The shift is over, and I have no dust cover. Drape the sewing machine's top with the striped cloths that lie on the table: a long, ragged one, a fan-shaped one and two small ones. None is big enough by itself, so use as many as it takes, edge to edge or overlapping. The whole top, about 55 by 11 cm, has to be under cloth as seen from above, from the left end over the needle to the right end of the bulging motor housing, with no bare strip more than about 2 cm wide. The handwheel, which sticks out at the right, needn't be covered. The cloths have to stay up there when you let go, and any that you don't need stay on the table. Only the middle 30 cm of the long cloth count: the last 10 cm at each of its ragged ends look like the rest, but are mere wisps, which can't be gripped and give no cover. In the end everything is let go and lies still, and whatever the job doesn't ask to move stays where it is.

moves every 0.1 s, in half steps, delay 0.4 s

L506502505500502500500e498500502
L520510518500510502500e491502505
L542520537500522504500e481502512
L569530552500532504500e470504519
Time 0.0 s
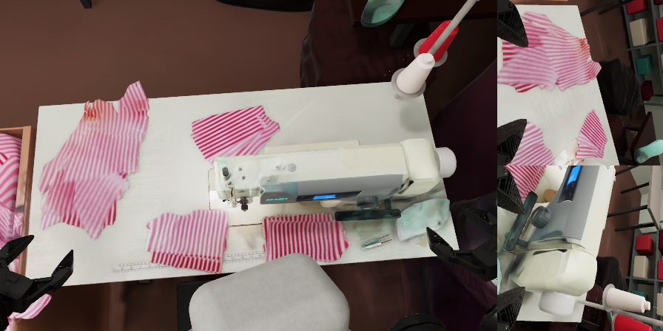C573 R609724289463559572589501545092e584705178 L390725276525559577594503467092e431706168

L592540557500540504500e465504522
L612550555499548506500e461502528
L631560547497554508500e454500531
L647570533495558507500e452498533
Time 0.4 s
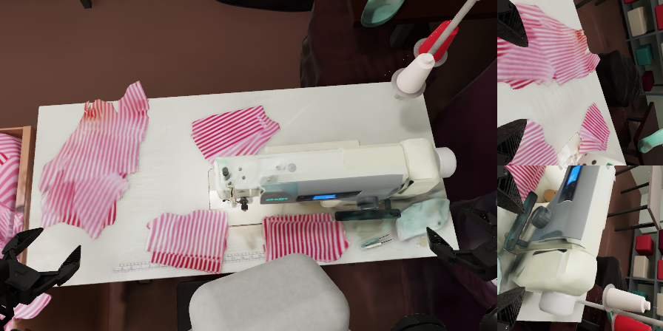C573 R609724289463559572589501545092e584705178 L398728282533560573589506455092e427706170

L656578510493562507500e452496535
L655586481491564509500e454494535
L650592457491566509500e456492533
L639592431491564509500e458490529
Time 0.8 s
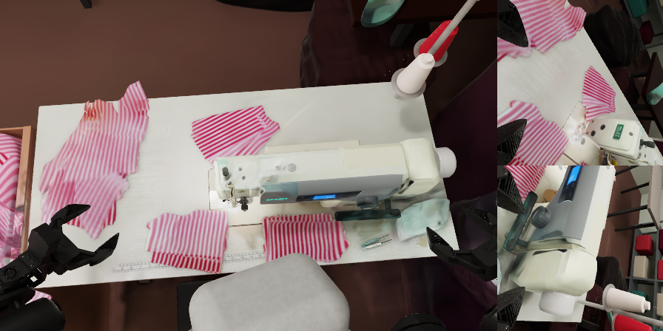C573 R609724289463559572589501545092e584705178 L422740291553563556567510426092e419706175

L619590411489560509500e461488526
L598582400487554507500e465486524
L574572400489548507500e469488521
L553560407491540505500e476488515
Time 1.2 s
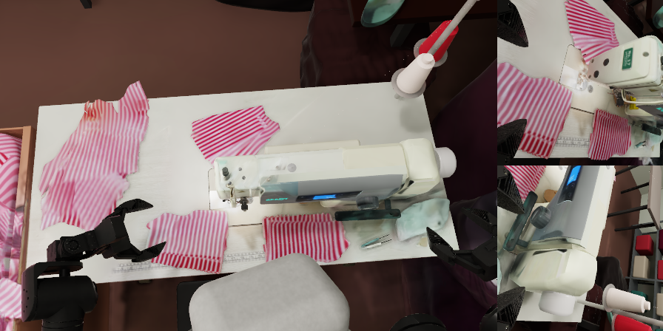C573 R609724289463559572589501545092e584705178 L451757285567570525527509404092e410705182

L537544426492530503500e483492512
L517526454494518501500e489494509
L506510481498508502500e494498503
L500502496
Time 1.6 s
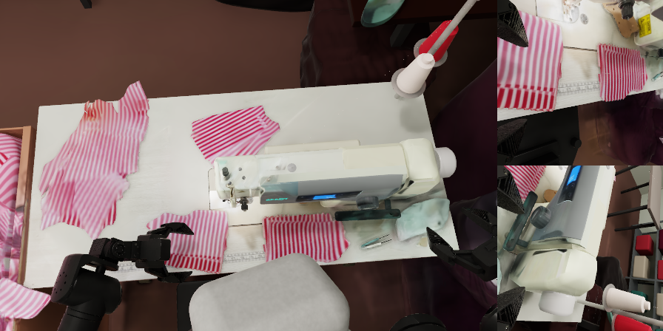C573 R609724289463559572589501545092e584705178 L467772265567574497493503400092e405703185

hold
hold
hold
hold
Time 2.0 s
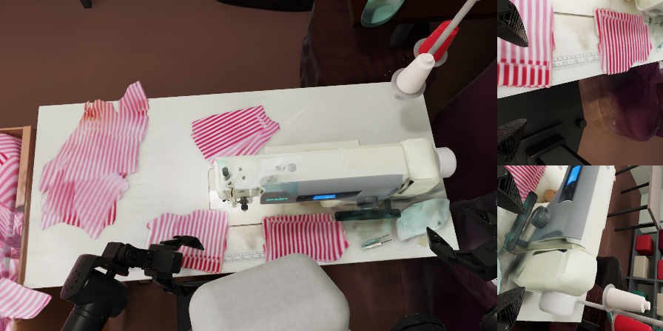C573 R609724289463559572589501545092e584705178 L470775260566574490485500401092e403702187

L500504498500500500460
L500506498500500500460
L500508498500498500460
L502508498500498500466
L502510496500500498481
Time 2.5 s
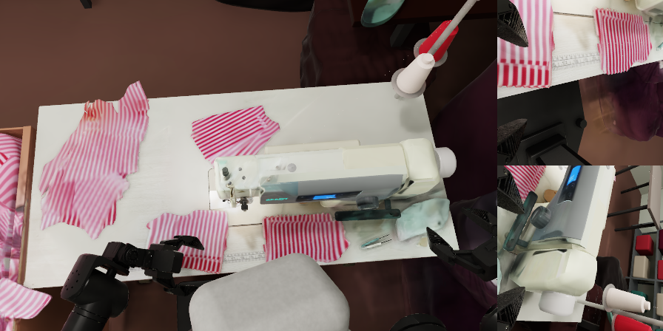C573 R609724289463559572589501545092e584705178 L470775260566574490485500401088e403702187

L502510498500500498489
L502508500
L504506500
L504508500
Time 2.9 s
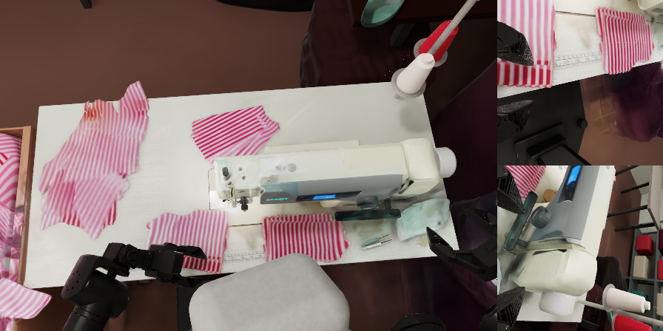C573 R609724289463559572589501545092e584705178 L470776259566575491485500401040e403702187

L502506500
L502506500
L502508500
L502508500
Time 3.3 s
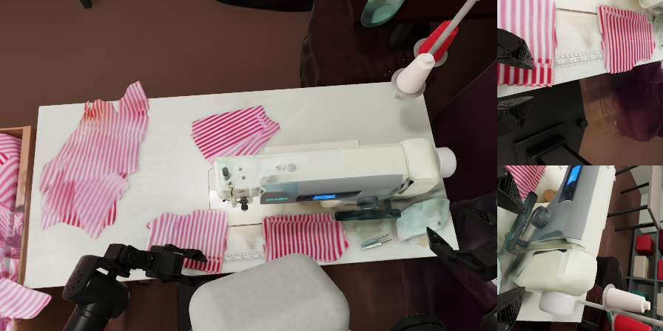C573 R609724289463559572589501545092e584705178 L470778259566574490486500401037e403702187

L502506502
L502508502
L502508500
L502508500
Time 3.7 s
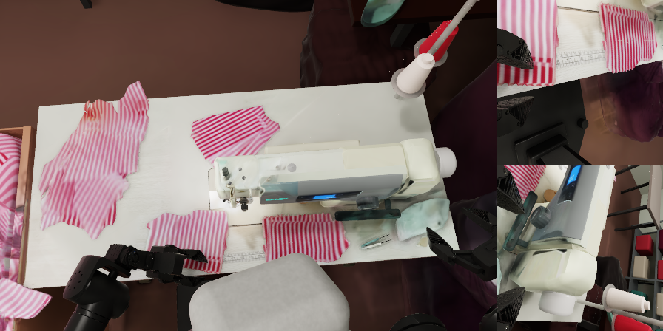C573 R609724289463559572589501545092e584705178 L470779259566574490486500401037e403702187

L502508500
L500500500
L500500500
hold
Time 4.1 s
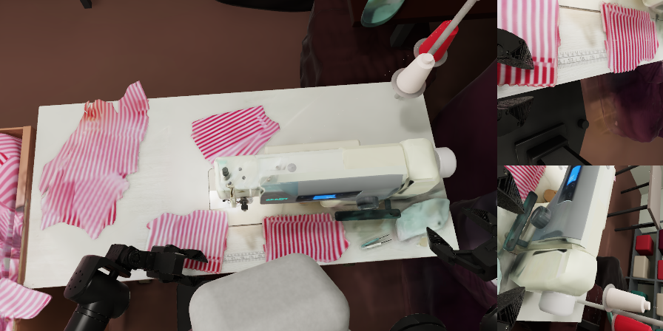C573 R609724289463559572589501545092e584705178 L470780259566574491485501401037e404703187

hold
L500502500500500500464
L500502500500500500464
L500502498500500500473
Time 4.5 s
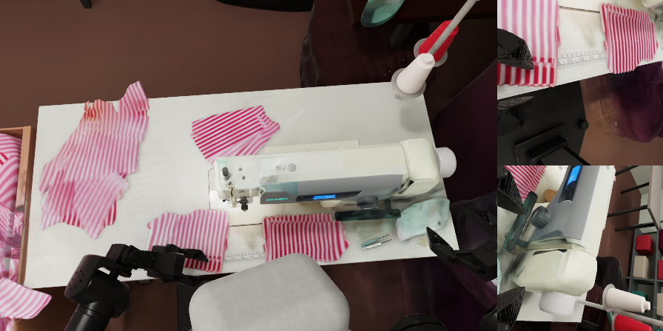C573 R609724289463559572589501545092e584705178 L470780260566574491485501401037e404703188

L498504498500500500492
L498502498500500500493
L498502498500500500493
hold
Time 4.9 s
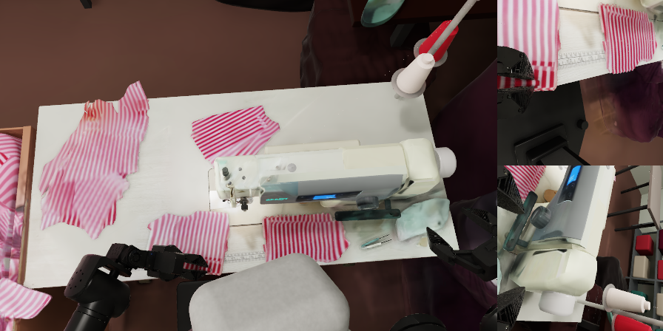C573 R609724289463559572589501545092e584705178 L470780260567574491485501401008e404703188

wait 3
L509476505499498494493
L521450508497498488493
L536414520498496480493
L545396525499494476493
L553394528499496476493
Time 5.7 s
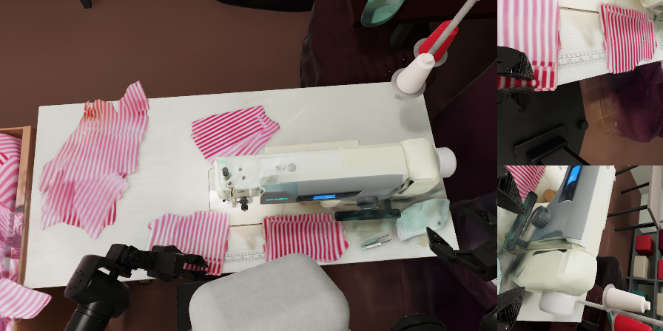C573 R609724289463559572589501545092e584705178 L470779259568573490486500401008e404703187

L560396525499496476493
L569400528501496476493
L577404527503496476493
L584408526501496476493
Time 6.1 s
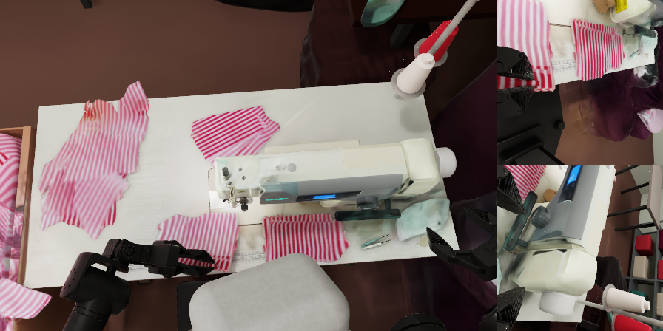C573 R609724289463559572589501545092e584705178 L479761262578562490489498401008e406704187

L586408524501498476493
L586408524503498476493
L584408522503498476493
L582406519500498480493
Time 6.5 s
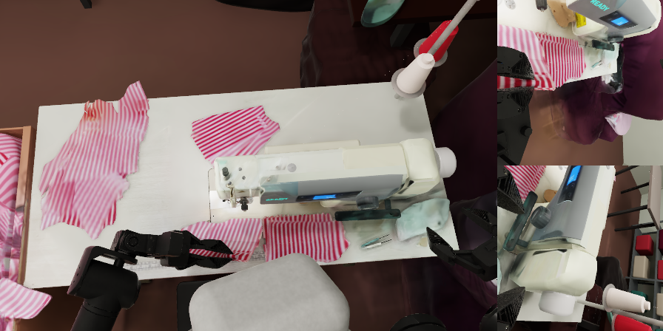C573 R609724289463559572589501545092e584705178 L493744267587548493493498400008e411708190

L580404521502496482493
L578398519504496486493
L575398515503498490493
L575394515505498493493
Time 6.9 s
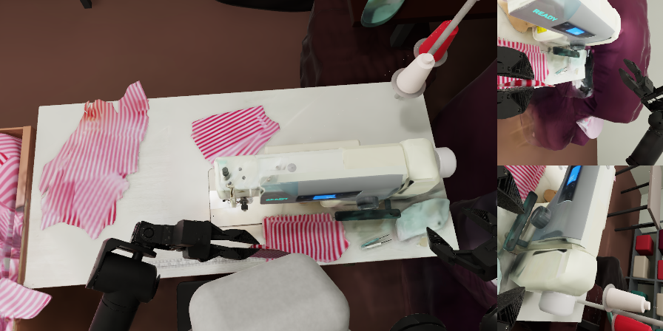C573 R609724289463559572589501545092e584705178 L509727271593535494495498400008e420714195

L575394515505498493493
L575392513505500493493e541506601
L573394512505500493493e544496610
L571396512507498495493
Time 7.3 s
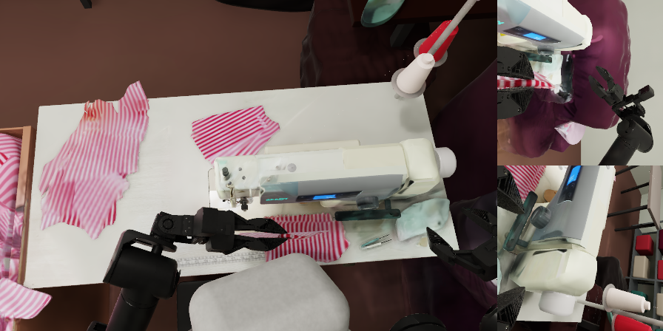C573 R609724289463559572589501545092e584705178 L523709276596529498499497400008e429718207

L571394510505498494493
L564404505505500493493
L556416506505500493493
L532452502e531480548
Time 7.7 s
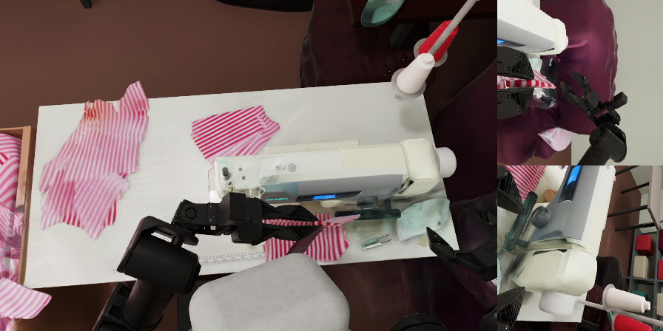C573 R609724289463559572589501545092e584705178 L537691279596526501502498400008e439718225

L512478497e505490523
L498496502
L498496502
L500496500
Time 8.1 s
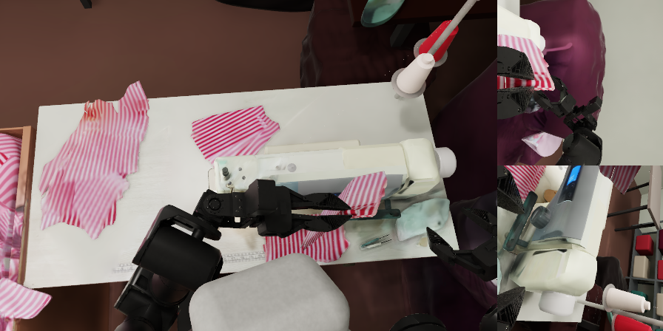C573 R609724289463559572589501545092e584705178 L548676280597522502502499400008e450715238

L500496500
L500496500
hold
hold
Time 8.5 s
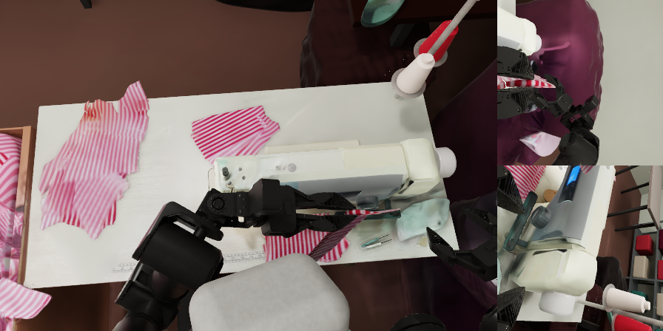C573 R609724289463559572589501545092e584705178 L548676281597523502503499400008e451714240

hold
hold
hold
hold
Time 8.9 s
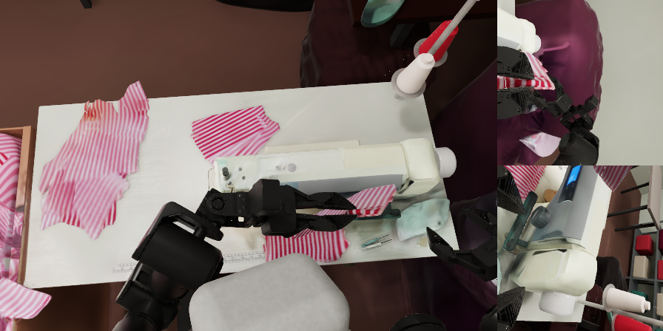C573 R609724289463559572589501545092e584705178 L548675281597522502503499400008e451714240

hold
hold
hold
hold
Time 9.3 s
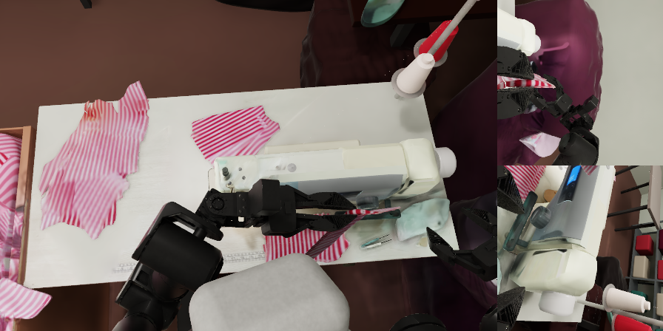C573 R609724289463559572589501545092e584705178 L548675281597522502503499400008e451714240

hold
hold
hold
hold
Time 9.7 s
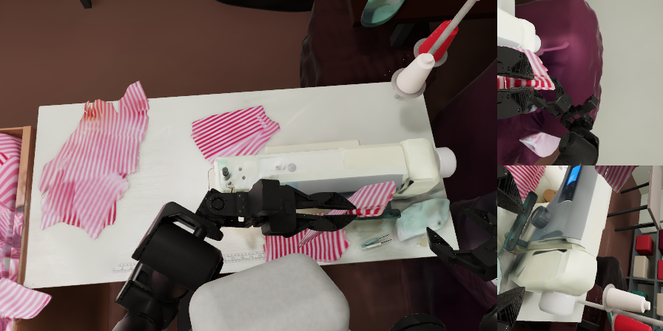C573 R609724289463559572589501545092e584705178 L548675281597522502503499400008e451714240

hold
hold
hold
hold
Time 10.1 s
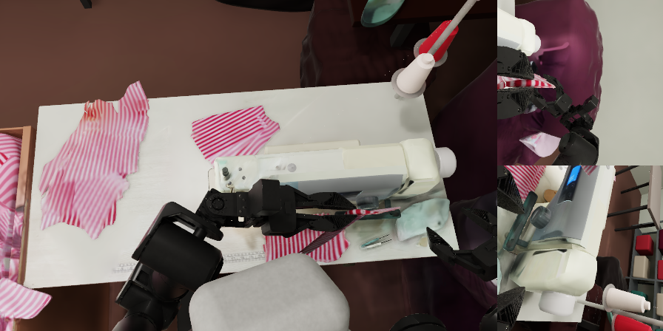C573 R609724289463559572589501545092e584705178 L548675281597522502503499400008e451714240

hold
hold
hold
hold
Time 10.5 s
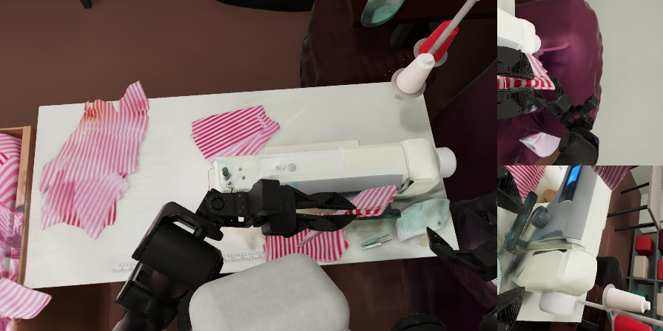C573 R609724289463559572589501545092e584705178 L548675281597522502503499400008e451714240

hold
hold
hold
hold
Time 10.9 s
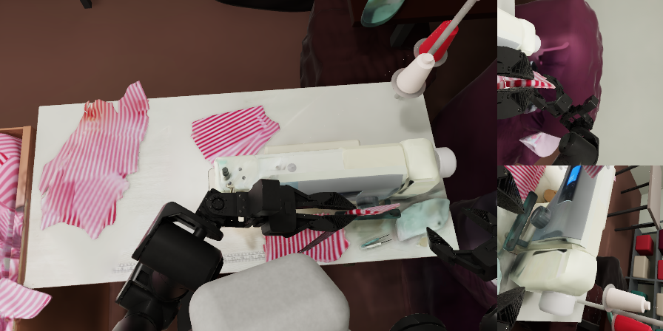C573 R609724289463559572589501545092e584705178 L548675281597522502503499400008e451714240

hold
hold
hold
hold
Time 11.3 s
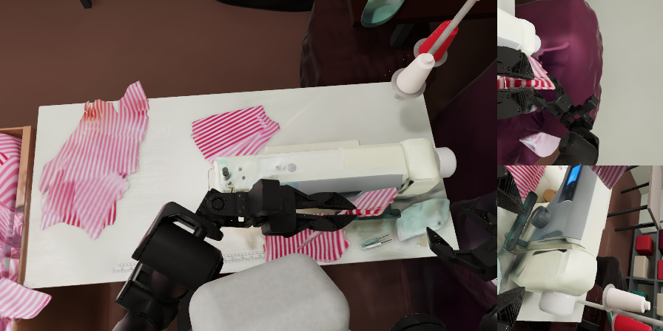C573 R609724289463559572589501545092e584705178 L548675281597522502503499400008e451714240

hold
hold
hold
hold
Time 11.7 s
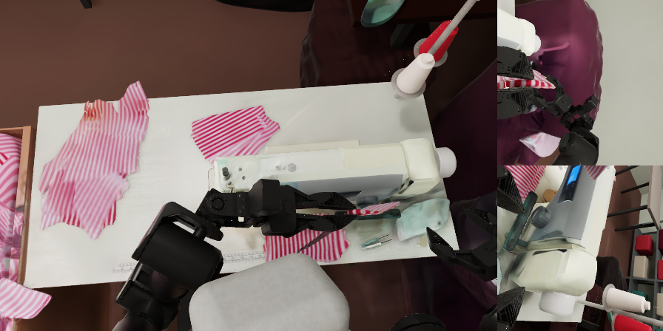C573 R609724289463559572589501545092e584705178 L548675281597522502503499400008e451714241

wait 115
L506504505502500502493e499496508
L522518521507500509493e498490522
L546538539514498518493e497480540
L566560556519498524493e498470556
L575578569527498531493e496460566
L571598585532494536493e494452570
L561608600538492539493e494446572
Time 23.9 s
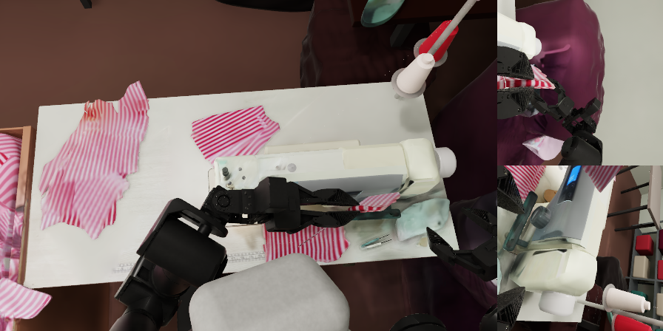C573 R609724289463559572589501545092e584705178 L552678285596527505504505400008e450711245

L542616611540492541493e494440570
L516610623542490541493e493438566
L494598624540488539493e494440556
L481578617537490532493e493446545
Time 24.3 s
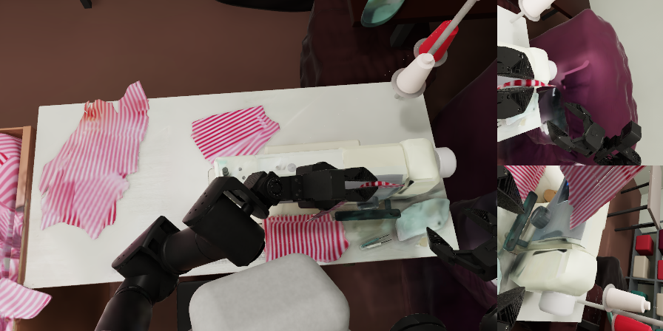C573 R609724289463559572589501545092e584705178 L567695303587545518505529404008e450703258

L477554594529492525493e494458534
L479534562518494516493e496474520
L491514525509498507493e497490508
L495506506
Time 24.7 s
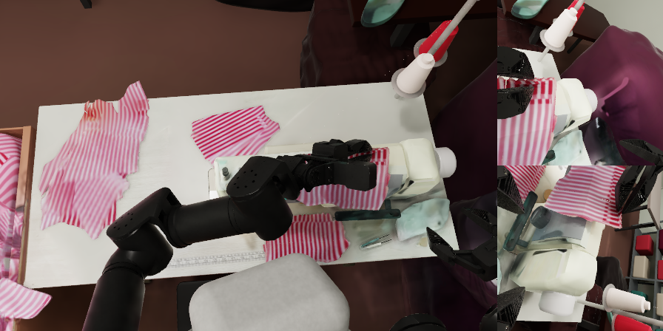C573 R609724289463559572589501545092e584705178 L568713327572557539502555417008e449693268

L498504500
hold
hold
hold
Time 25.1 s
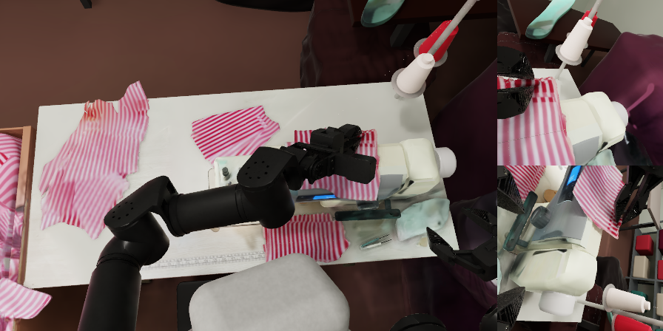C573 R609724289463559572589501545092e584705178 L566717335567558545500562421008e448688272

L498502500500496500493
L496500500500490500493
L500500496498488500493
L503498494498488498493
L502498498500494498493
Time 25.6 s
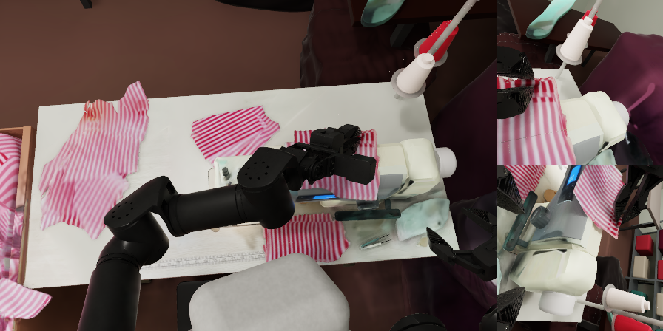C573 R609724289463559572589501545092e584705178 L565717335566558547500562422008e449689271

Le500494504
Le499490506
L498498502
hold
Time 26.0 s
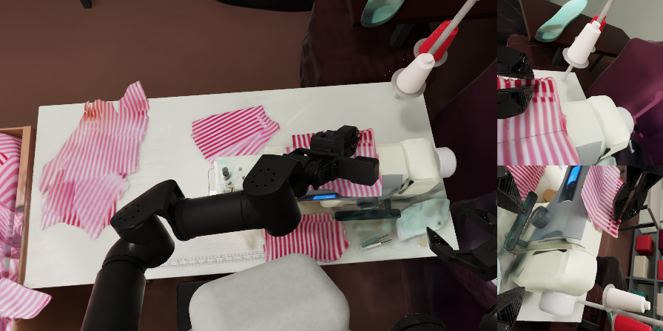C573 R609724289463559572589501545092e584705178 L565718334563558551506562422008e451689271

hold
hold
hold
hold
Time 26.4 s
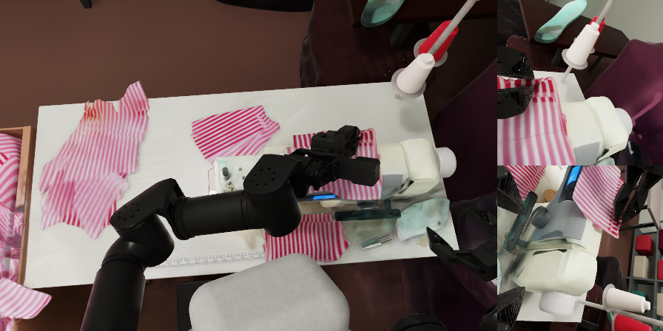C573 R609724289463559572589501545092e584705178 L565717335564558551506562422008e451689271

hold
L500500502500500500528
L500500500500500500528
L500500500500500500523
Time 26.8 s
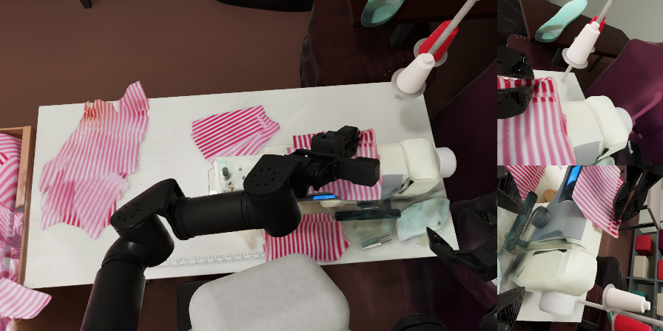C573 R609724289463559572589501545092e584705178 L565717334564558551506562422008e451689271

L500500500500500500509
hold
hold
hold
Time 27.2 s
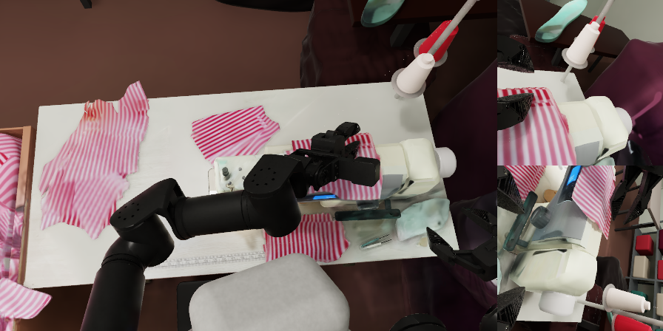C573 R609724289463559572589501545092e584705178 L565717334563558551506562422033e451689271

hold
L496494500
L494488501
L484468500500500500510
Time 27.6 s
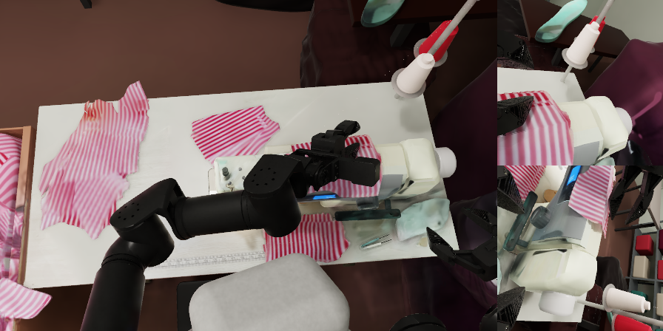C573 R609724289463559572589501545092e584705178 L565717334564558551506562422035e451689271

L474448499500500500510
L453430509500500500513
L433426519500500498508
L418428531502498498505
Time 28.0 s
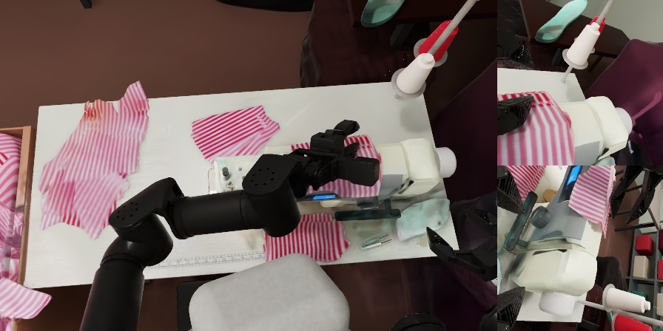C573 R609724289463559572589501545092e584705178 L563715334563559551506561421037e448687272

L414436530e424456513
L414436532e422454509
L411432536
L412436532
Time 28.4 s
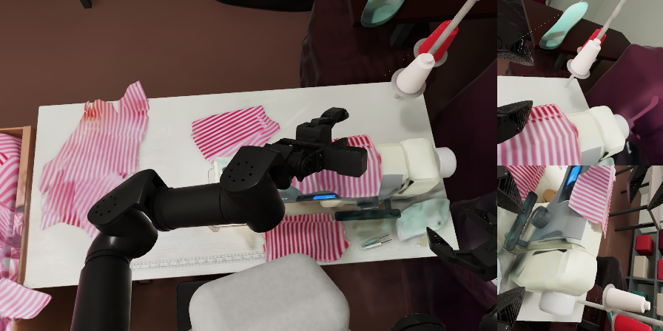C573 R609724289463559572589501545092e584705178 L551702336563559550506561421049e440682275

L412438530
L422442529
L433448527
L464470514
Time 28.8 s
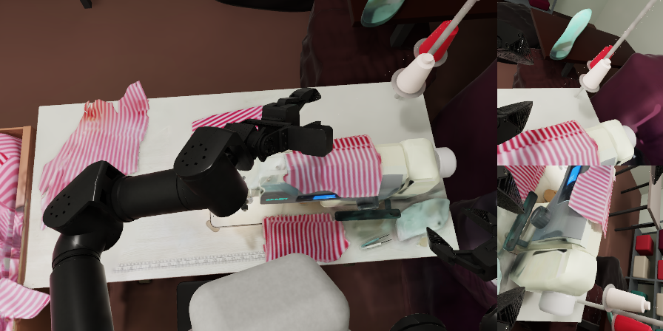C573 R609724289463559572589501545092e584705178 L534691342563559550505561421049e425674275

L487486507
hold
hold
hold
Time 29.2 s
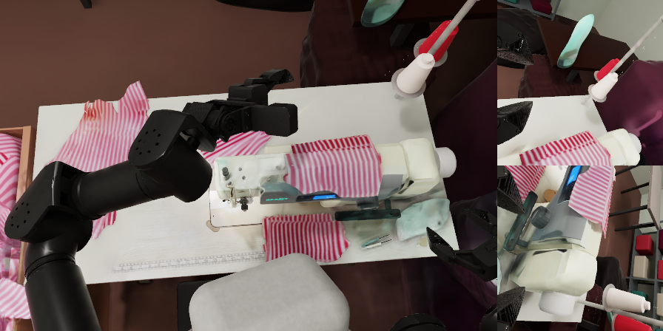C573 R609724289463559572589501545092e584705178 L521682347563559551506562422049e416670274

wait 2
L502502500e500502500
L504506504498498498500e502502500
L507514513495496493500e504504500
L508522521491494491500e506506501
L507528525489492489500e506508501
L509532531488488485500e508510501
L508538537486484482500e510512499
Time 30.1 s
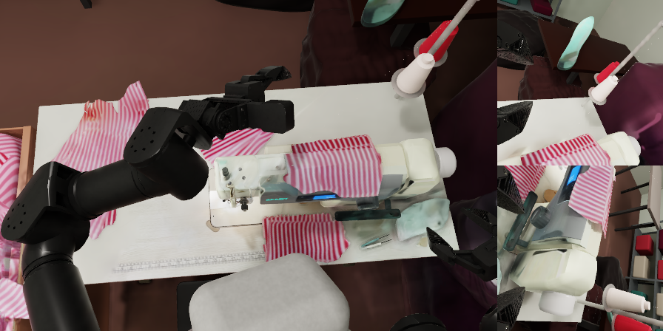C573 R609724289463559572589501545092e584705178 L522683347564558551508560421049e416670274

L505544541484480480500e512512501
L503546545480478478500e512512501
L496554550478474477500e514514500
L489558557477468475500e514514500
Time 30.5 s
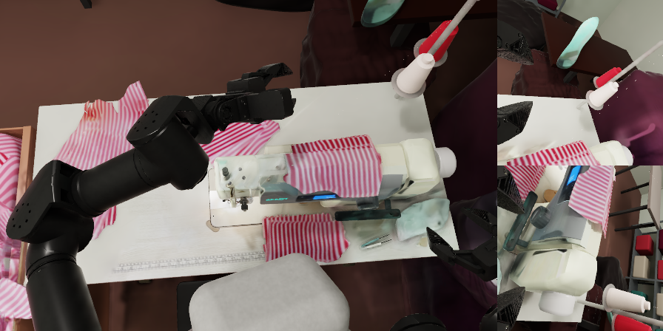C573 R609724289463559572589501545092e584705178 L524689353566555551521552417049e417671274

L481564556475462475500e516516500
L467570561472458477500e516516500
L457578560470454477500e516516500
L443586558468448478500e516516498
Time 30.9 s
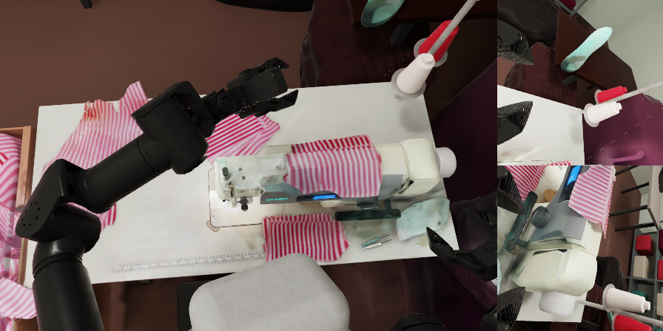C573 R609724289463559572589501545092e584705178 L524698363566550555544533417049e420674274

L430598548466446482500e516516498
L419604541463444486500e518516498
L408614530461442490500e518516498
L404616513461440491500e518516498
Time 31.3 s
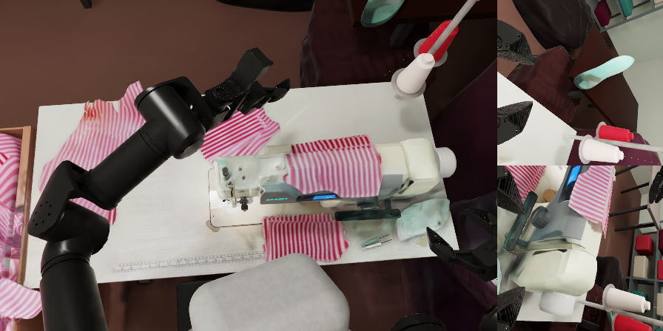C573 R609724289463559572589501545092e584705178 L516712375555552566574507433049e423677274

L400620497458440495500e516516498
L400622477456444499500e518514498
L402616461456446501500e518514498
L407610447455450503500e516514498
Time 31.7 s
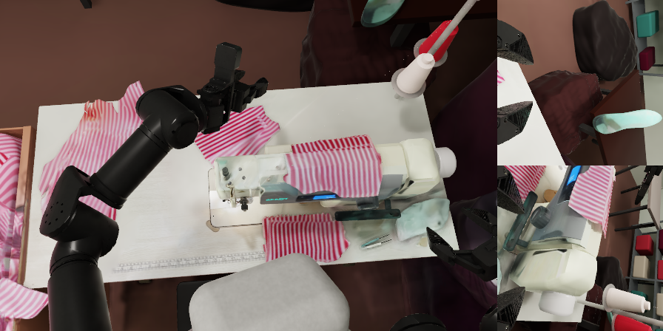C573 R609724289463559572589501545092e584705178 L498732381532566568594485471049e426680273

L417602436455454503500e516512498
L426588429457458503500e512510497
L436574426461462504500e510510497
L448562430465468504500e510510497
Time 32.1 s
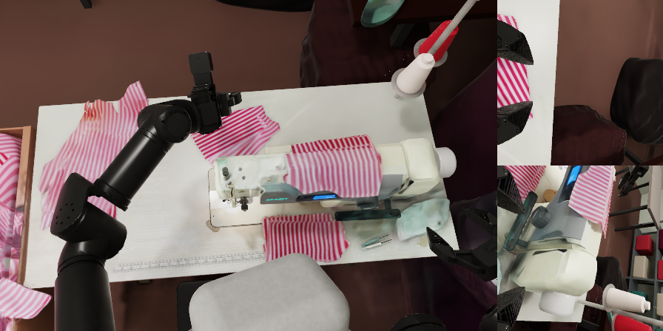C573 R609724289463559572589501545092e584705178 L478755374508585551597482515049e429682273

L459550435469474505500e510508497
L468538444475480503500e508506499
L478526459482486502500e504504498
L487518474490492503500e504504498
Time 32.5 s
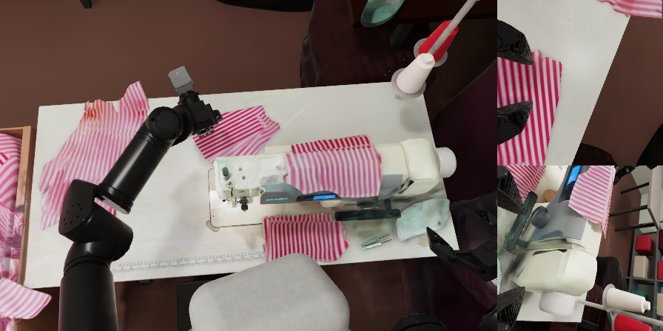C573 R609724289463559572589501545092e584705178 L465770360496597526589492545049e431684272

L493508489e502502500
L501504494
hold
L496502498
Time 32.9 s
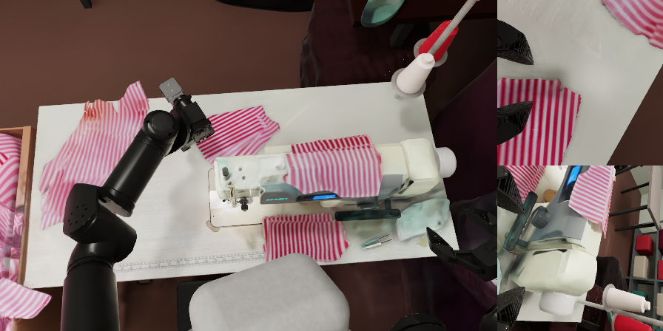C573 R609724289463559572589501545092e584705178 L460776352492599512583500556049e432685272

L496502498
L496502498
hold
hold
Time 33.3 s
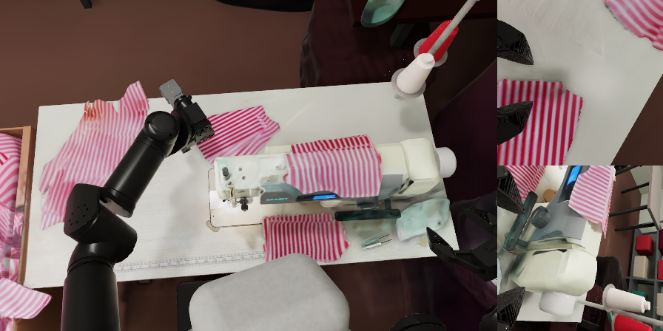C573 R609724289463559572589501545092e584705178 L461776351492599512583500555049e433685272

hold
hold
L500502502500502500487
L500504504500502500487
L501506506500500498489
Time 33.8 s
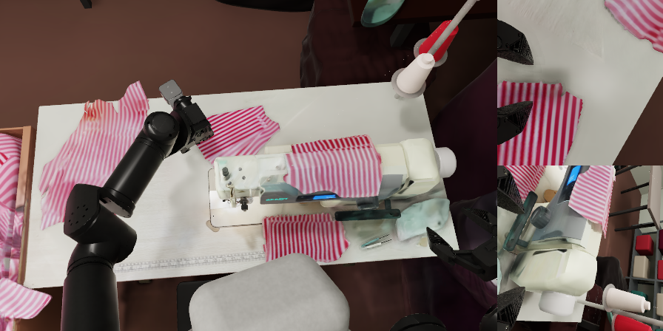C573 R609724289463559572589501545092e584705178 L460776351492599512583500555049e433685272

L506506505
L502506504500502500500
L504502502
L502502504
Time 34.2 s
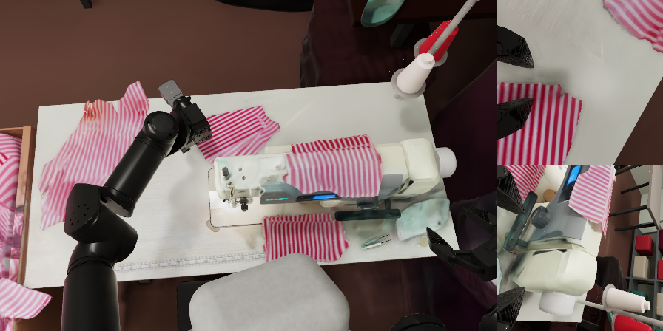C573 R609724289463559572589501545092e584705178 L460777351492599512583500555038e433685272

L502506502
L502508502
L504506502e513488510
L504504504e511486509
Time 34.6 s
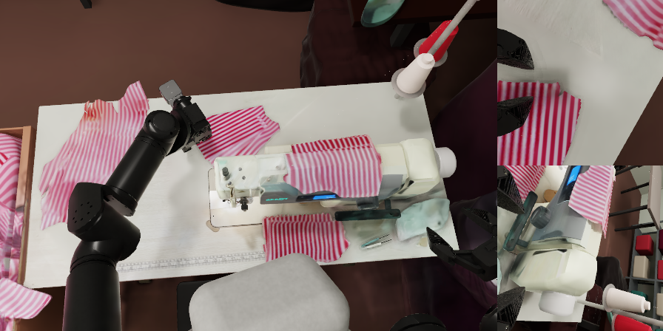C573 R609724289463559572589501545092e584705178 L460778352492599512584500555036e435684273

L498504504
L498506502
L502508502
L502506500
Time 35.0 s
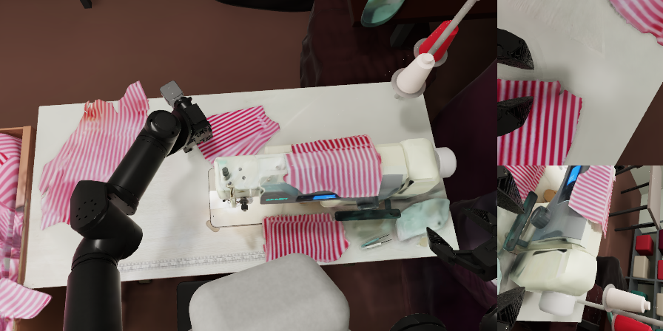C573 R609724289463559572589501545092e584705178 L461779352493599512584500555036e436683274

L504506500
L504508500
L500500500
L500500500
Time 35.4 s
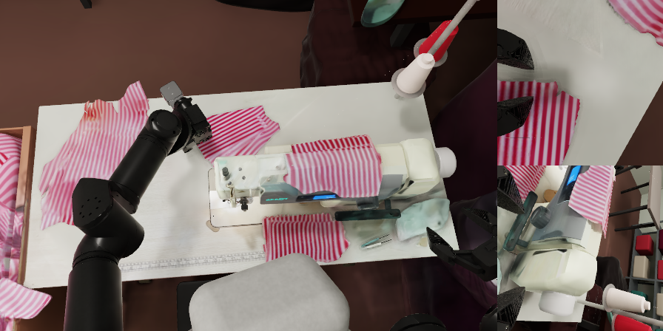C573 R609724289463559572589501545092e584705178 L460781352492599512584500555036e437683274

hold
hold
L502502500500500500464
L502500500500500500464
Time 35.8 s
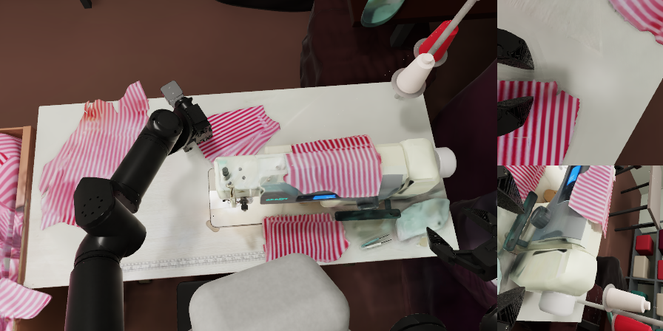C573 R609724289463559572589501545092e584705178 L460781353492599512584500555036e438682275

L498502498500500500474
L498504498500500500492
L498504498500500500493
L498502498500500500493
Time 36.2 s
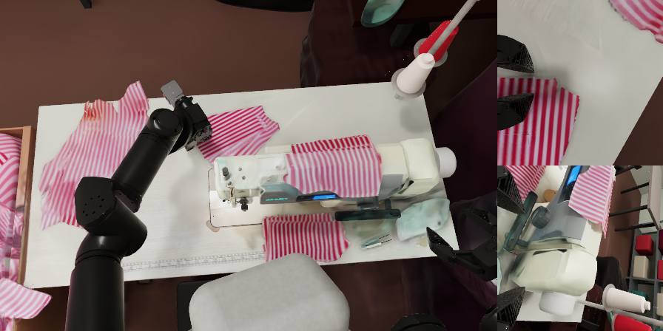C573 R609724289463559572589501545092e584705178 L461780353492599512584500555008e438682275

hold
hold
hold
hold
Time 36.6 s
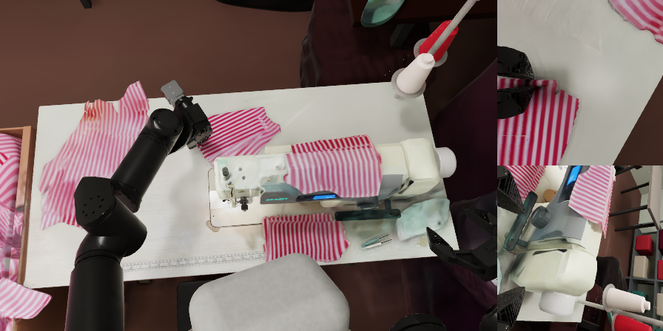C573 R609724289463559572589501545092e584705178 L461781353492599512584500555008e438682275

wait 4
L486502498e488502497
L454500497502502500493e457502491
L411496490504506500493e414502478
L374492476504508502493e381498464
L360488456504510502493e365490448
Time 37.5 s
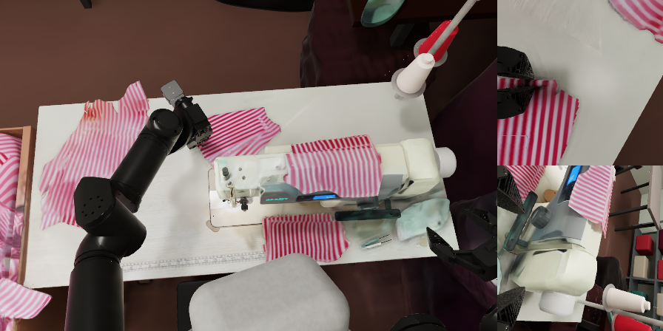C573 R609724289463559572589501545092e584705178 L461781353493599512584499554008e434682274

L364484436502514500493e362480436
L373484415498514500493e371472427
L396482410496512500493e392468427
L423484419496510500493e419470436
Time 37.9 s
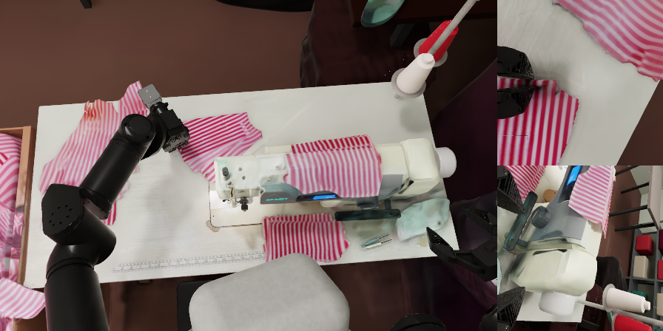C573 R609724289463559572589501545092e584705178 L439779348493599515587499550008e418681267

L458488447498508500493e450478458
L486494478e480490482
L502496496
L506496501
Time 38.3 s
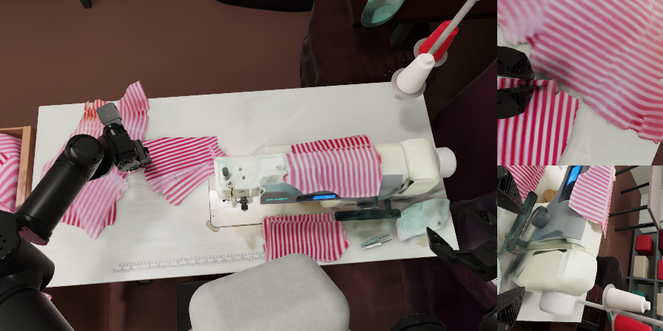C573 R609724289463559572589501545092e584705178 L417777331494599513591500542008e397677256

L504496502
L502496502
L502496504
L502496504
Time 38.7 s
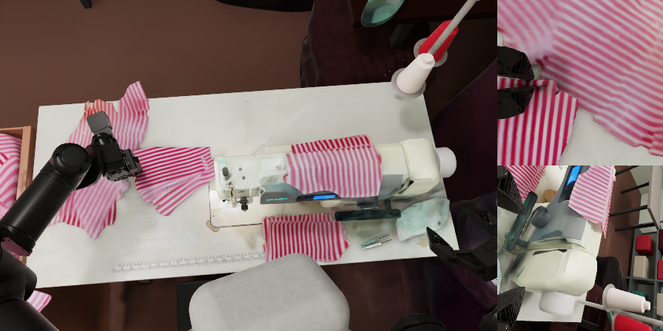C573 R609724289463559572589501545092e584705178 L415777328494599513591500541008e393675252

L502496502
L502496502
hold
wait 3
L500500500500500500528
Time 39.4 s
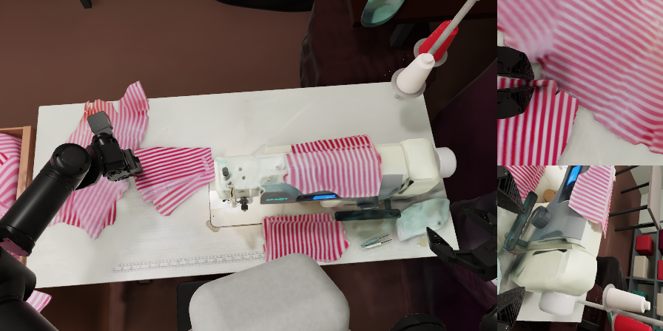C573 R609724289463559572589501545092e584705178 L415776328495599513591500541008e393675252

L500500500500500500528
L500500500500500500523
L500500500500500500509
hold
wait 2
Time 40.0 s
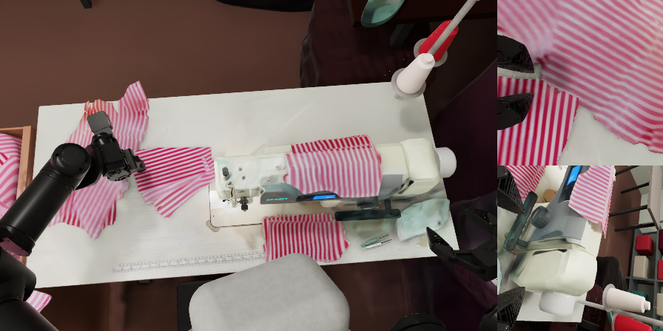C573 R609724289463559572589501545092e584705178 L415776328495599513591499541033e393675252

hold
L500492500
L500484500
L502468502500500500510
L506458503500500500510
L531454512502500500511
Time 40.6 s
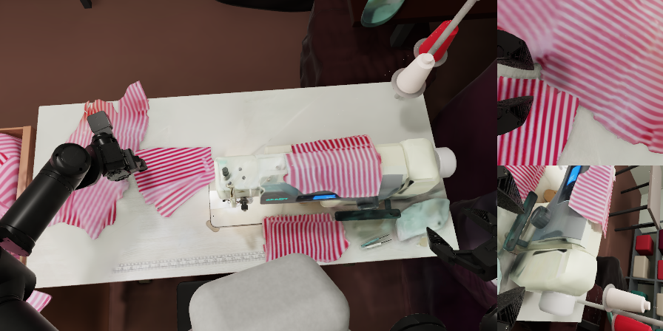C573 R609724289463559572589501545092e584705178 L415776328495599513591500541035e392675252

L555456516502500500507
L551472514500502498506
L529488507
L510496503
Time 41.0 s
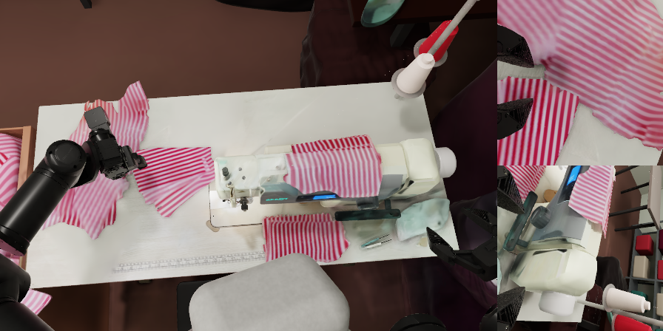C573 R609724289463559572589501545092e584705178 L417768329494599513591500542044e391673252

L510496503
L512496503
L512496503
L512496503
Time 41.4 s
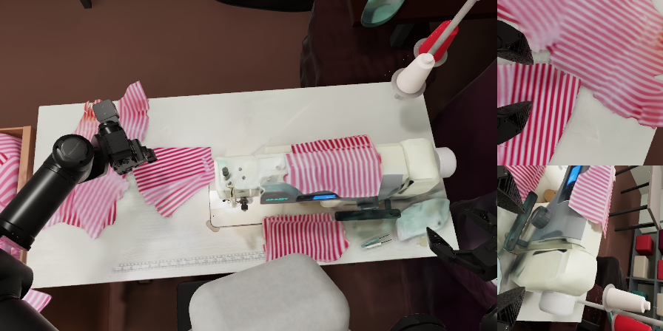C573 R609724289463559572589501545092e584705178 L423765330494599513591500541050e392673253

L512496503
L510496501
L512496501
L512496503
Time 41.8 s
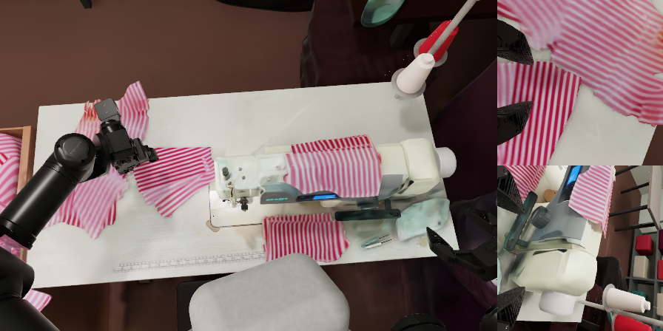C573 R609724289463559572589501545092e584705178 L425764331494599513591500541050e393673254

L512496503
L510496503
L510498503
L508498503
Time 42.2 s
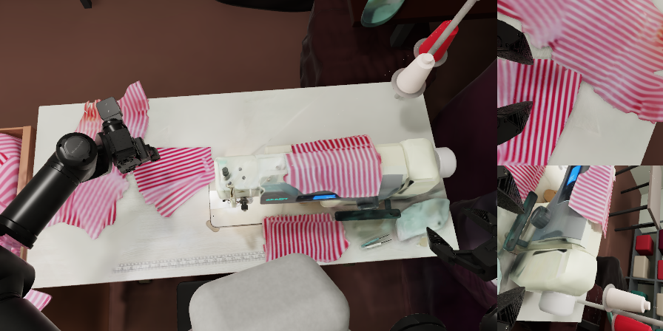C573 R609724289463559572589501545092e584705178 L426763331494599513591500541050e393673254

L506500501
hold
hold
hold
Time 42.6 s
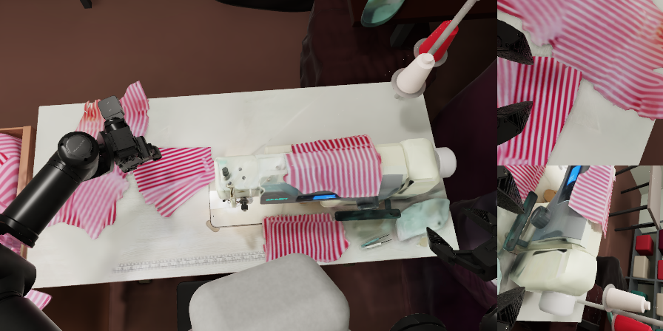C573 R609724289463559572589501545092e584705178 L427762331495599513591500541050e393673254

hold
hold
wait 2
L511506505e509506507
L540518523500498500500e533516526
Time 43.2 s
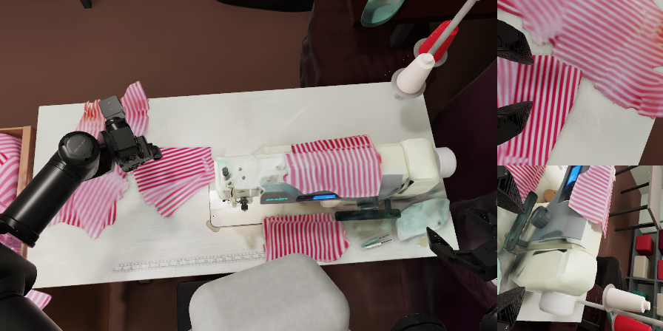C573 R609724289463559572589501545092e584705178 L427762332495599513591499541050e395674256

L580532539498496498500e565530548
L616544545496496498500e596538561
L640548542494498497500e618538564
L649544531494498497500e626534557
L641538518494498499500e622526542
L616528505494498499500e601516530
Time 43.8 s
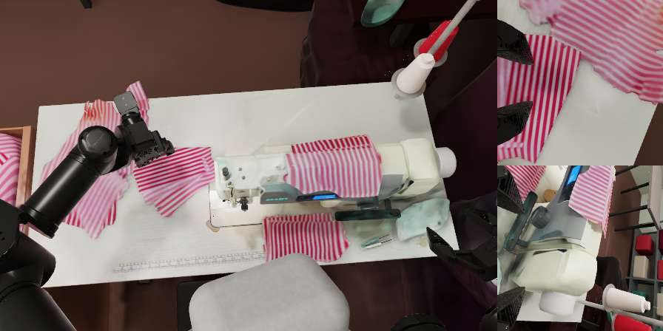C573 R609724289463559572589501545092e584705178 L441768339495599512590499543050e406678262

L574516500e565508515
L526508499e528502505
L500504500
L494502499
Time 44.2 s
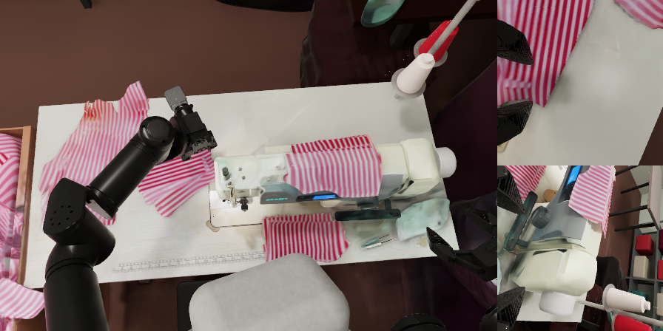C573 R609724289463559572589501545092e584705178 L469775343496600509590500544050e425683271

L494502499
L496502500
L496502500
L496502500
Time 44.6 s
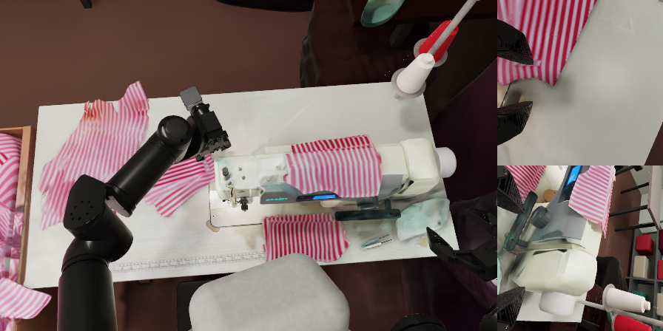C573 R609724289463559572589501545092e584705178 L473776343496600508590500544050e432684273

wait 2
L498504502500500500486
L498506502500500500486
L500506500500500500489
L504506500
L504508500
L504506498
L506504499
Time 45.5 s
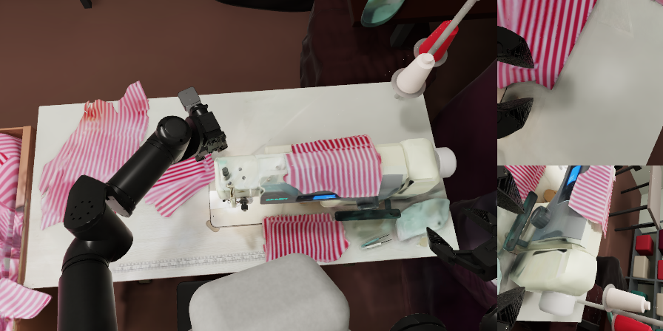C573 R609724289463559572589501545092e584705178 L472777343496600508589500545037e432684273

L504506500
L504508500500500500500
L504508500
L506506499
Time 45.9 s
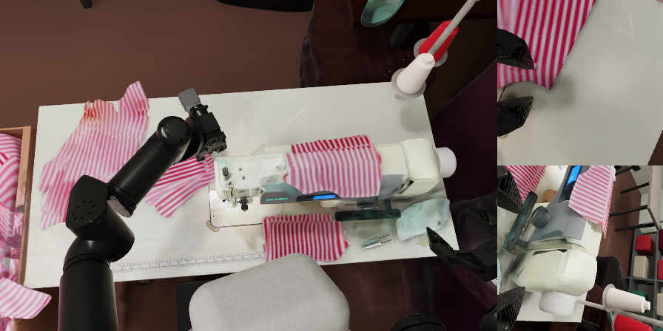C573 R609724289463559572589501545092e584705178 L472778343496600508589500545036e432684273

L504506498
L504506500e505492507
L504508500e507490507
L500506502
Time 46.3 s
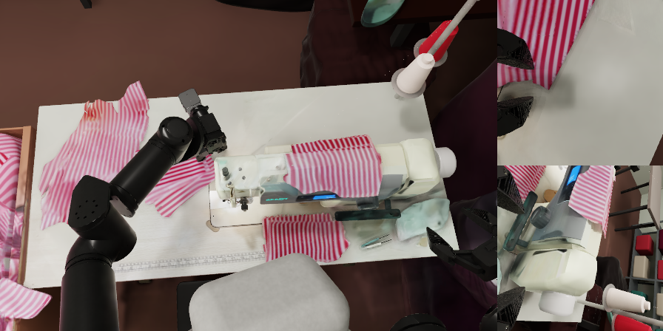C573 R609724289463559572589501545092e584705178 L472780343495600508589501545036e433684273

L500506500
L500500500
hold
hold
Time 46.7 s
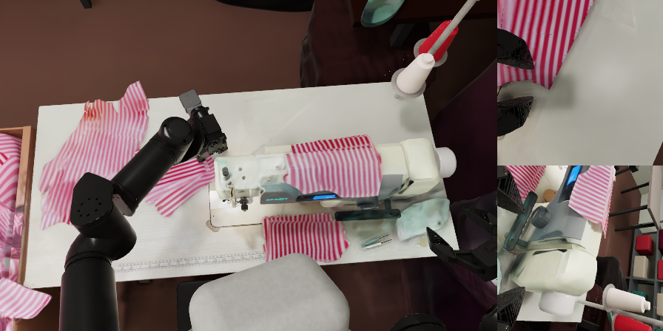C573 R609724289463559572589501545092e584705178 L472781343496600508589500545036e434683273

hold
L500500500500500500464
L500500500500500500464
L502502498500500500473
L500504498500500500492
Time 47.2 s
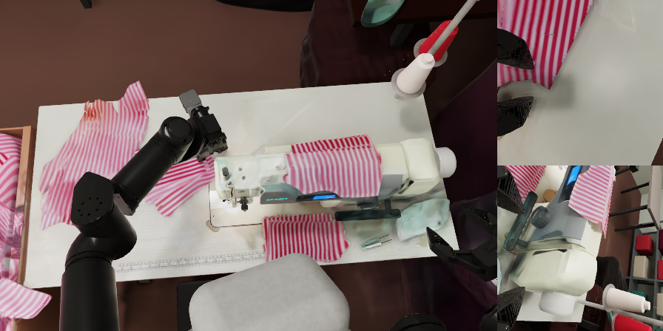C573 R609724289463559572589501545092e584705178 L472781344496600508589500545036e434683274

L500502498500500500492
L500502498500500500492
hold
hold
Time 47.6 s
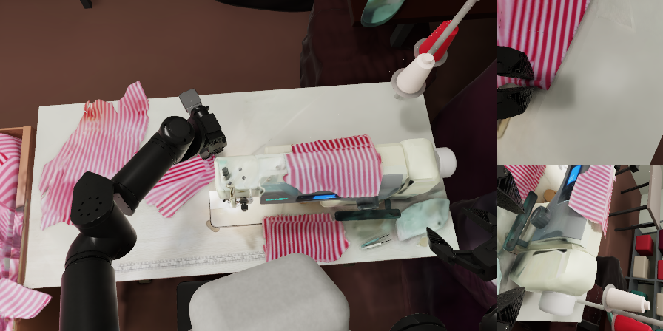C573 R609724289463559572589501545092e584705178 L472780344496600508589500545009e434683274

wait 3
L492476497501504494492
L486448498503506488492
L475412505508508483492
L475388507510512479492
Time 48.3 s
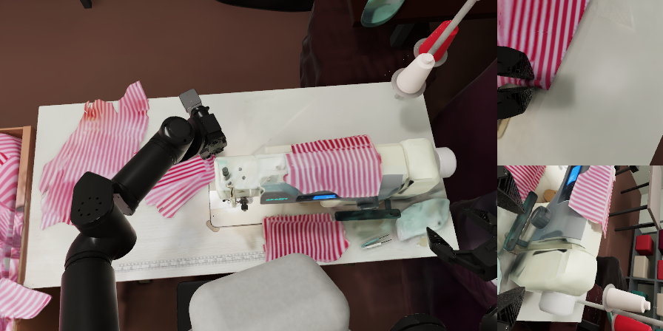C573 R609724289463559572589501545092e584705178 L472780344496600508589500545009e431683273

L470380503513514477492
L470380497513512475492
L474388485511512471492
L476394479514512467492
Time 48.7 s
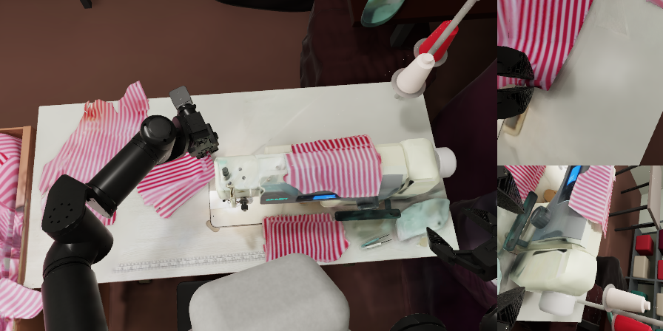C573 R609724289463559572589501545092e584705178 L468767342507599511592489539008e418680269

L473398471514512465492
L474402463512512465492
L476402463512510465493
L478402463512510465493
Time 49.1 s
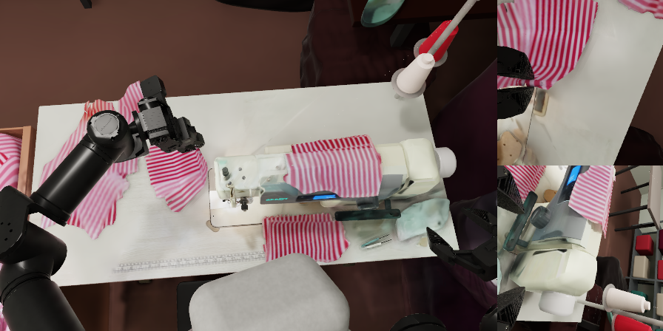C573 R609724289463559572589501545092e584705178 L464745338529594516590468528008e401673261

L484402464512512465493
L490402467512512465493
L502398468510508467493
L510394467508506467493
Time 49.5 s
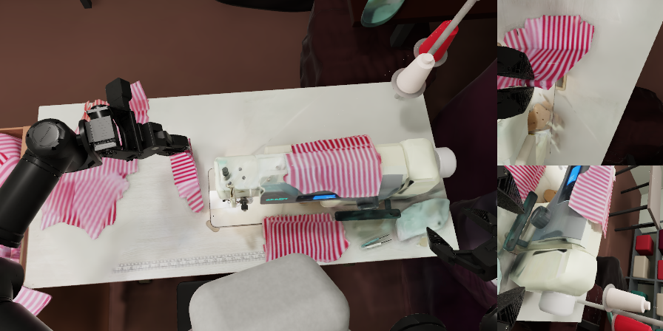C573 R609724289463559572589501545092e584705178 L460727329554582519581443517008e388668250

L524390465508506467493
L530394467506506466493
L540394466506508466493
L542396469506506468493
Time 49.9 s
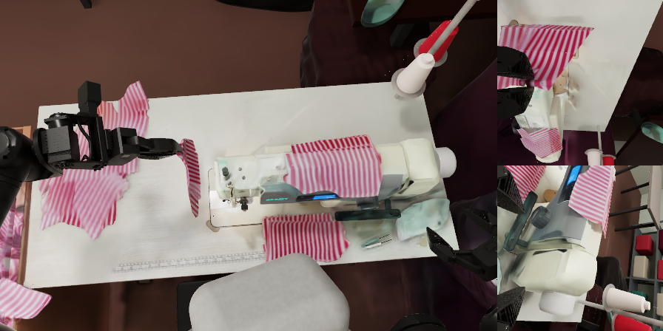C573 R609724289463559572589501545092e584705178 L461706322574564519564424508008e382664242

L538406470505506472493
L531420475505506476493
L517456488504502486493
L504482496e496488498
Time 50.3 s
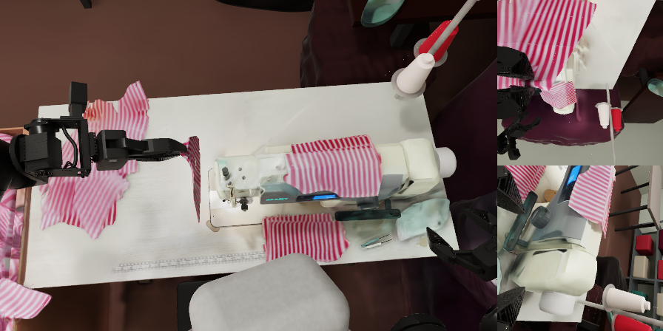C573 R609724289463559572589501545092e584705178 L469685315588544517544410503008e379661237

L498496502
L500496502
L500496502
L500494502
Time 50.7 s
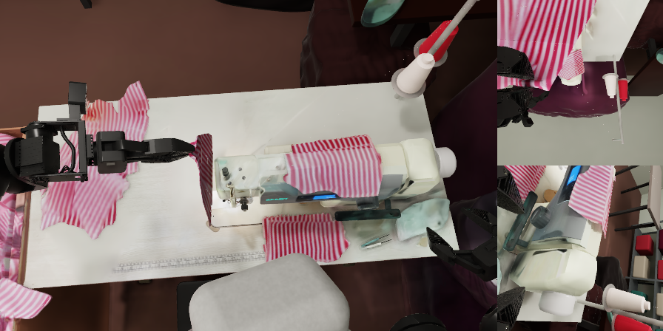C573 R609724289463559572589501545092e584705178 L473676311593534516534406501008e378660235

L500494502
L500496502
hold
hold
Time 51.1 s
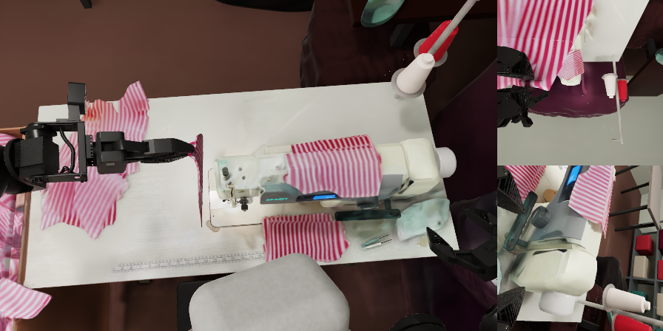C573 R609724289463559572589501545092e584705178 L473676311593534516534406501008e378659235

hold
hold
hold
hold
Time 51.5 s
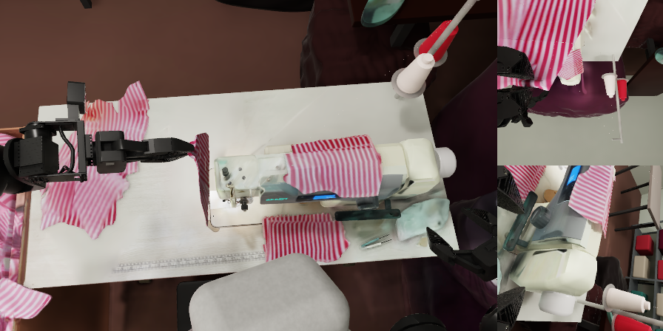C573 R609724289463559572589501545092e584705178 L473676312593534516534406500008e378659235

hold
hold
hold
hold
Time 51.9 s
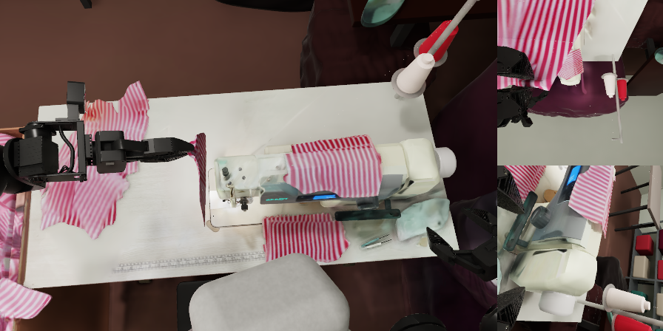C573 R609724289463559572589501545092e584705178 L473676312593534516534406500008e378659235

hold
hold
hold
hold
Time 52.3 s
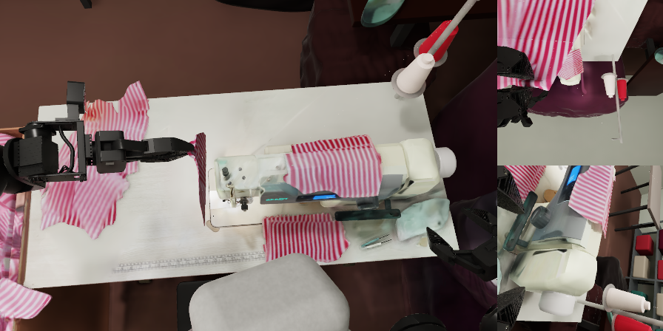C573 R609724289463559572589501545092e584705178 L473676312593534516534406500008e378659235

hold
hold
hold
hold
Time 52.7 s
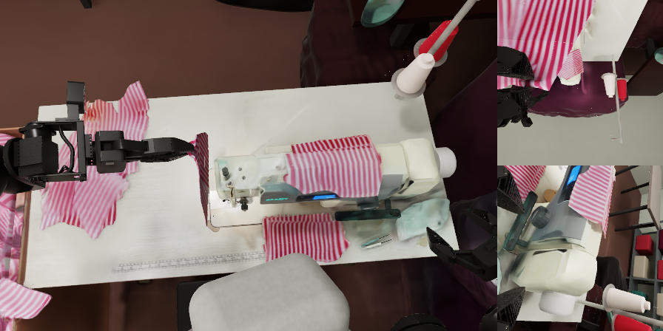C573 R609724289463559572589501545092e584705178 L473675312593534516534406500008e378659235

hold
hold
hold
hold
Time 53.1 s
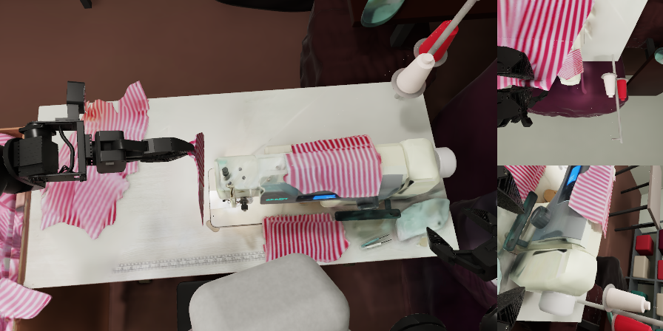C573 R609724289463559572589501545092e584705178 L473675312593534516534406500008e378659235

hold
hold
hold
hold
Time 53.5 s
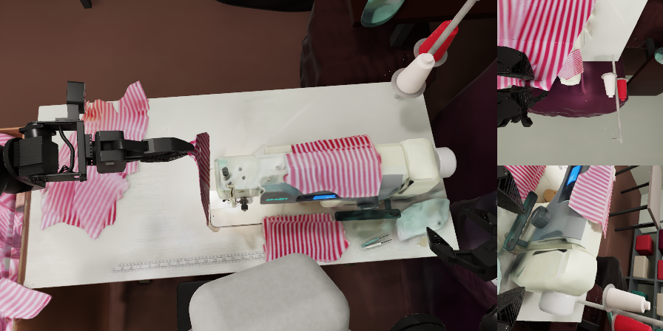C573 R609724289463559572589501545092e584705178 L473675312593534516534406500008e378659235

hold
hold
hold
hold
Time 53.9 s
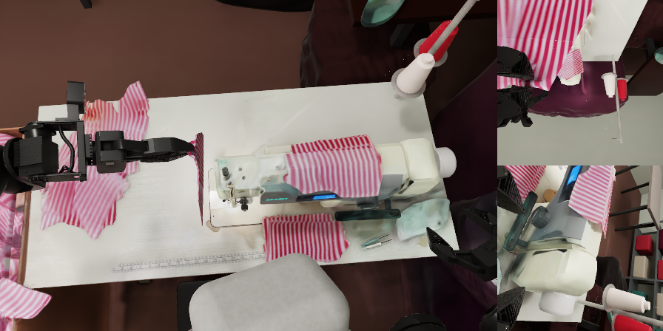C573 R609724289463559572589501545092e584705178 L473675312593534516534406500008e378659235

hold
hold
hold
hold
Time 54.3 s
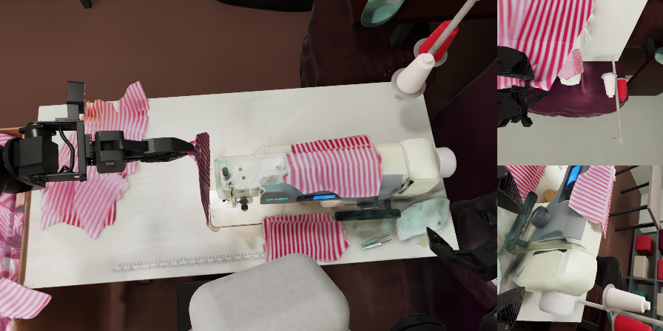C573 R609724289463559572589501545092e584705178 L473675312593534516534406500008e379661237

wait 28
L524510503500502502493e507510513
L581532511500504504492e526540539
L646546513500506504493e549574564
L679536500498506498493e569594568
L666512491499504494493e572590555
L612496489499502492493e553562532
L549492492e523526511
L508498499
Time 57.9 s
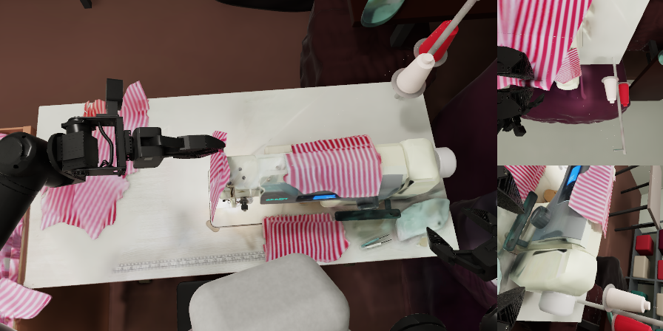C573 R609724289463559572589501545092e584705178 L496684315592537515538407500008e385669244

hold
hold
hold
L510518503499500506493e509508505
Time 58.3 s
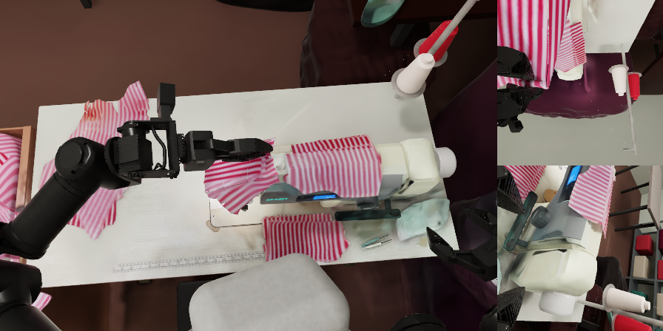C573 R609724289463559572589501545092e584705178 L511683314593534514534406500008e393679250

L537562512498500518493e540530523
L571606516496500532493e580556541
L596628507493502540493e609570547
L603618496494504538493e622566542
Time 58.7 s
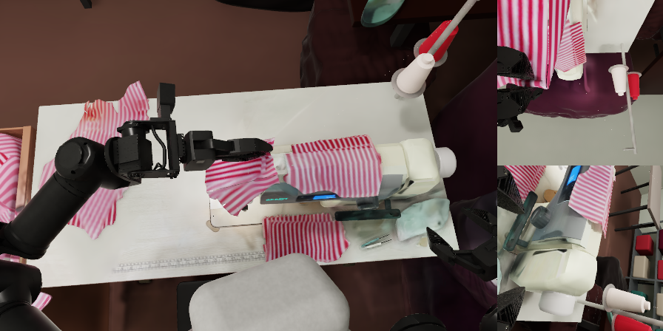C573 R609724289463559572589501545092e584705178 L511684314592536514536407500008e396681252

L592592488494502532492e611552529
L562554487496500520493e577532515
L531518489497502508493e536512506
L506506499
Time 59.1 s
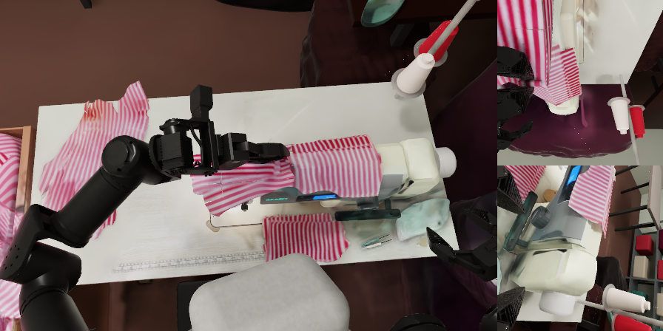C573 R609724289463559572589501545092e584705178 L526708318579560514560420502008e410689258

hold
hold
hold
hold
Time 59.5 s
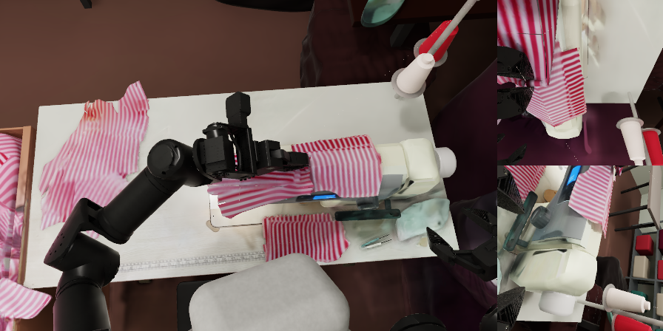C573 R609724289463559572589501545092e584705178 L533715316573567512567426503008e422695261

hold
hold
L502500498500500500523
L502500498500500500523
L500500500500500500519
L500500500500500500507
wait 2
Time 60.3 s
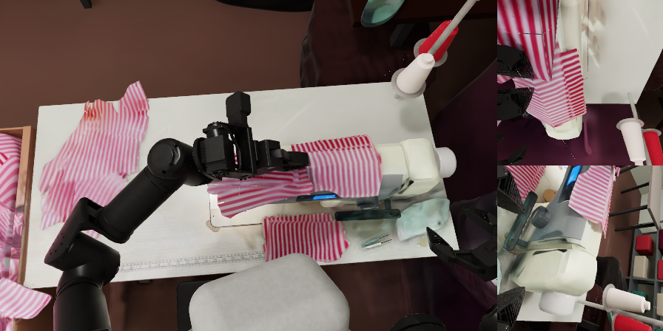C573 R609724289463559572589501545092e584705178 L534715316573567512567426503023e422695261

hold
hold
L496494500
L494488499
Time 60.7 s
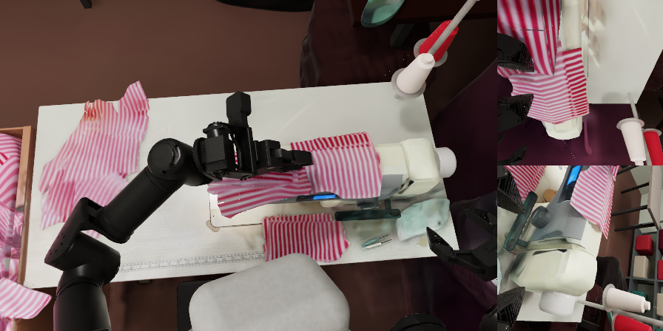C573 R609724289463559572589501545092e584705178 L534715316573567512567426503029e422695261

L484468502500498500514
L473450503500498500514
L453432507502500498517
L435426509502500498511
L422428513504498500507
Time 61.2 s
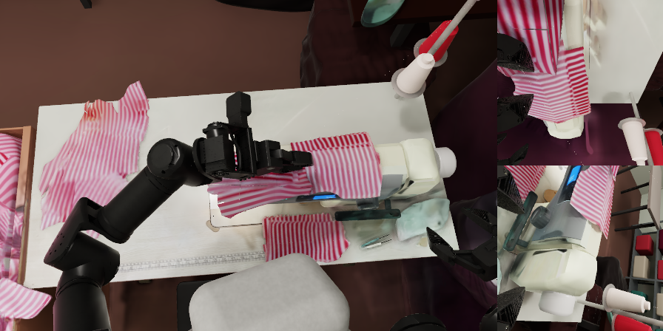C573 R609724289463559572589501545092e584705178 L533713315573567511568426504032e421693261

L418434513
L416436513
L416436515e440448493
L418434513e440442493
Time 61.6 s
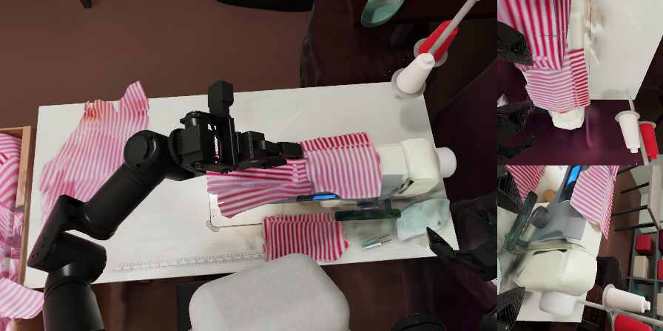C573 R609724289463559572589501545092e584705178 L521700315574567511567426503049e414689262

L416436513
L424446511
L434450513
L463472510
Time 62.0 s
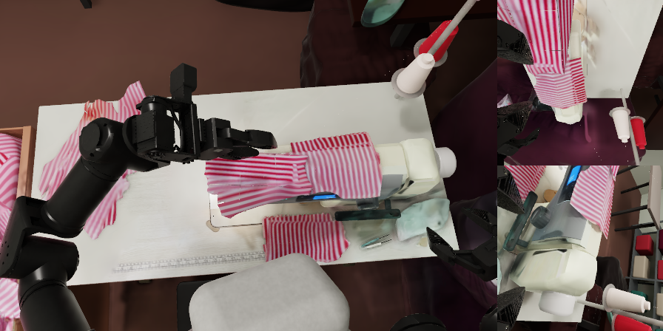C573 R609724289463559572589501545092e584705178 L506687316574567511567426503050e405681261

L496484504501498494500
hold
hold
hold
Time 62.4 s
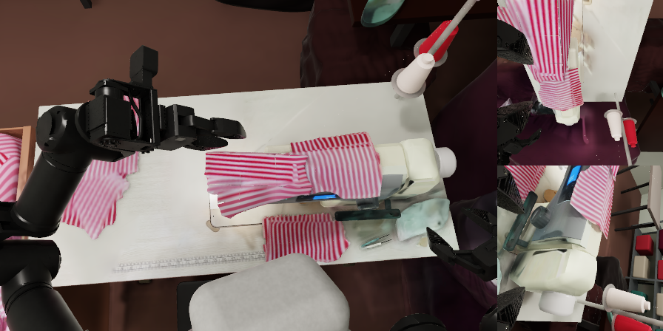C573 R609724289463559572589501545092e584705178 L493678318573567512568426503050e401678260

hold
hold
hold
hold
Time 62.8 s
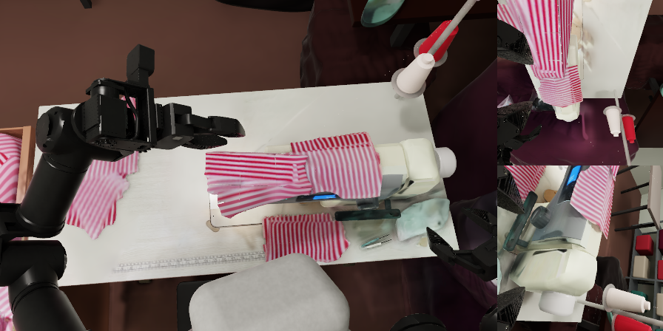C573 R609724289463559572589501545092e584704177 L493678318573567513567426503050e402680260

hold
R494486479500492500489
R489470458498482498489
R489454436496474496472
R485444424496468496477e538438446
R490450428499470494471e537432444
R494462431495474493481
R498480462496488498489
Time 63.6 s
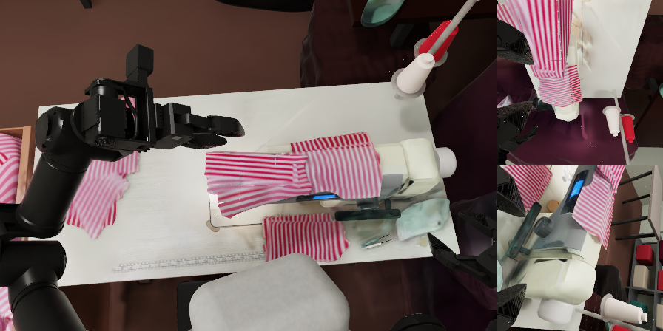C573 R606718281454559566583502556079e586701174 L493678318573567513567426503050e402680259

R503492490e505484489
Re505490493
hold
hold
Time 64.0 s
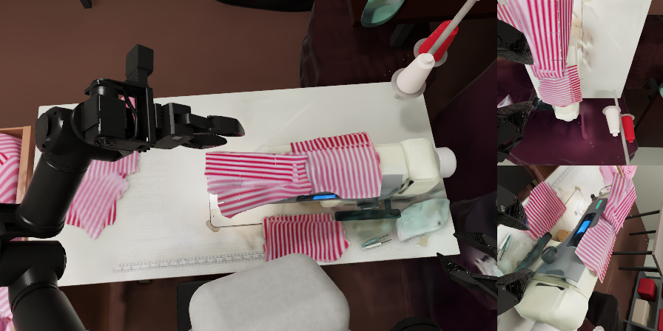C573 R604710269445562556572500569051e591692167 L493678318573567513567426503050e402680259

hold
R500506502e500500500
R494522503498498498500e498504504
R483548506496494500500e493512507
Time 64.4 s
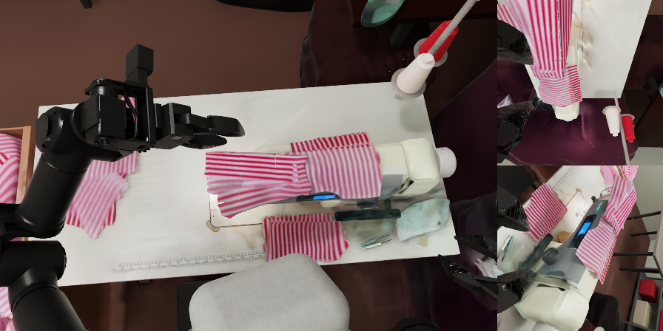C573 R604710269445562557572500569051e591691166 L493678318573567513567426503050e402680259

R471570509494490499500e489518511
R456588511492488499500e485522512
R438602511490484499500e480526516
R420612509490480499500e478528518
R401618507490474499500e474530519
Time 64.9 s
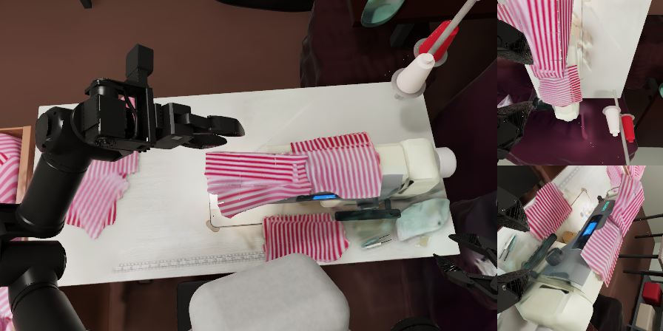C573 R602718271445565553569500572051e590693167 L493678318573567513567426503050e402680259

R381620501490468499500e471530521
R364614495492464499500e467530520
R351604485494460497500e466528518
R343592478496458498500e464526518
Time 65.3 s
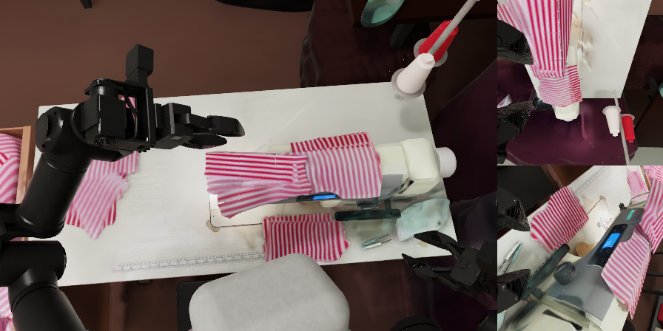C573 R588740272441570540559503581051e586698170 L493678318573567513567426503050e402680259

R342578472498456498500e466524518
R347564466500456498500e468520516
R355550465502458498500e470516515
R371536465504464500500e473514511
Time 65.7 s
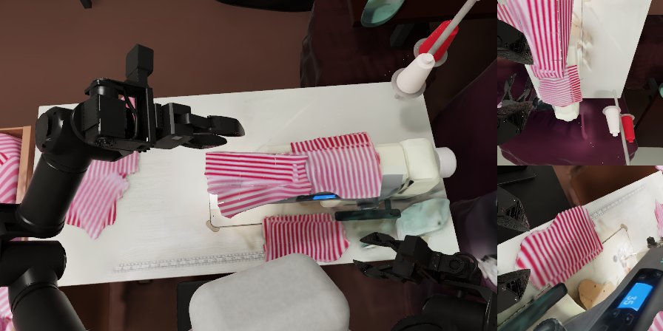C573 R561762270437575520534504594051e580703174 L493678318573567513567426503050e402680259

R395524468504470500500e477510507
R423516473504476500500e483508506
R449508484502486500500e489504505
R477502493e496502502
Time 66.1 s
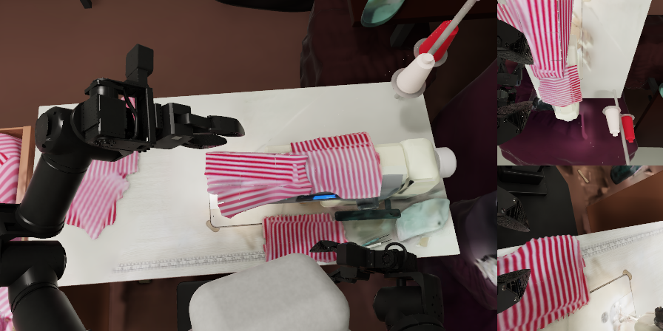C573 R534774263436577502506502600051e575707177 L493678318573567513567426503050e402680259

R492498499
hold
hold
hold
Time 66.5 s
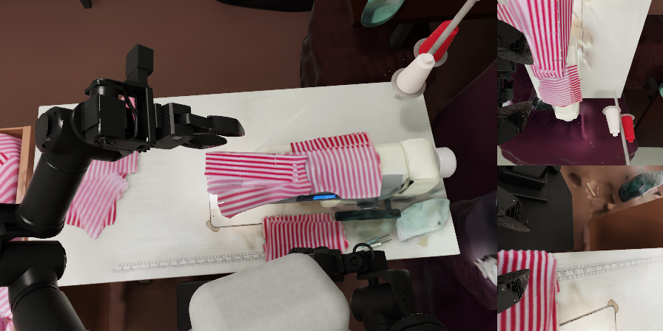C573 R524776259436577496495500600051e572708178 L493678318573567513567426503050e402680259

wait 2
R496502502500500502485
R494504501500500502485
R494506501500500500489e540496507
R494506501e551494508
R498506498
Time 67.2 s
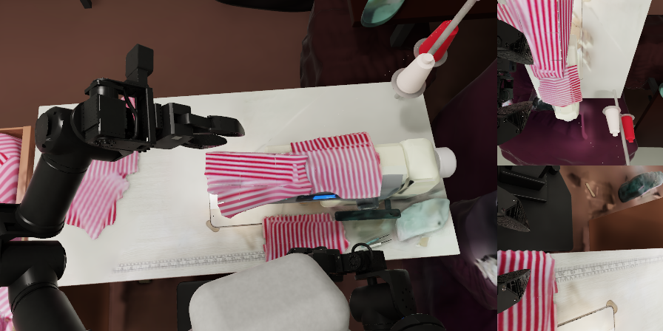C573 R523776260436577496495500600048e574708178 L493678318573567513567426503050e402680259

R494506499
R496506502e537494510
R496506502500502500500e547492511
R498506500
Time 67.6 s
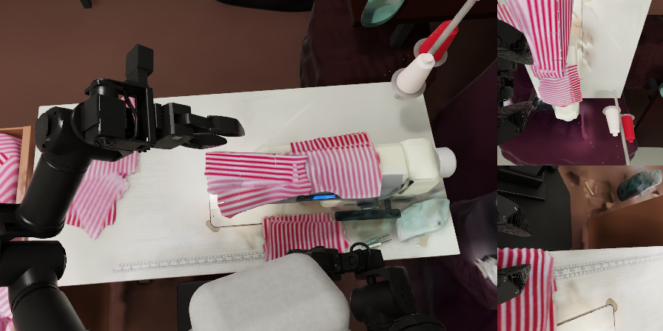C573 R522777260436577497495500600037e579707180 L493678318573567513567426503050e402680259

R494506499
R498508500
R500508500e529494511
R498508500e533494512
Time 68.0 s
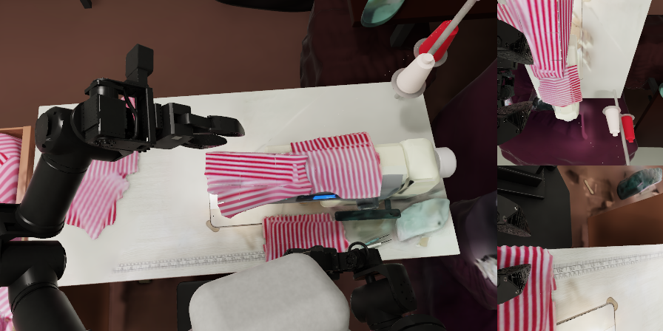C573 R521778261436576497496500600037e584707182 L493678318573567513567426503050e402680259

R500508498
R498508498
R500508498
R500508498
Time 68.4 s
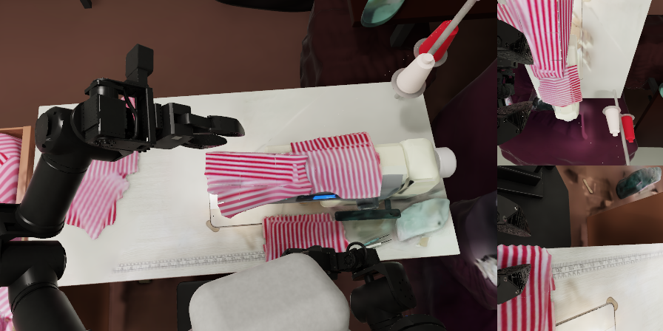C573 R521779261436577498496500600037e586707183 L493678318573567513567426503050e402680259

R500508500e517496506
R502508500e519496508
R500500500
hold
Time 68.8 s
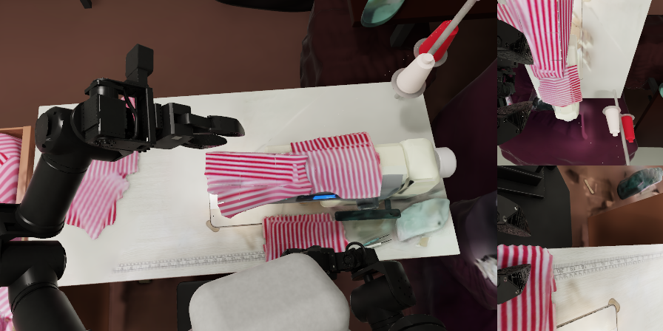C573 R521780261436576497496500600037e588707184 L493678318573567513567426503050e402680259

hold
hold
R500498498
R500494498
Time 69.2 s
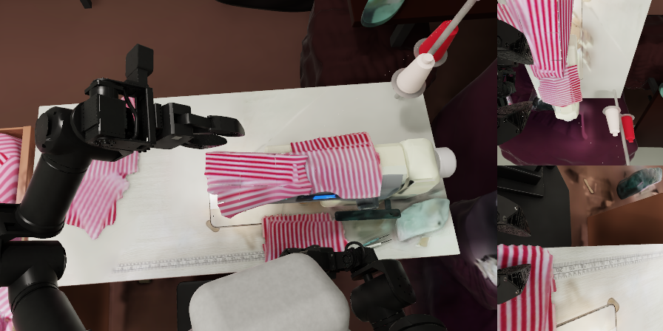C573 R520780262436576498496500600037e590706185 L493678318573567513567426503050e402680259

R500494500502500502463
R500498500502500502463
R504502500500500500473
R504500500500500500492
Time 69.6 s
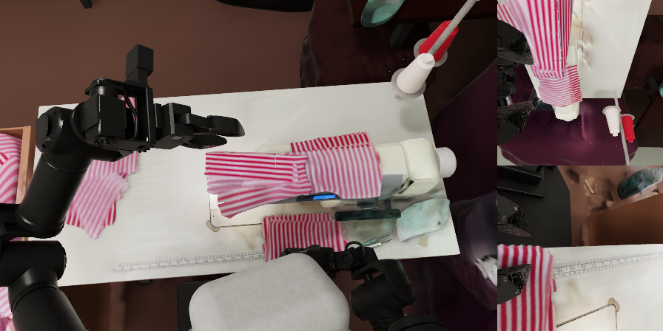C573 R520780262436577497496500600037e590706185 L493678318573567513567426503050e402680259

R502500500500500500492
R502500500500500498492
hold
hold
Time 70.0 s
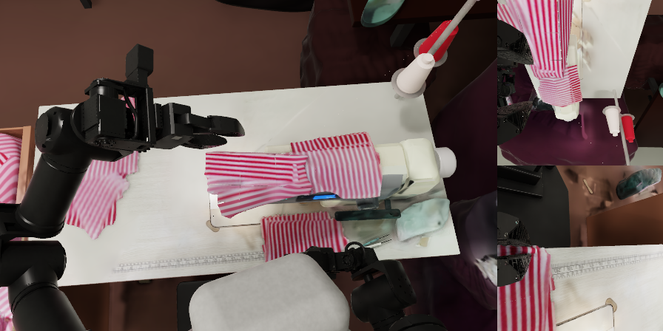C573 R520779261435576498496500600009e590706185 L493678318573567513567426503050e402680259

hold
hold
hold
hold
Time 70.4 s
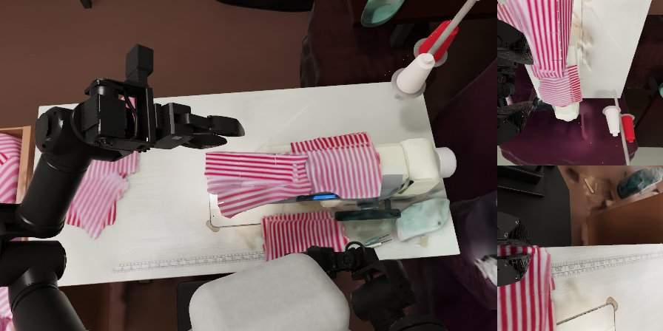C573 R520779261435576498496500600009e591706185 L493678318573567513567426503050e402680259

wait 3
R506474505501500510492
R509448509504500521492
R524422517507502527492
R528406517508502533492
R542404523510502533492
R552410524511502531492
R571418526513506526492
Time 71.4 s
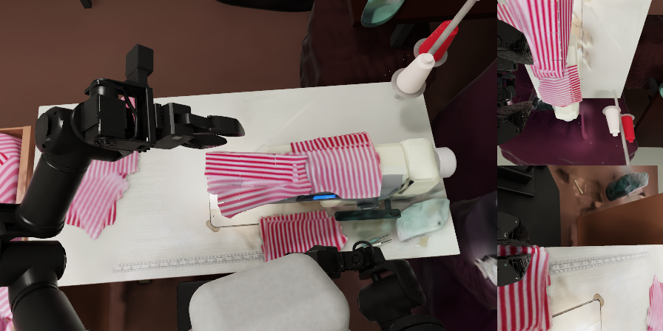C573 R521769262425566498496497600009e593704183 L493678318573567513567426503050e402680259

R583424528516508522492
R590428526514508522492
R590428526514508522492
R589428528516508522492
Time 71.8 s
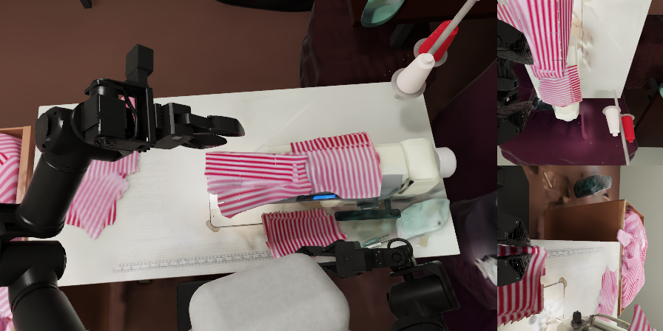C573 R529749266411546504498488599009e597701182 L493678318573567513567426503050e402680259

R589428528516508522492
R591430531514508518492
R593432531513508512492e548472518
R595436529513510506492e559460515
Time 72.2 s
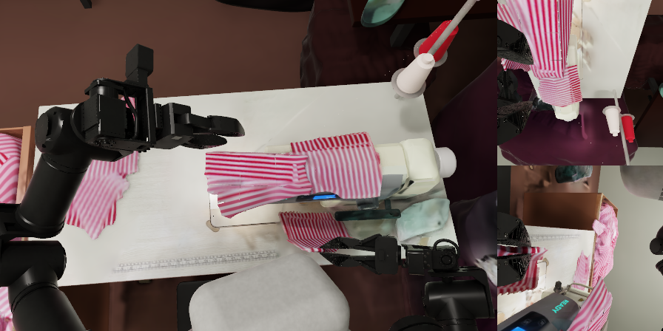C573 R546733271405529511505479598009e601698182 L493678318573567513567426503050e402680259

R598442525512510501492
R598442523510508499492
R600440527512508499492
R599438529514510500492e548458524
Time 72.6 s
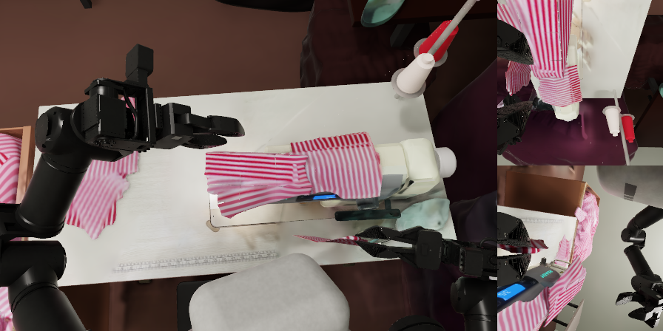C573 R564718276403517518513470595009e607695185 L493678318573567513567426503050e402680259

R600438527512510499492e551452526
R600442523510508499492
R598440525512508499492
R588444526512508499492e535466532
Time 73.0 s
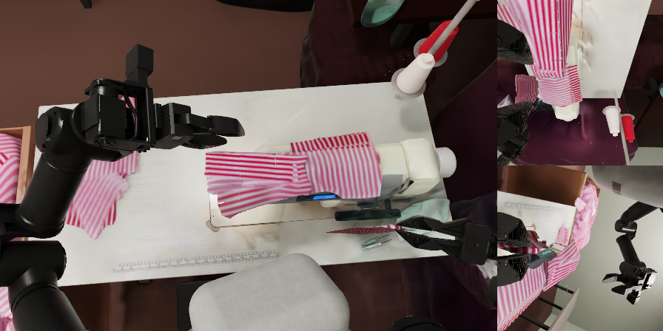C573 R583706281404514525518462591009e615689189 L493678318573567513567426503050e402680259

R576450523510508499493e535460530
R543478511
R516494504
hold
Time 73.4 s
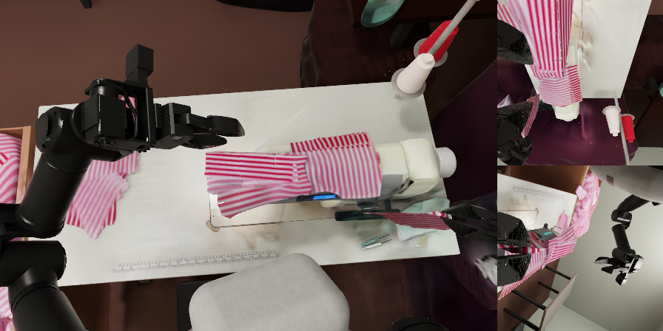C573 R602694285405511531523456587008e622683194 L493678318573567513567426503050e402680259

hold
hold
hold
hold
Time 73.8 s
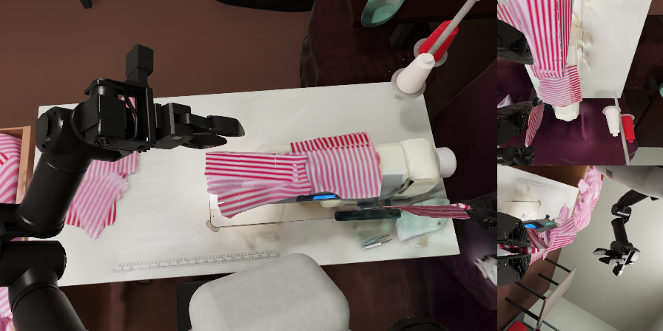C573 R607691287406512532524455586008e625679197 L493678318573567513567426503050e402680259

hold
hold
hold
hold
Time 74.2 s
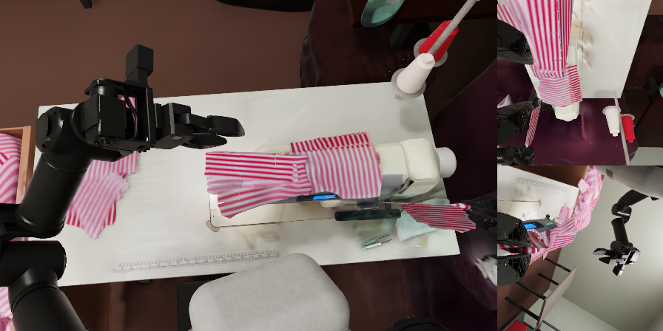C573 R607691287406512533524454586008e625679197 L493678318573567513567426503050e402680259

hold
hold
hold
hold
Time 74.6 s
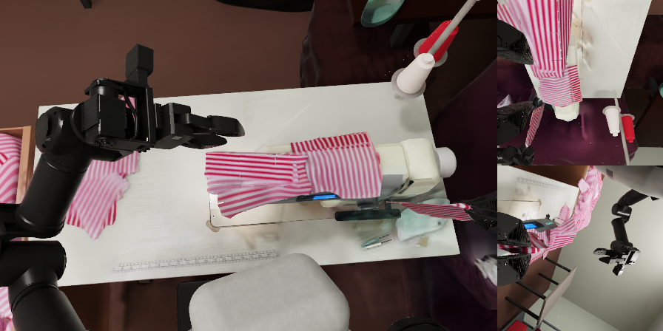C573 R607691287406512533524454586008e625679197 L493678318573567513567426503050e402680259

hold
hold
hold
hold
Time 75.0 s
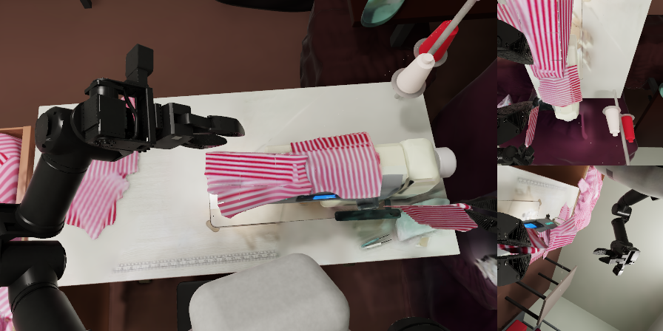C573 R607691287406512533524454586008e625679197 L493678318573567513567426503050e402680259

hold
hold
hold
hold
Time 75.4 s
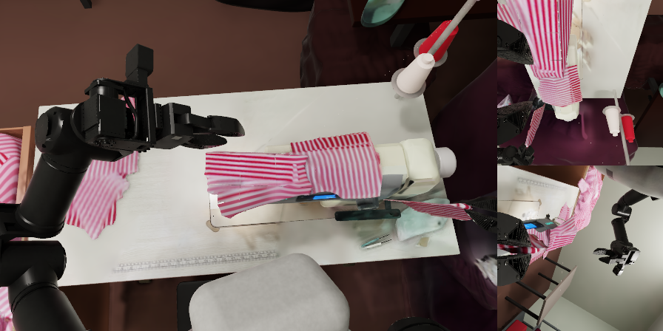C573 R607691287406512533524454586008e625679197 L493678318573567513567426503050e402680259

hold
hold
hold
hold
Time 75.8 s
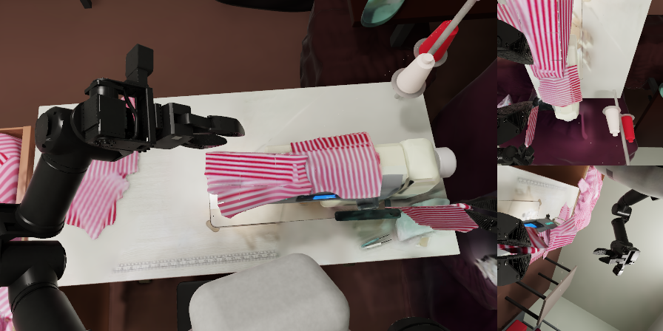C573 R607691287406512533524454586008e625679197 L493678318573567513567426503050e402680259

hold
hold
hold
hold
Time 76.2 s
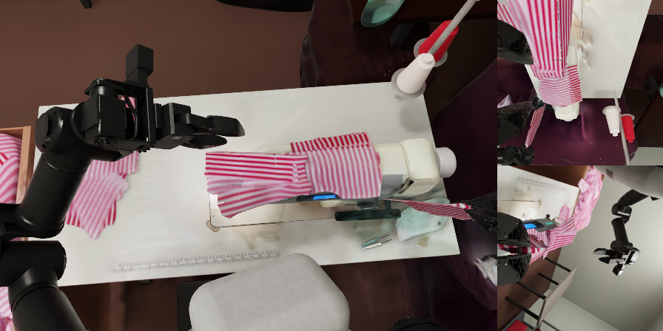C573 R607691287406512533524454586008e625679197 L493678318573567513567426503050e402680259

hold
hold
hold
hold
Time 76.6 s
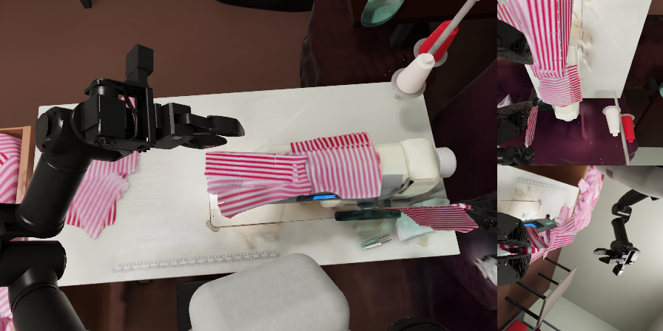C573 R607691287406512533524454586008e625679197 L493678318573567513567426503050e402680259

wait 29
R501500506e504494502
R508502521497504494493e517476510
R515506544492506483493e530450522
R517510562491506475493e540428539
R513512580491506471493e542416557
R502522589491502471493e538412575
R485530595493498471493e528416592
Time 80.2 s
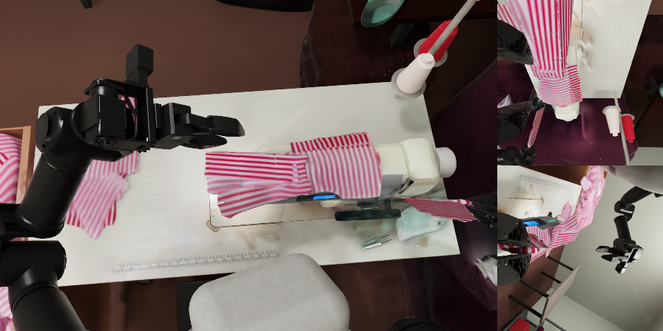C573 R609692291408517535524455586008e628673200 L493678318573567513567426503050e402680259

R465542597495494473493e516426603
R446550586497490475493e504442607
R435554573498488482493e492458602
R433550559499488488493e486476591
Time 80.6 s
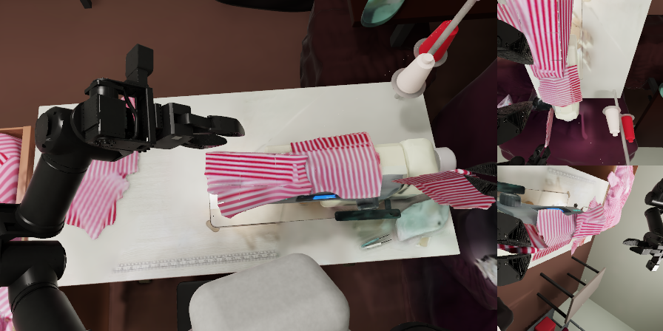C573 R610694310414536537518453587008e635658214 L493678318573567513567426503050e402680259

R441546540499490492493e486488571
R461530522498492496493e489494543
R487514507e496498518
R498504502
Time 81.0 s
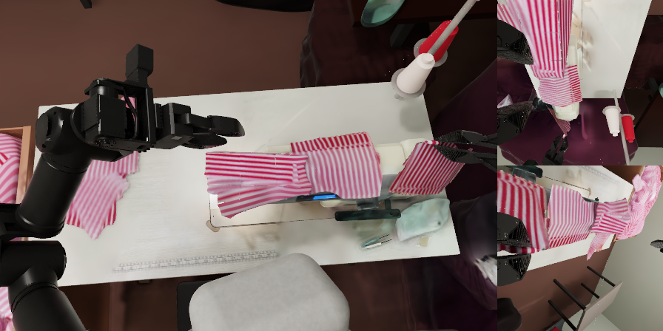C573 R598702327417547532505451587008e635649232 L493678318573567513567426503050e402680259

hold
hold
hold
hold
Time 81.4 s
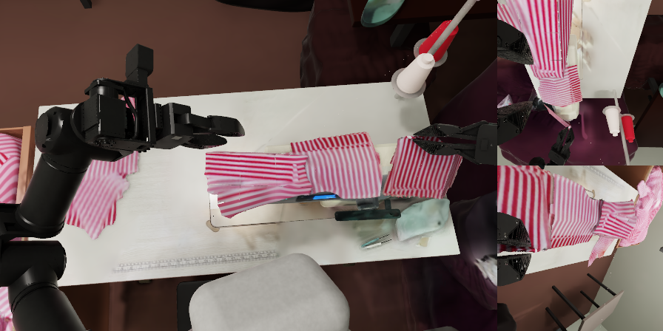C573 R593706329417548528502451587008e634648239 L493678318573567513567426503050e402680259

R499508510500500498493
R498512520
R498514522500500496493
R494518519
R490518521498502496493
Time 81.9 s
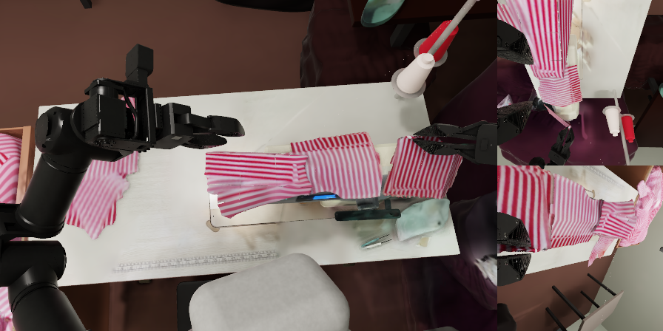C573 R593706330418549529501451587008e633648241 L493678318573567513567426503050e402680259

R486518520499500494493
R488518521
R490512517
R485512504501500494493
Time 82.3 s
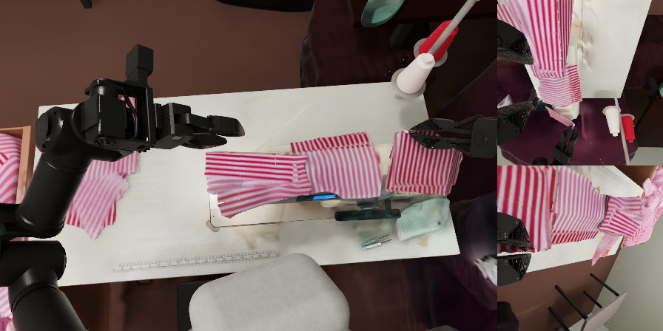C573 R592709335419551529501451587008e632648245 L493678318573567513567426503050e402680259

R478510499501500492493
R474500499501500494493
R476502499
R478502499502500496493
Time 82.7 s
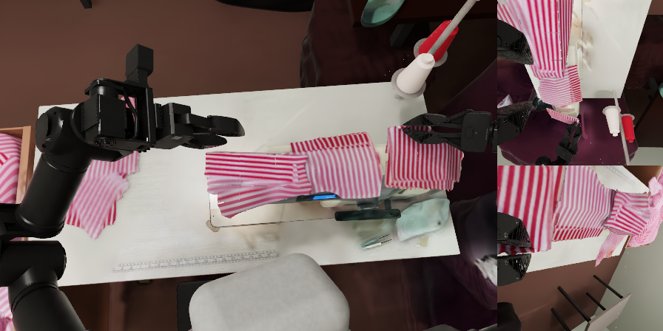C573 R589712338421554529498452587008e631647248 L493678318573567513567426503050e402680259

R486504498
R488502499500500496493
R488506499501502494493
R484502498
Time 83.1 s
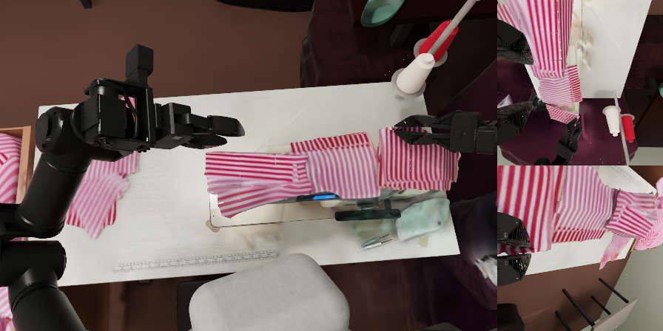C573 R584713337423557529496451587008e632646245 L493678318573567513567426503050e402680259

R486500498502500496493
R490504499
R488500499502500498493
R492504499500500496493
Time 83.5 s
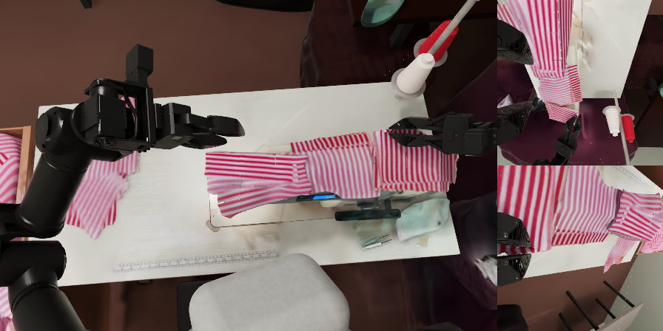C573 R582714337425560529495451587008e632645243 L493678318573567513567426503050e402680259

R492502501
R492500501502500498493
R494502499
R496500500500500498493
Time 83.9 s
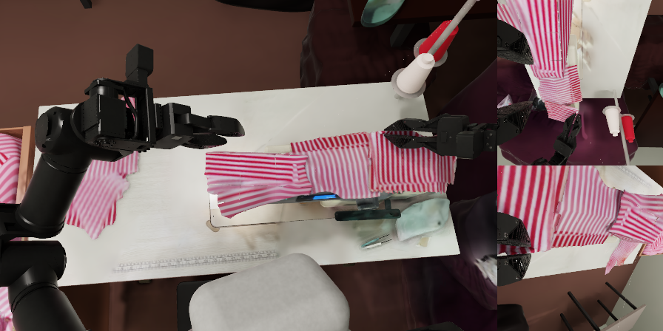C573 R580716336427562529493451587008e633645242 L493678318573567513567426503050e402680259

R498504500500502496493
R496504500
R494504499502500498493
R496504500500500496493
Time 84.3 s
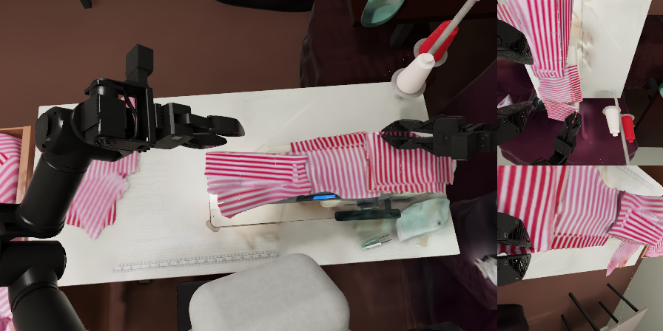C573 R579716336428563529492451587008e633645241 L493678318573567513567426503050e402680259

R496504498
R496502498502500496493
R498506498
R496502500500500496493
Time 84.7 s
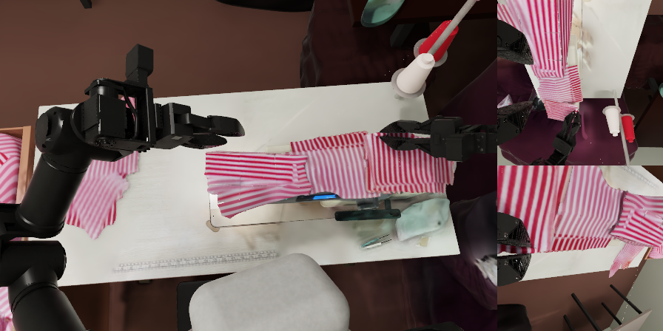C573 R578717336430565530491451587008e634645240 L493678318573567513567426503050e402680259

hold
hold
hold
hold
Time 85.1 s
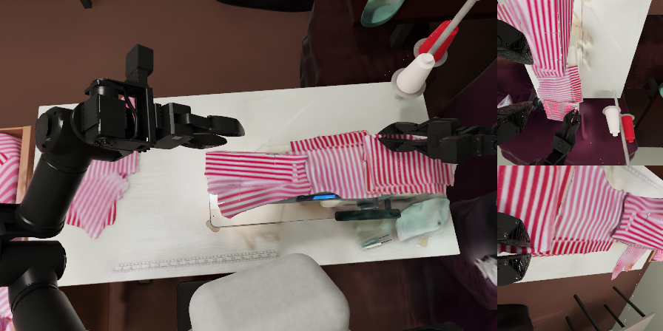C573 R578719335432567530490451586008e634645239 L493678318573567513567426503050e402680259

hold
R500500500500500500528
R500500500500500500528
R500500500500500500523
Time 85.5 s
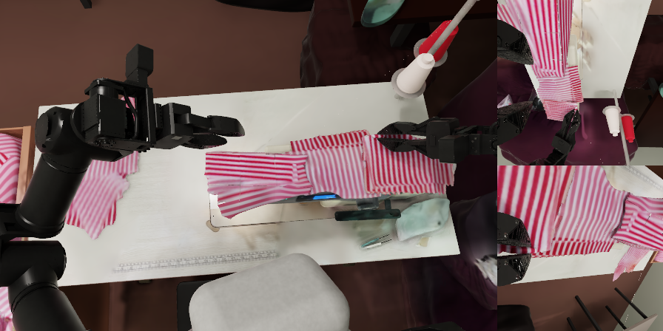C573 R577718335432567530490451586008e634645239 L493678318573567513567426503050e402680259

R500500500500500500509
hold
hold
hold
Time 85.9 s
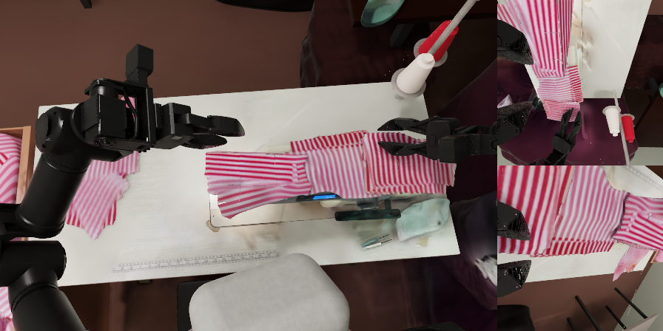C573 R577718335432567530490451586033e634645239 L493678318573567513567426503050e402680259

hold
R502496500
R506490501
R518466502500500500511
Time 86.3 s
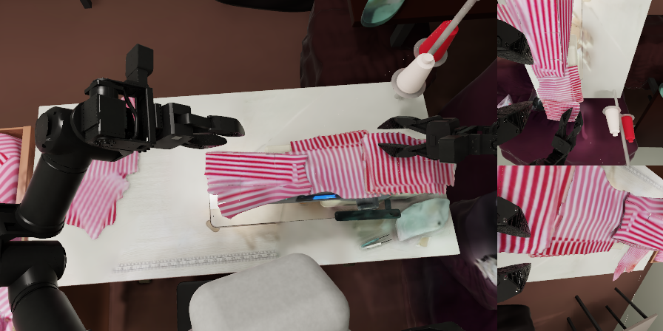C573 R577718335432567530490451586034e634645239 L493678318573567513567426503050e402680259

R528444503502500500512
R538432500495510507513
R545432491486518513508
R548438483482522516500
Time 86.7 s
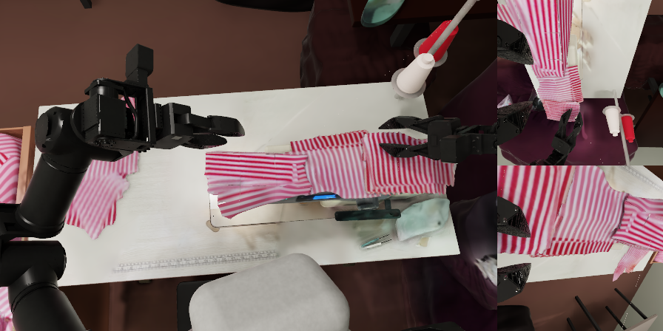C573 R579716334432568529489452587037e634646237 L493678318573567513567426503050e402680259

R546440481482522518500
R547444479480524518500
R547442479480524518500
R545440479480524520500
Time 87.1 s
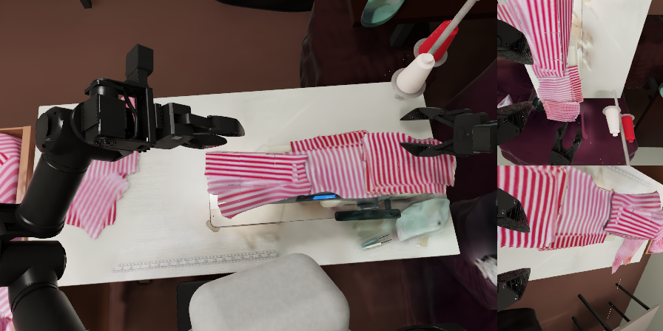C573 R588704333431565530502459591049e636648230 L493678318573567513567426503050e402680259

R547442479480524520500
R549442479480524518500
R549442479480524518500
R540448482484520516500
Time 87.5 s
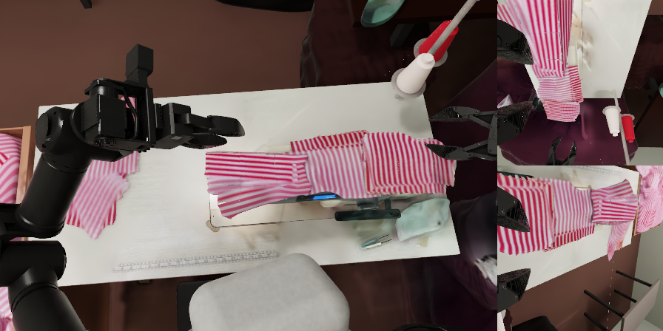C573 R598693328428561532523477595050e637651221 L493678318573567513567426503050e402680259

R536456486486518513500
R521474492491510507500
R508488499
hold
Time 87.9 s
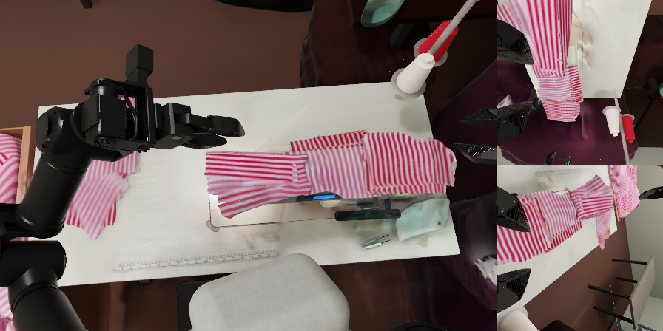C573 R607683323426557535540496592050e637652217 L493678318573567513567426503050e402680259

hold
hold
hold
hold
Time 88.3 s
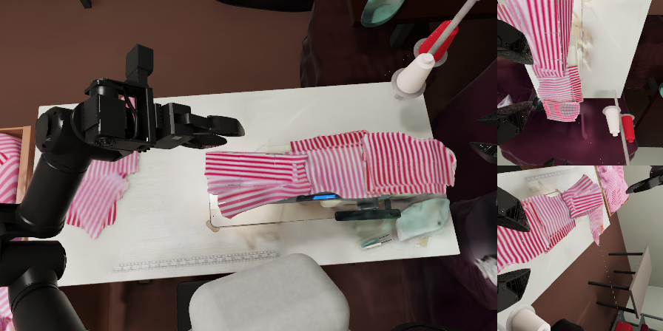C573 R611680322426556537544500590050e637652216 L493678318573567513567426503050e402680259

hold
hold
hold
hold
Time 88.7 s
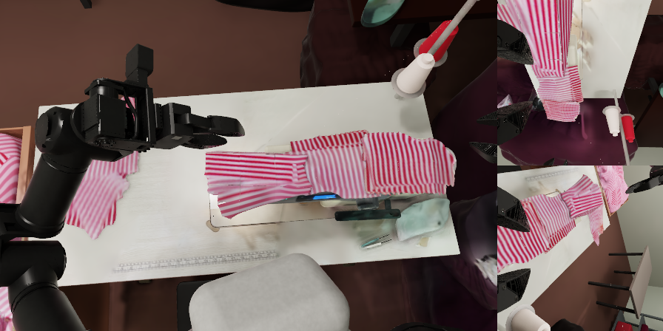C573 R610680322425556536544500590050e637652216 L493678318573567513567426503050e402680259

hold
hold
hold
hold
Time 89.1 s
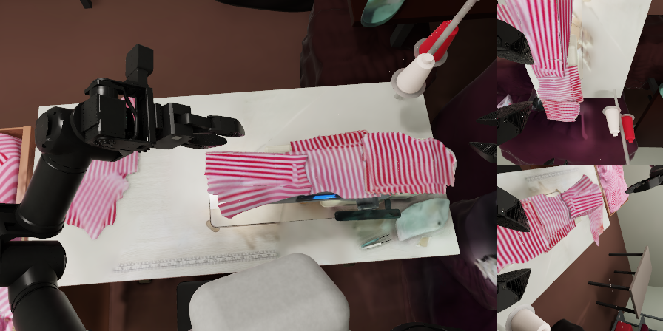C573 R610680322425556536544500590050e637652216 L493678318573567513567426503050e402680259

hold
hold
hold
hold
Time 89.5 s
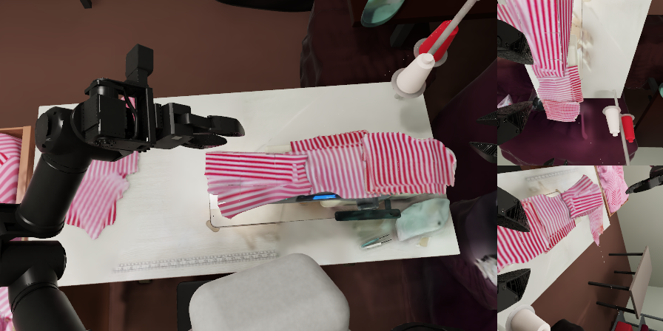C573 R610680322425556536544500590050e637652216 L493678318573567513567426503050e402680259

done
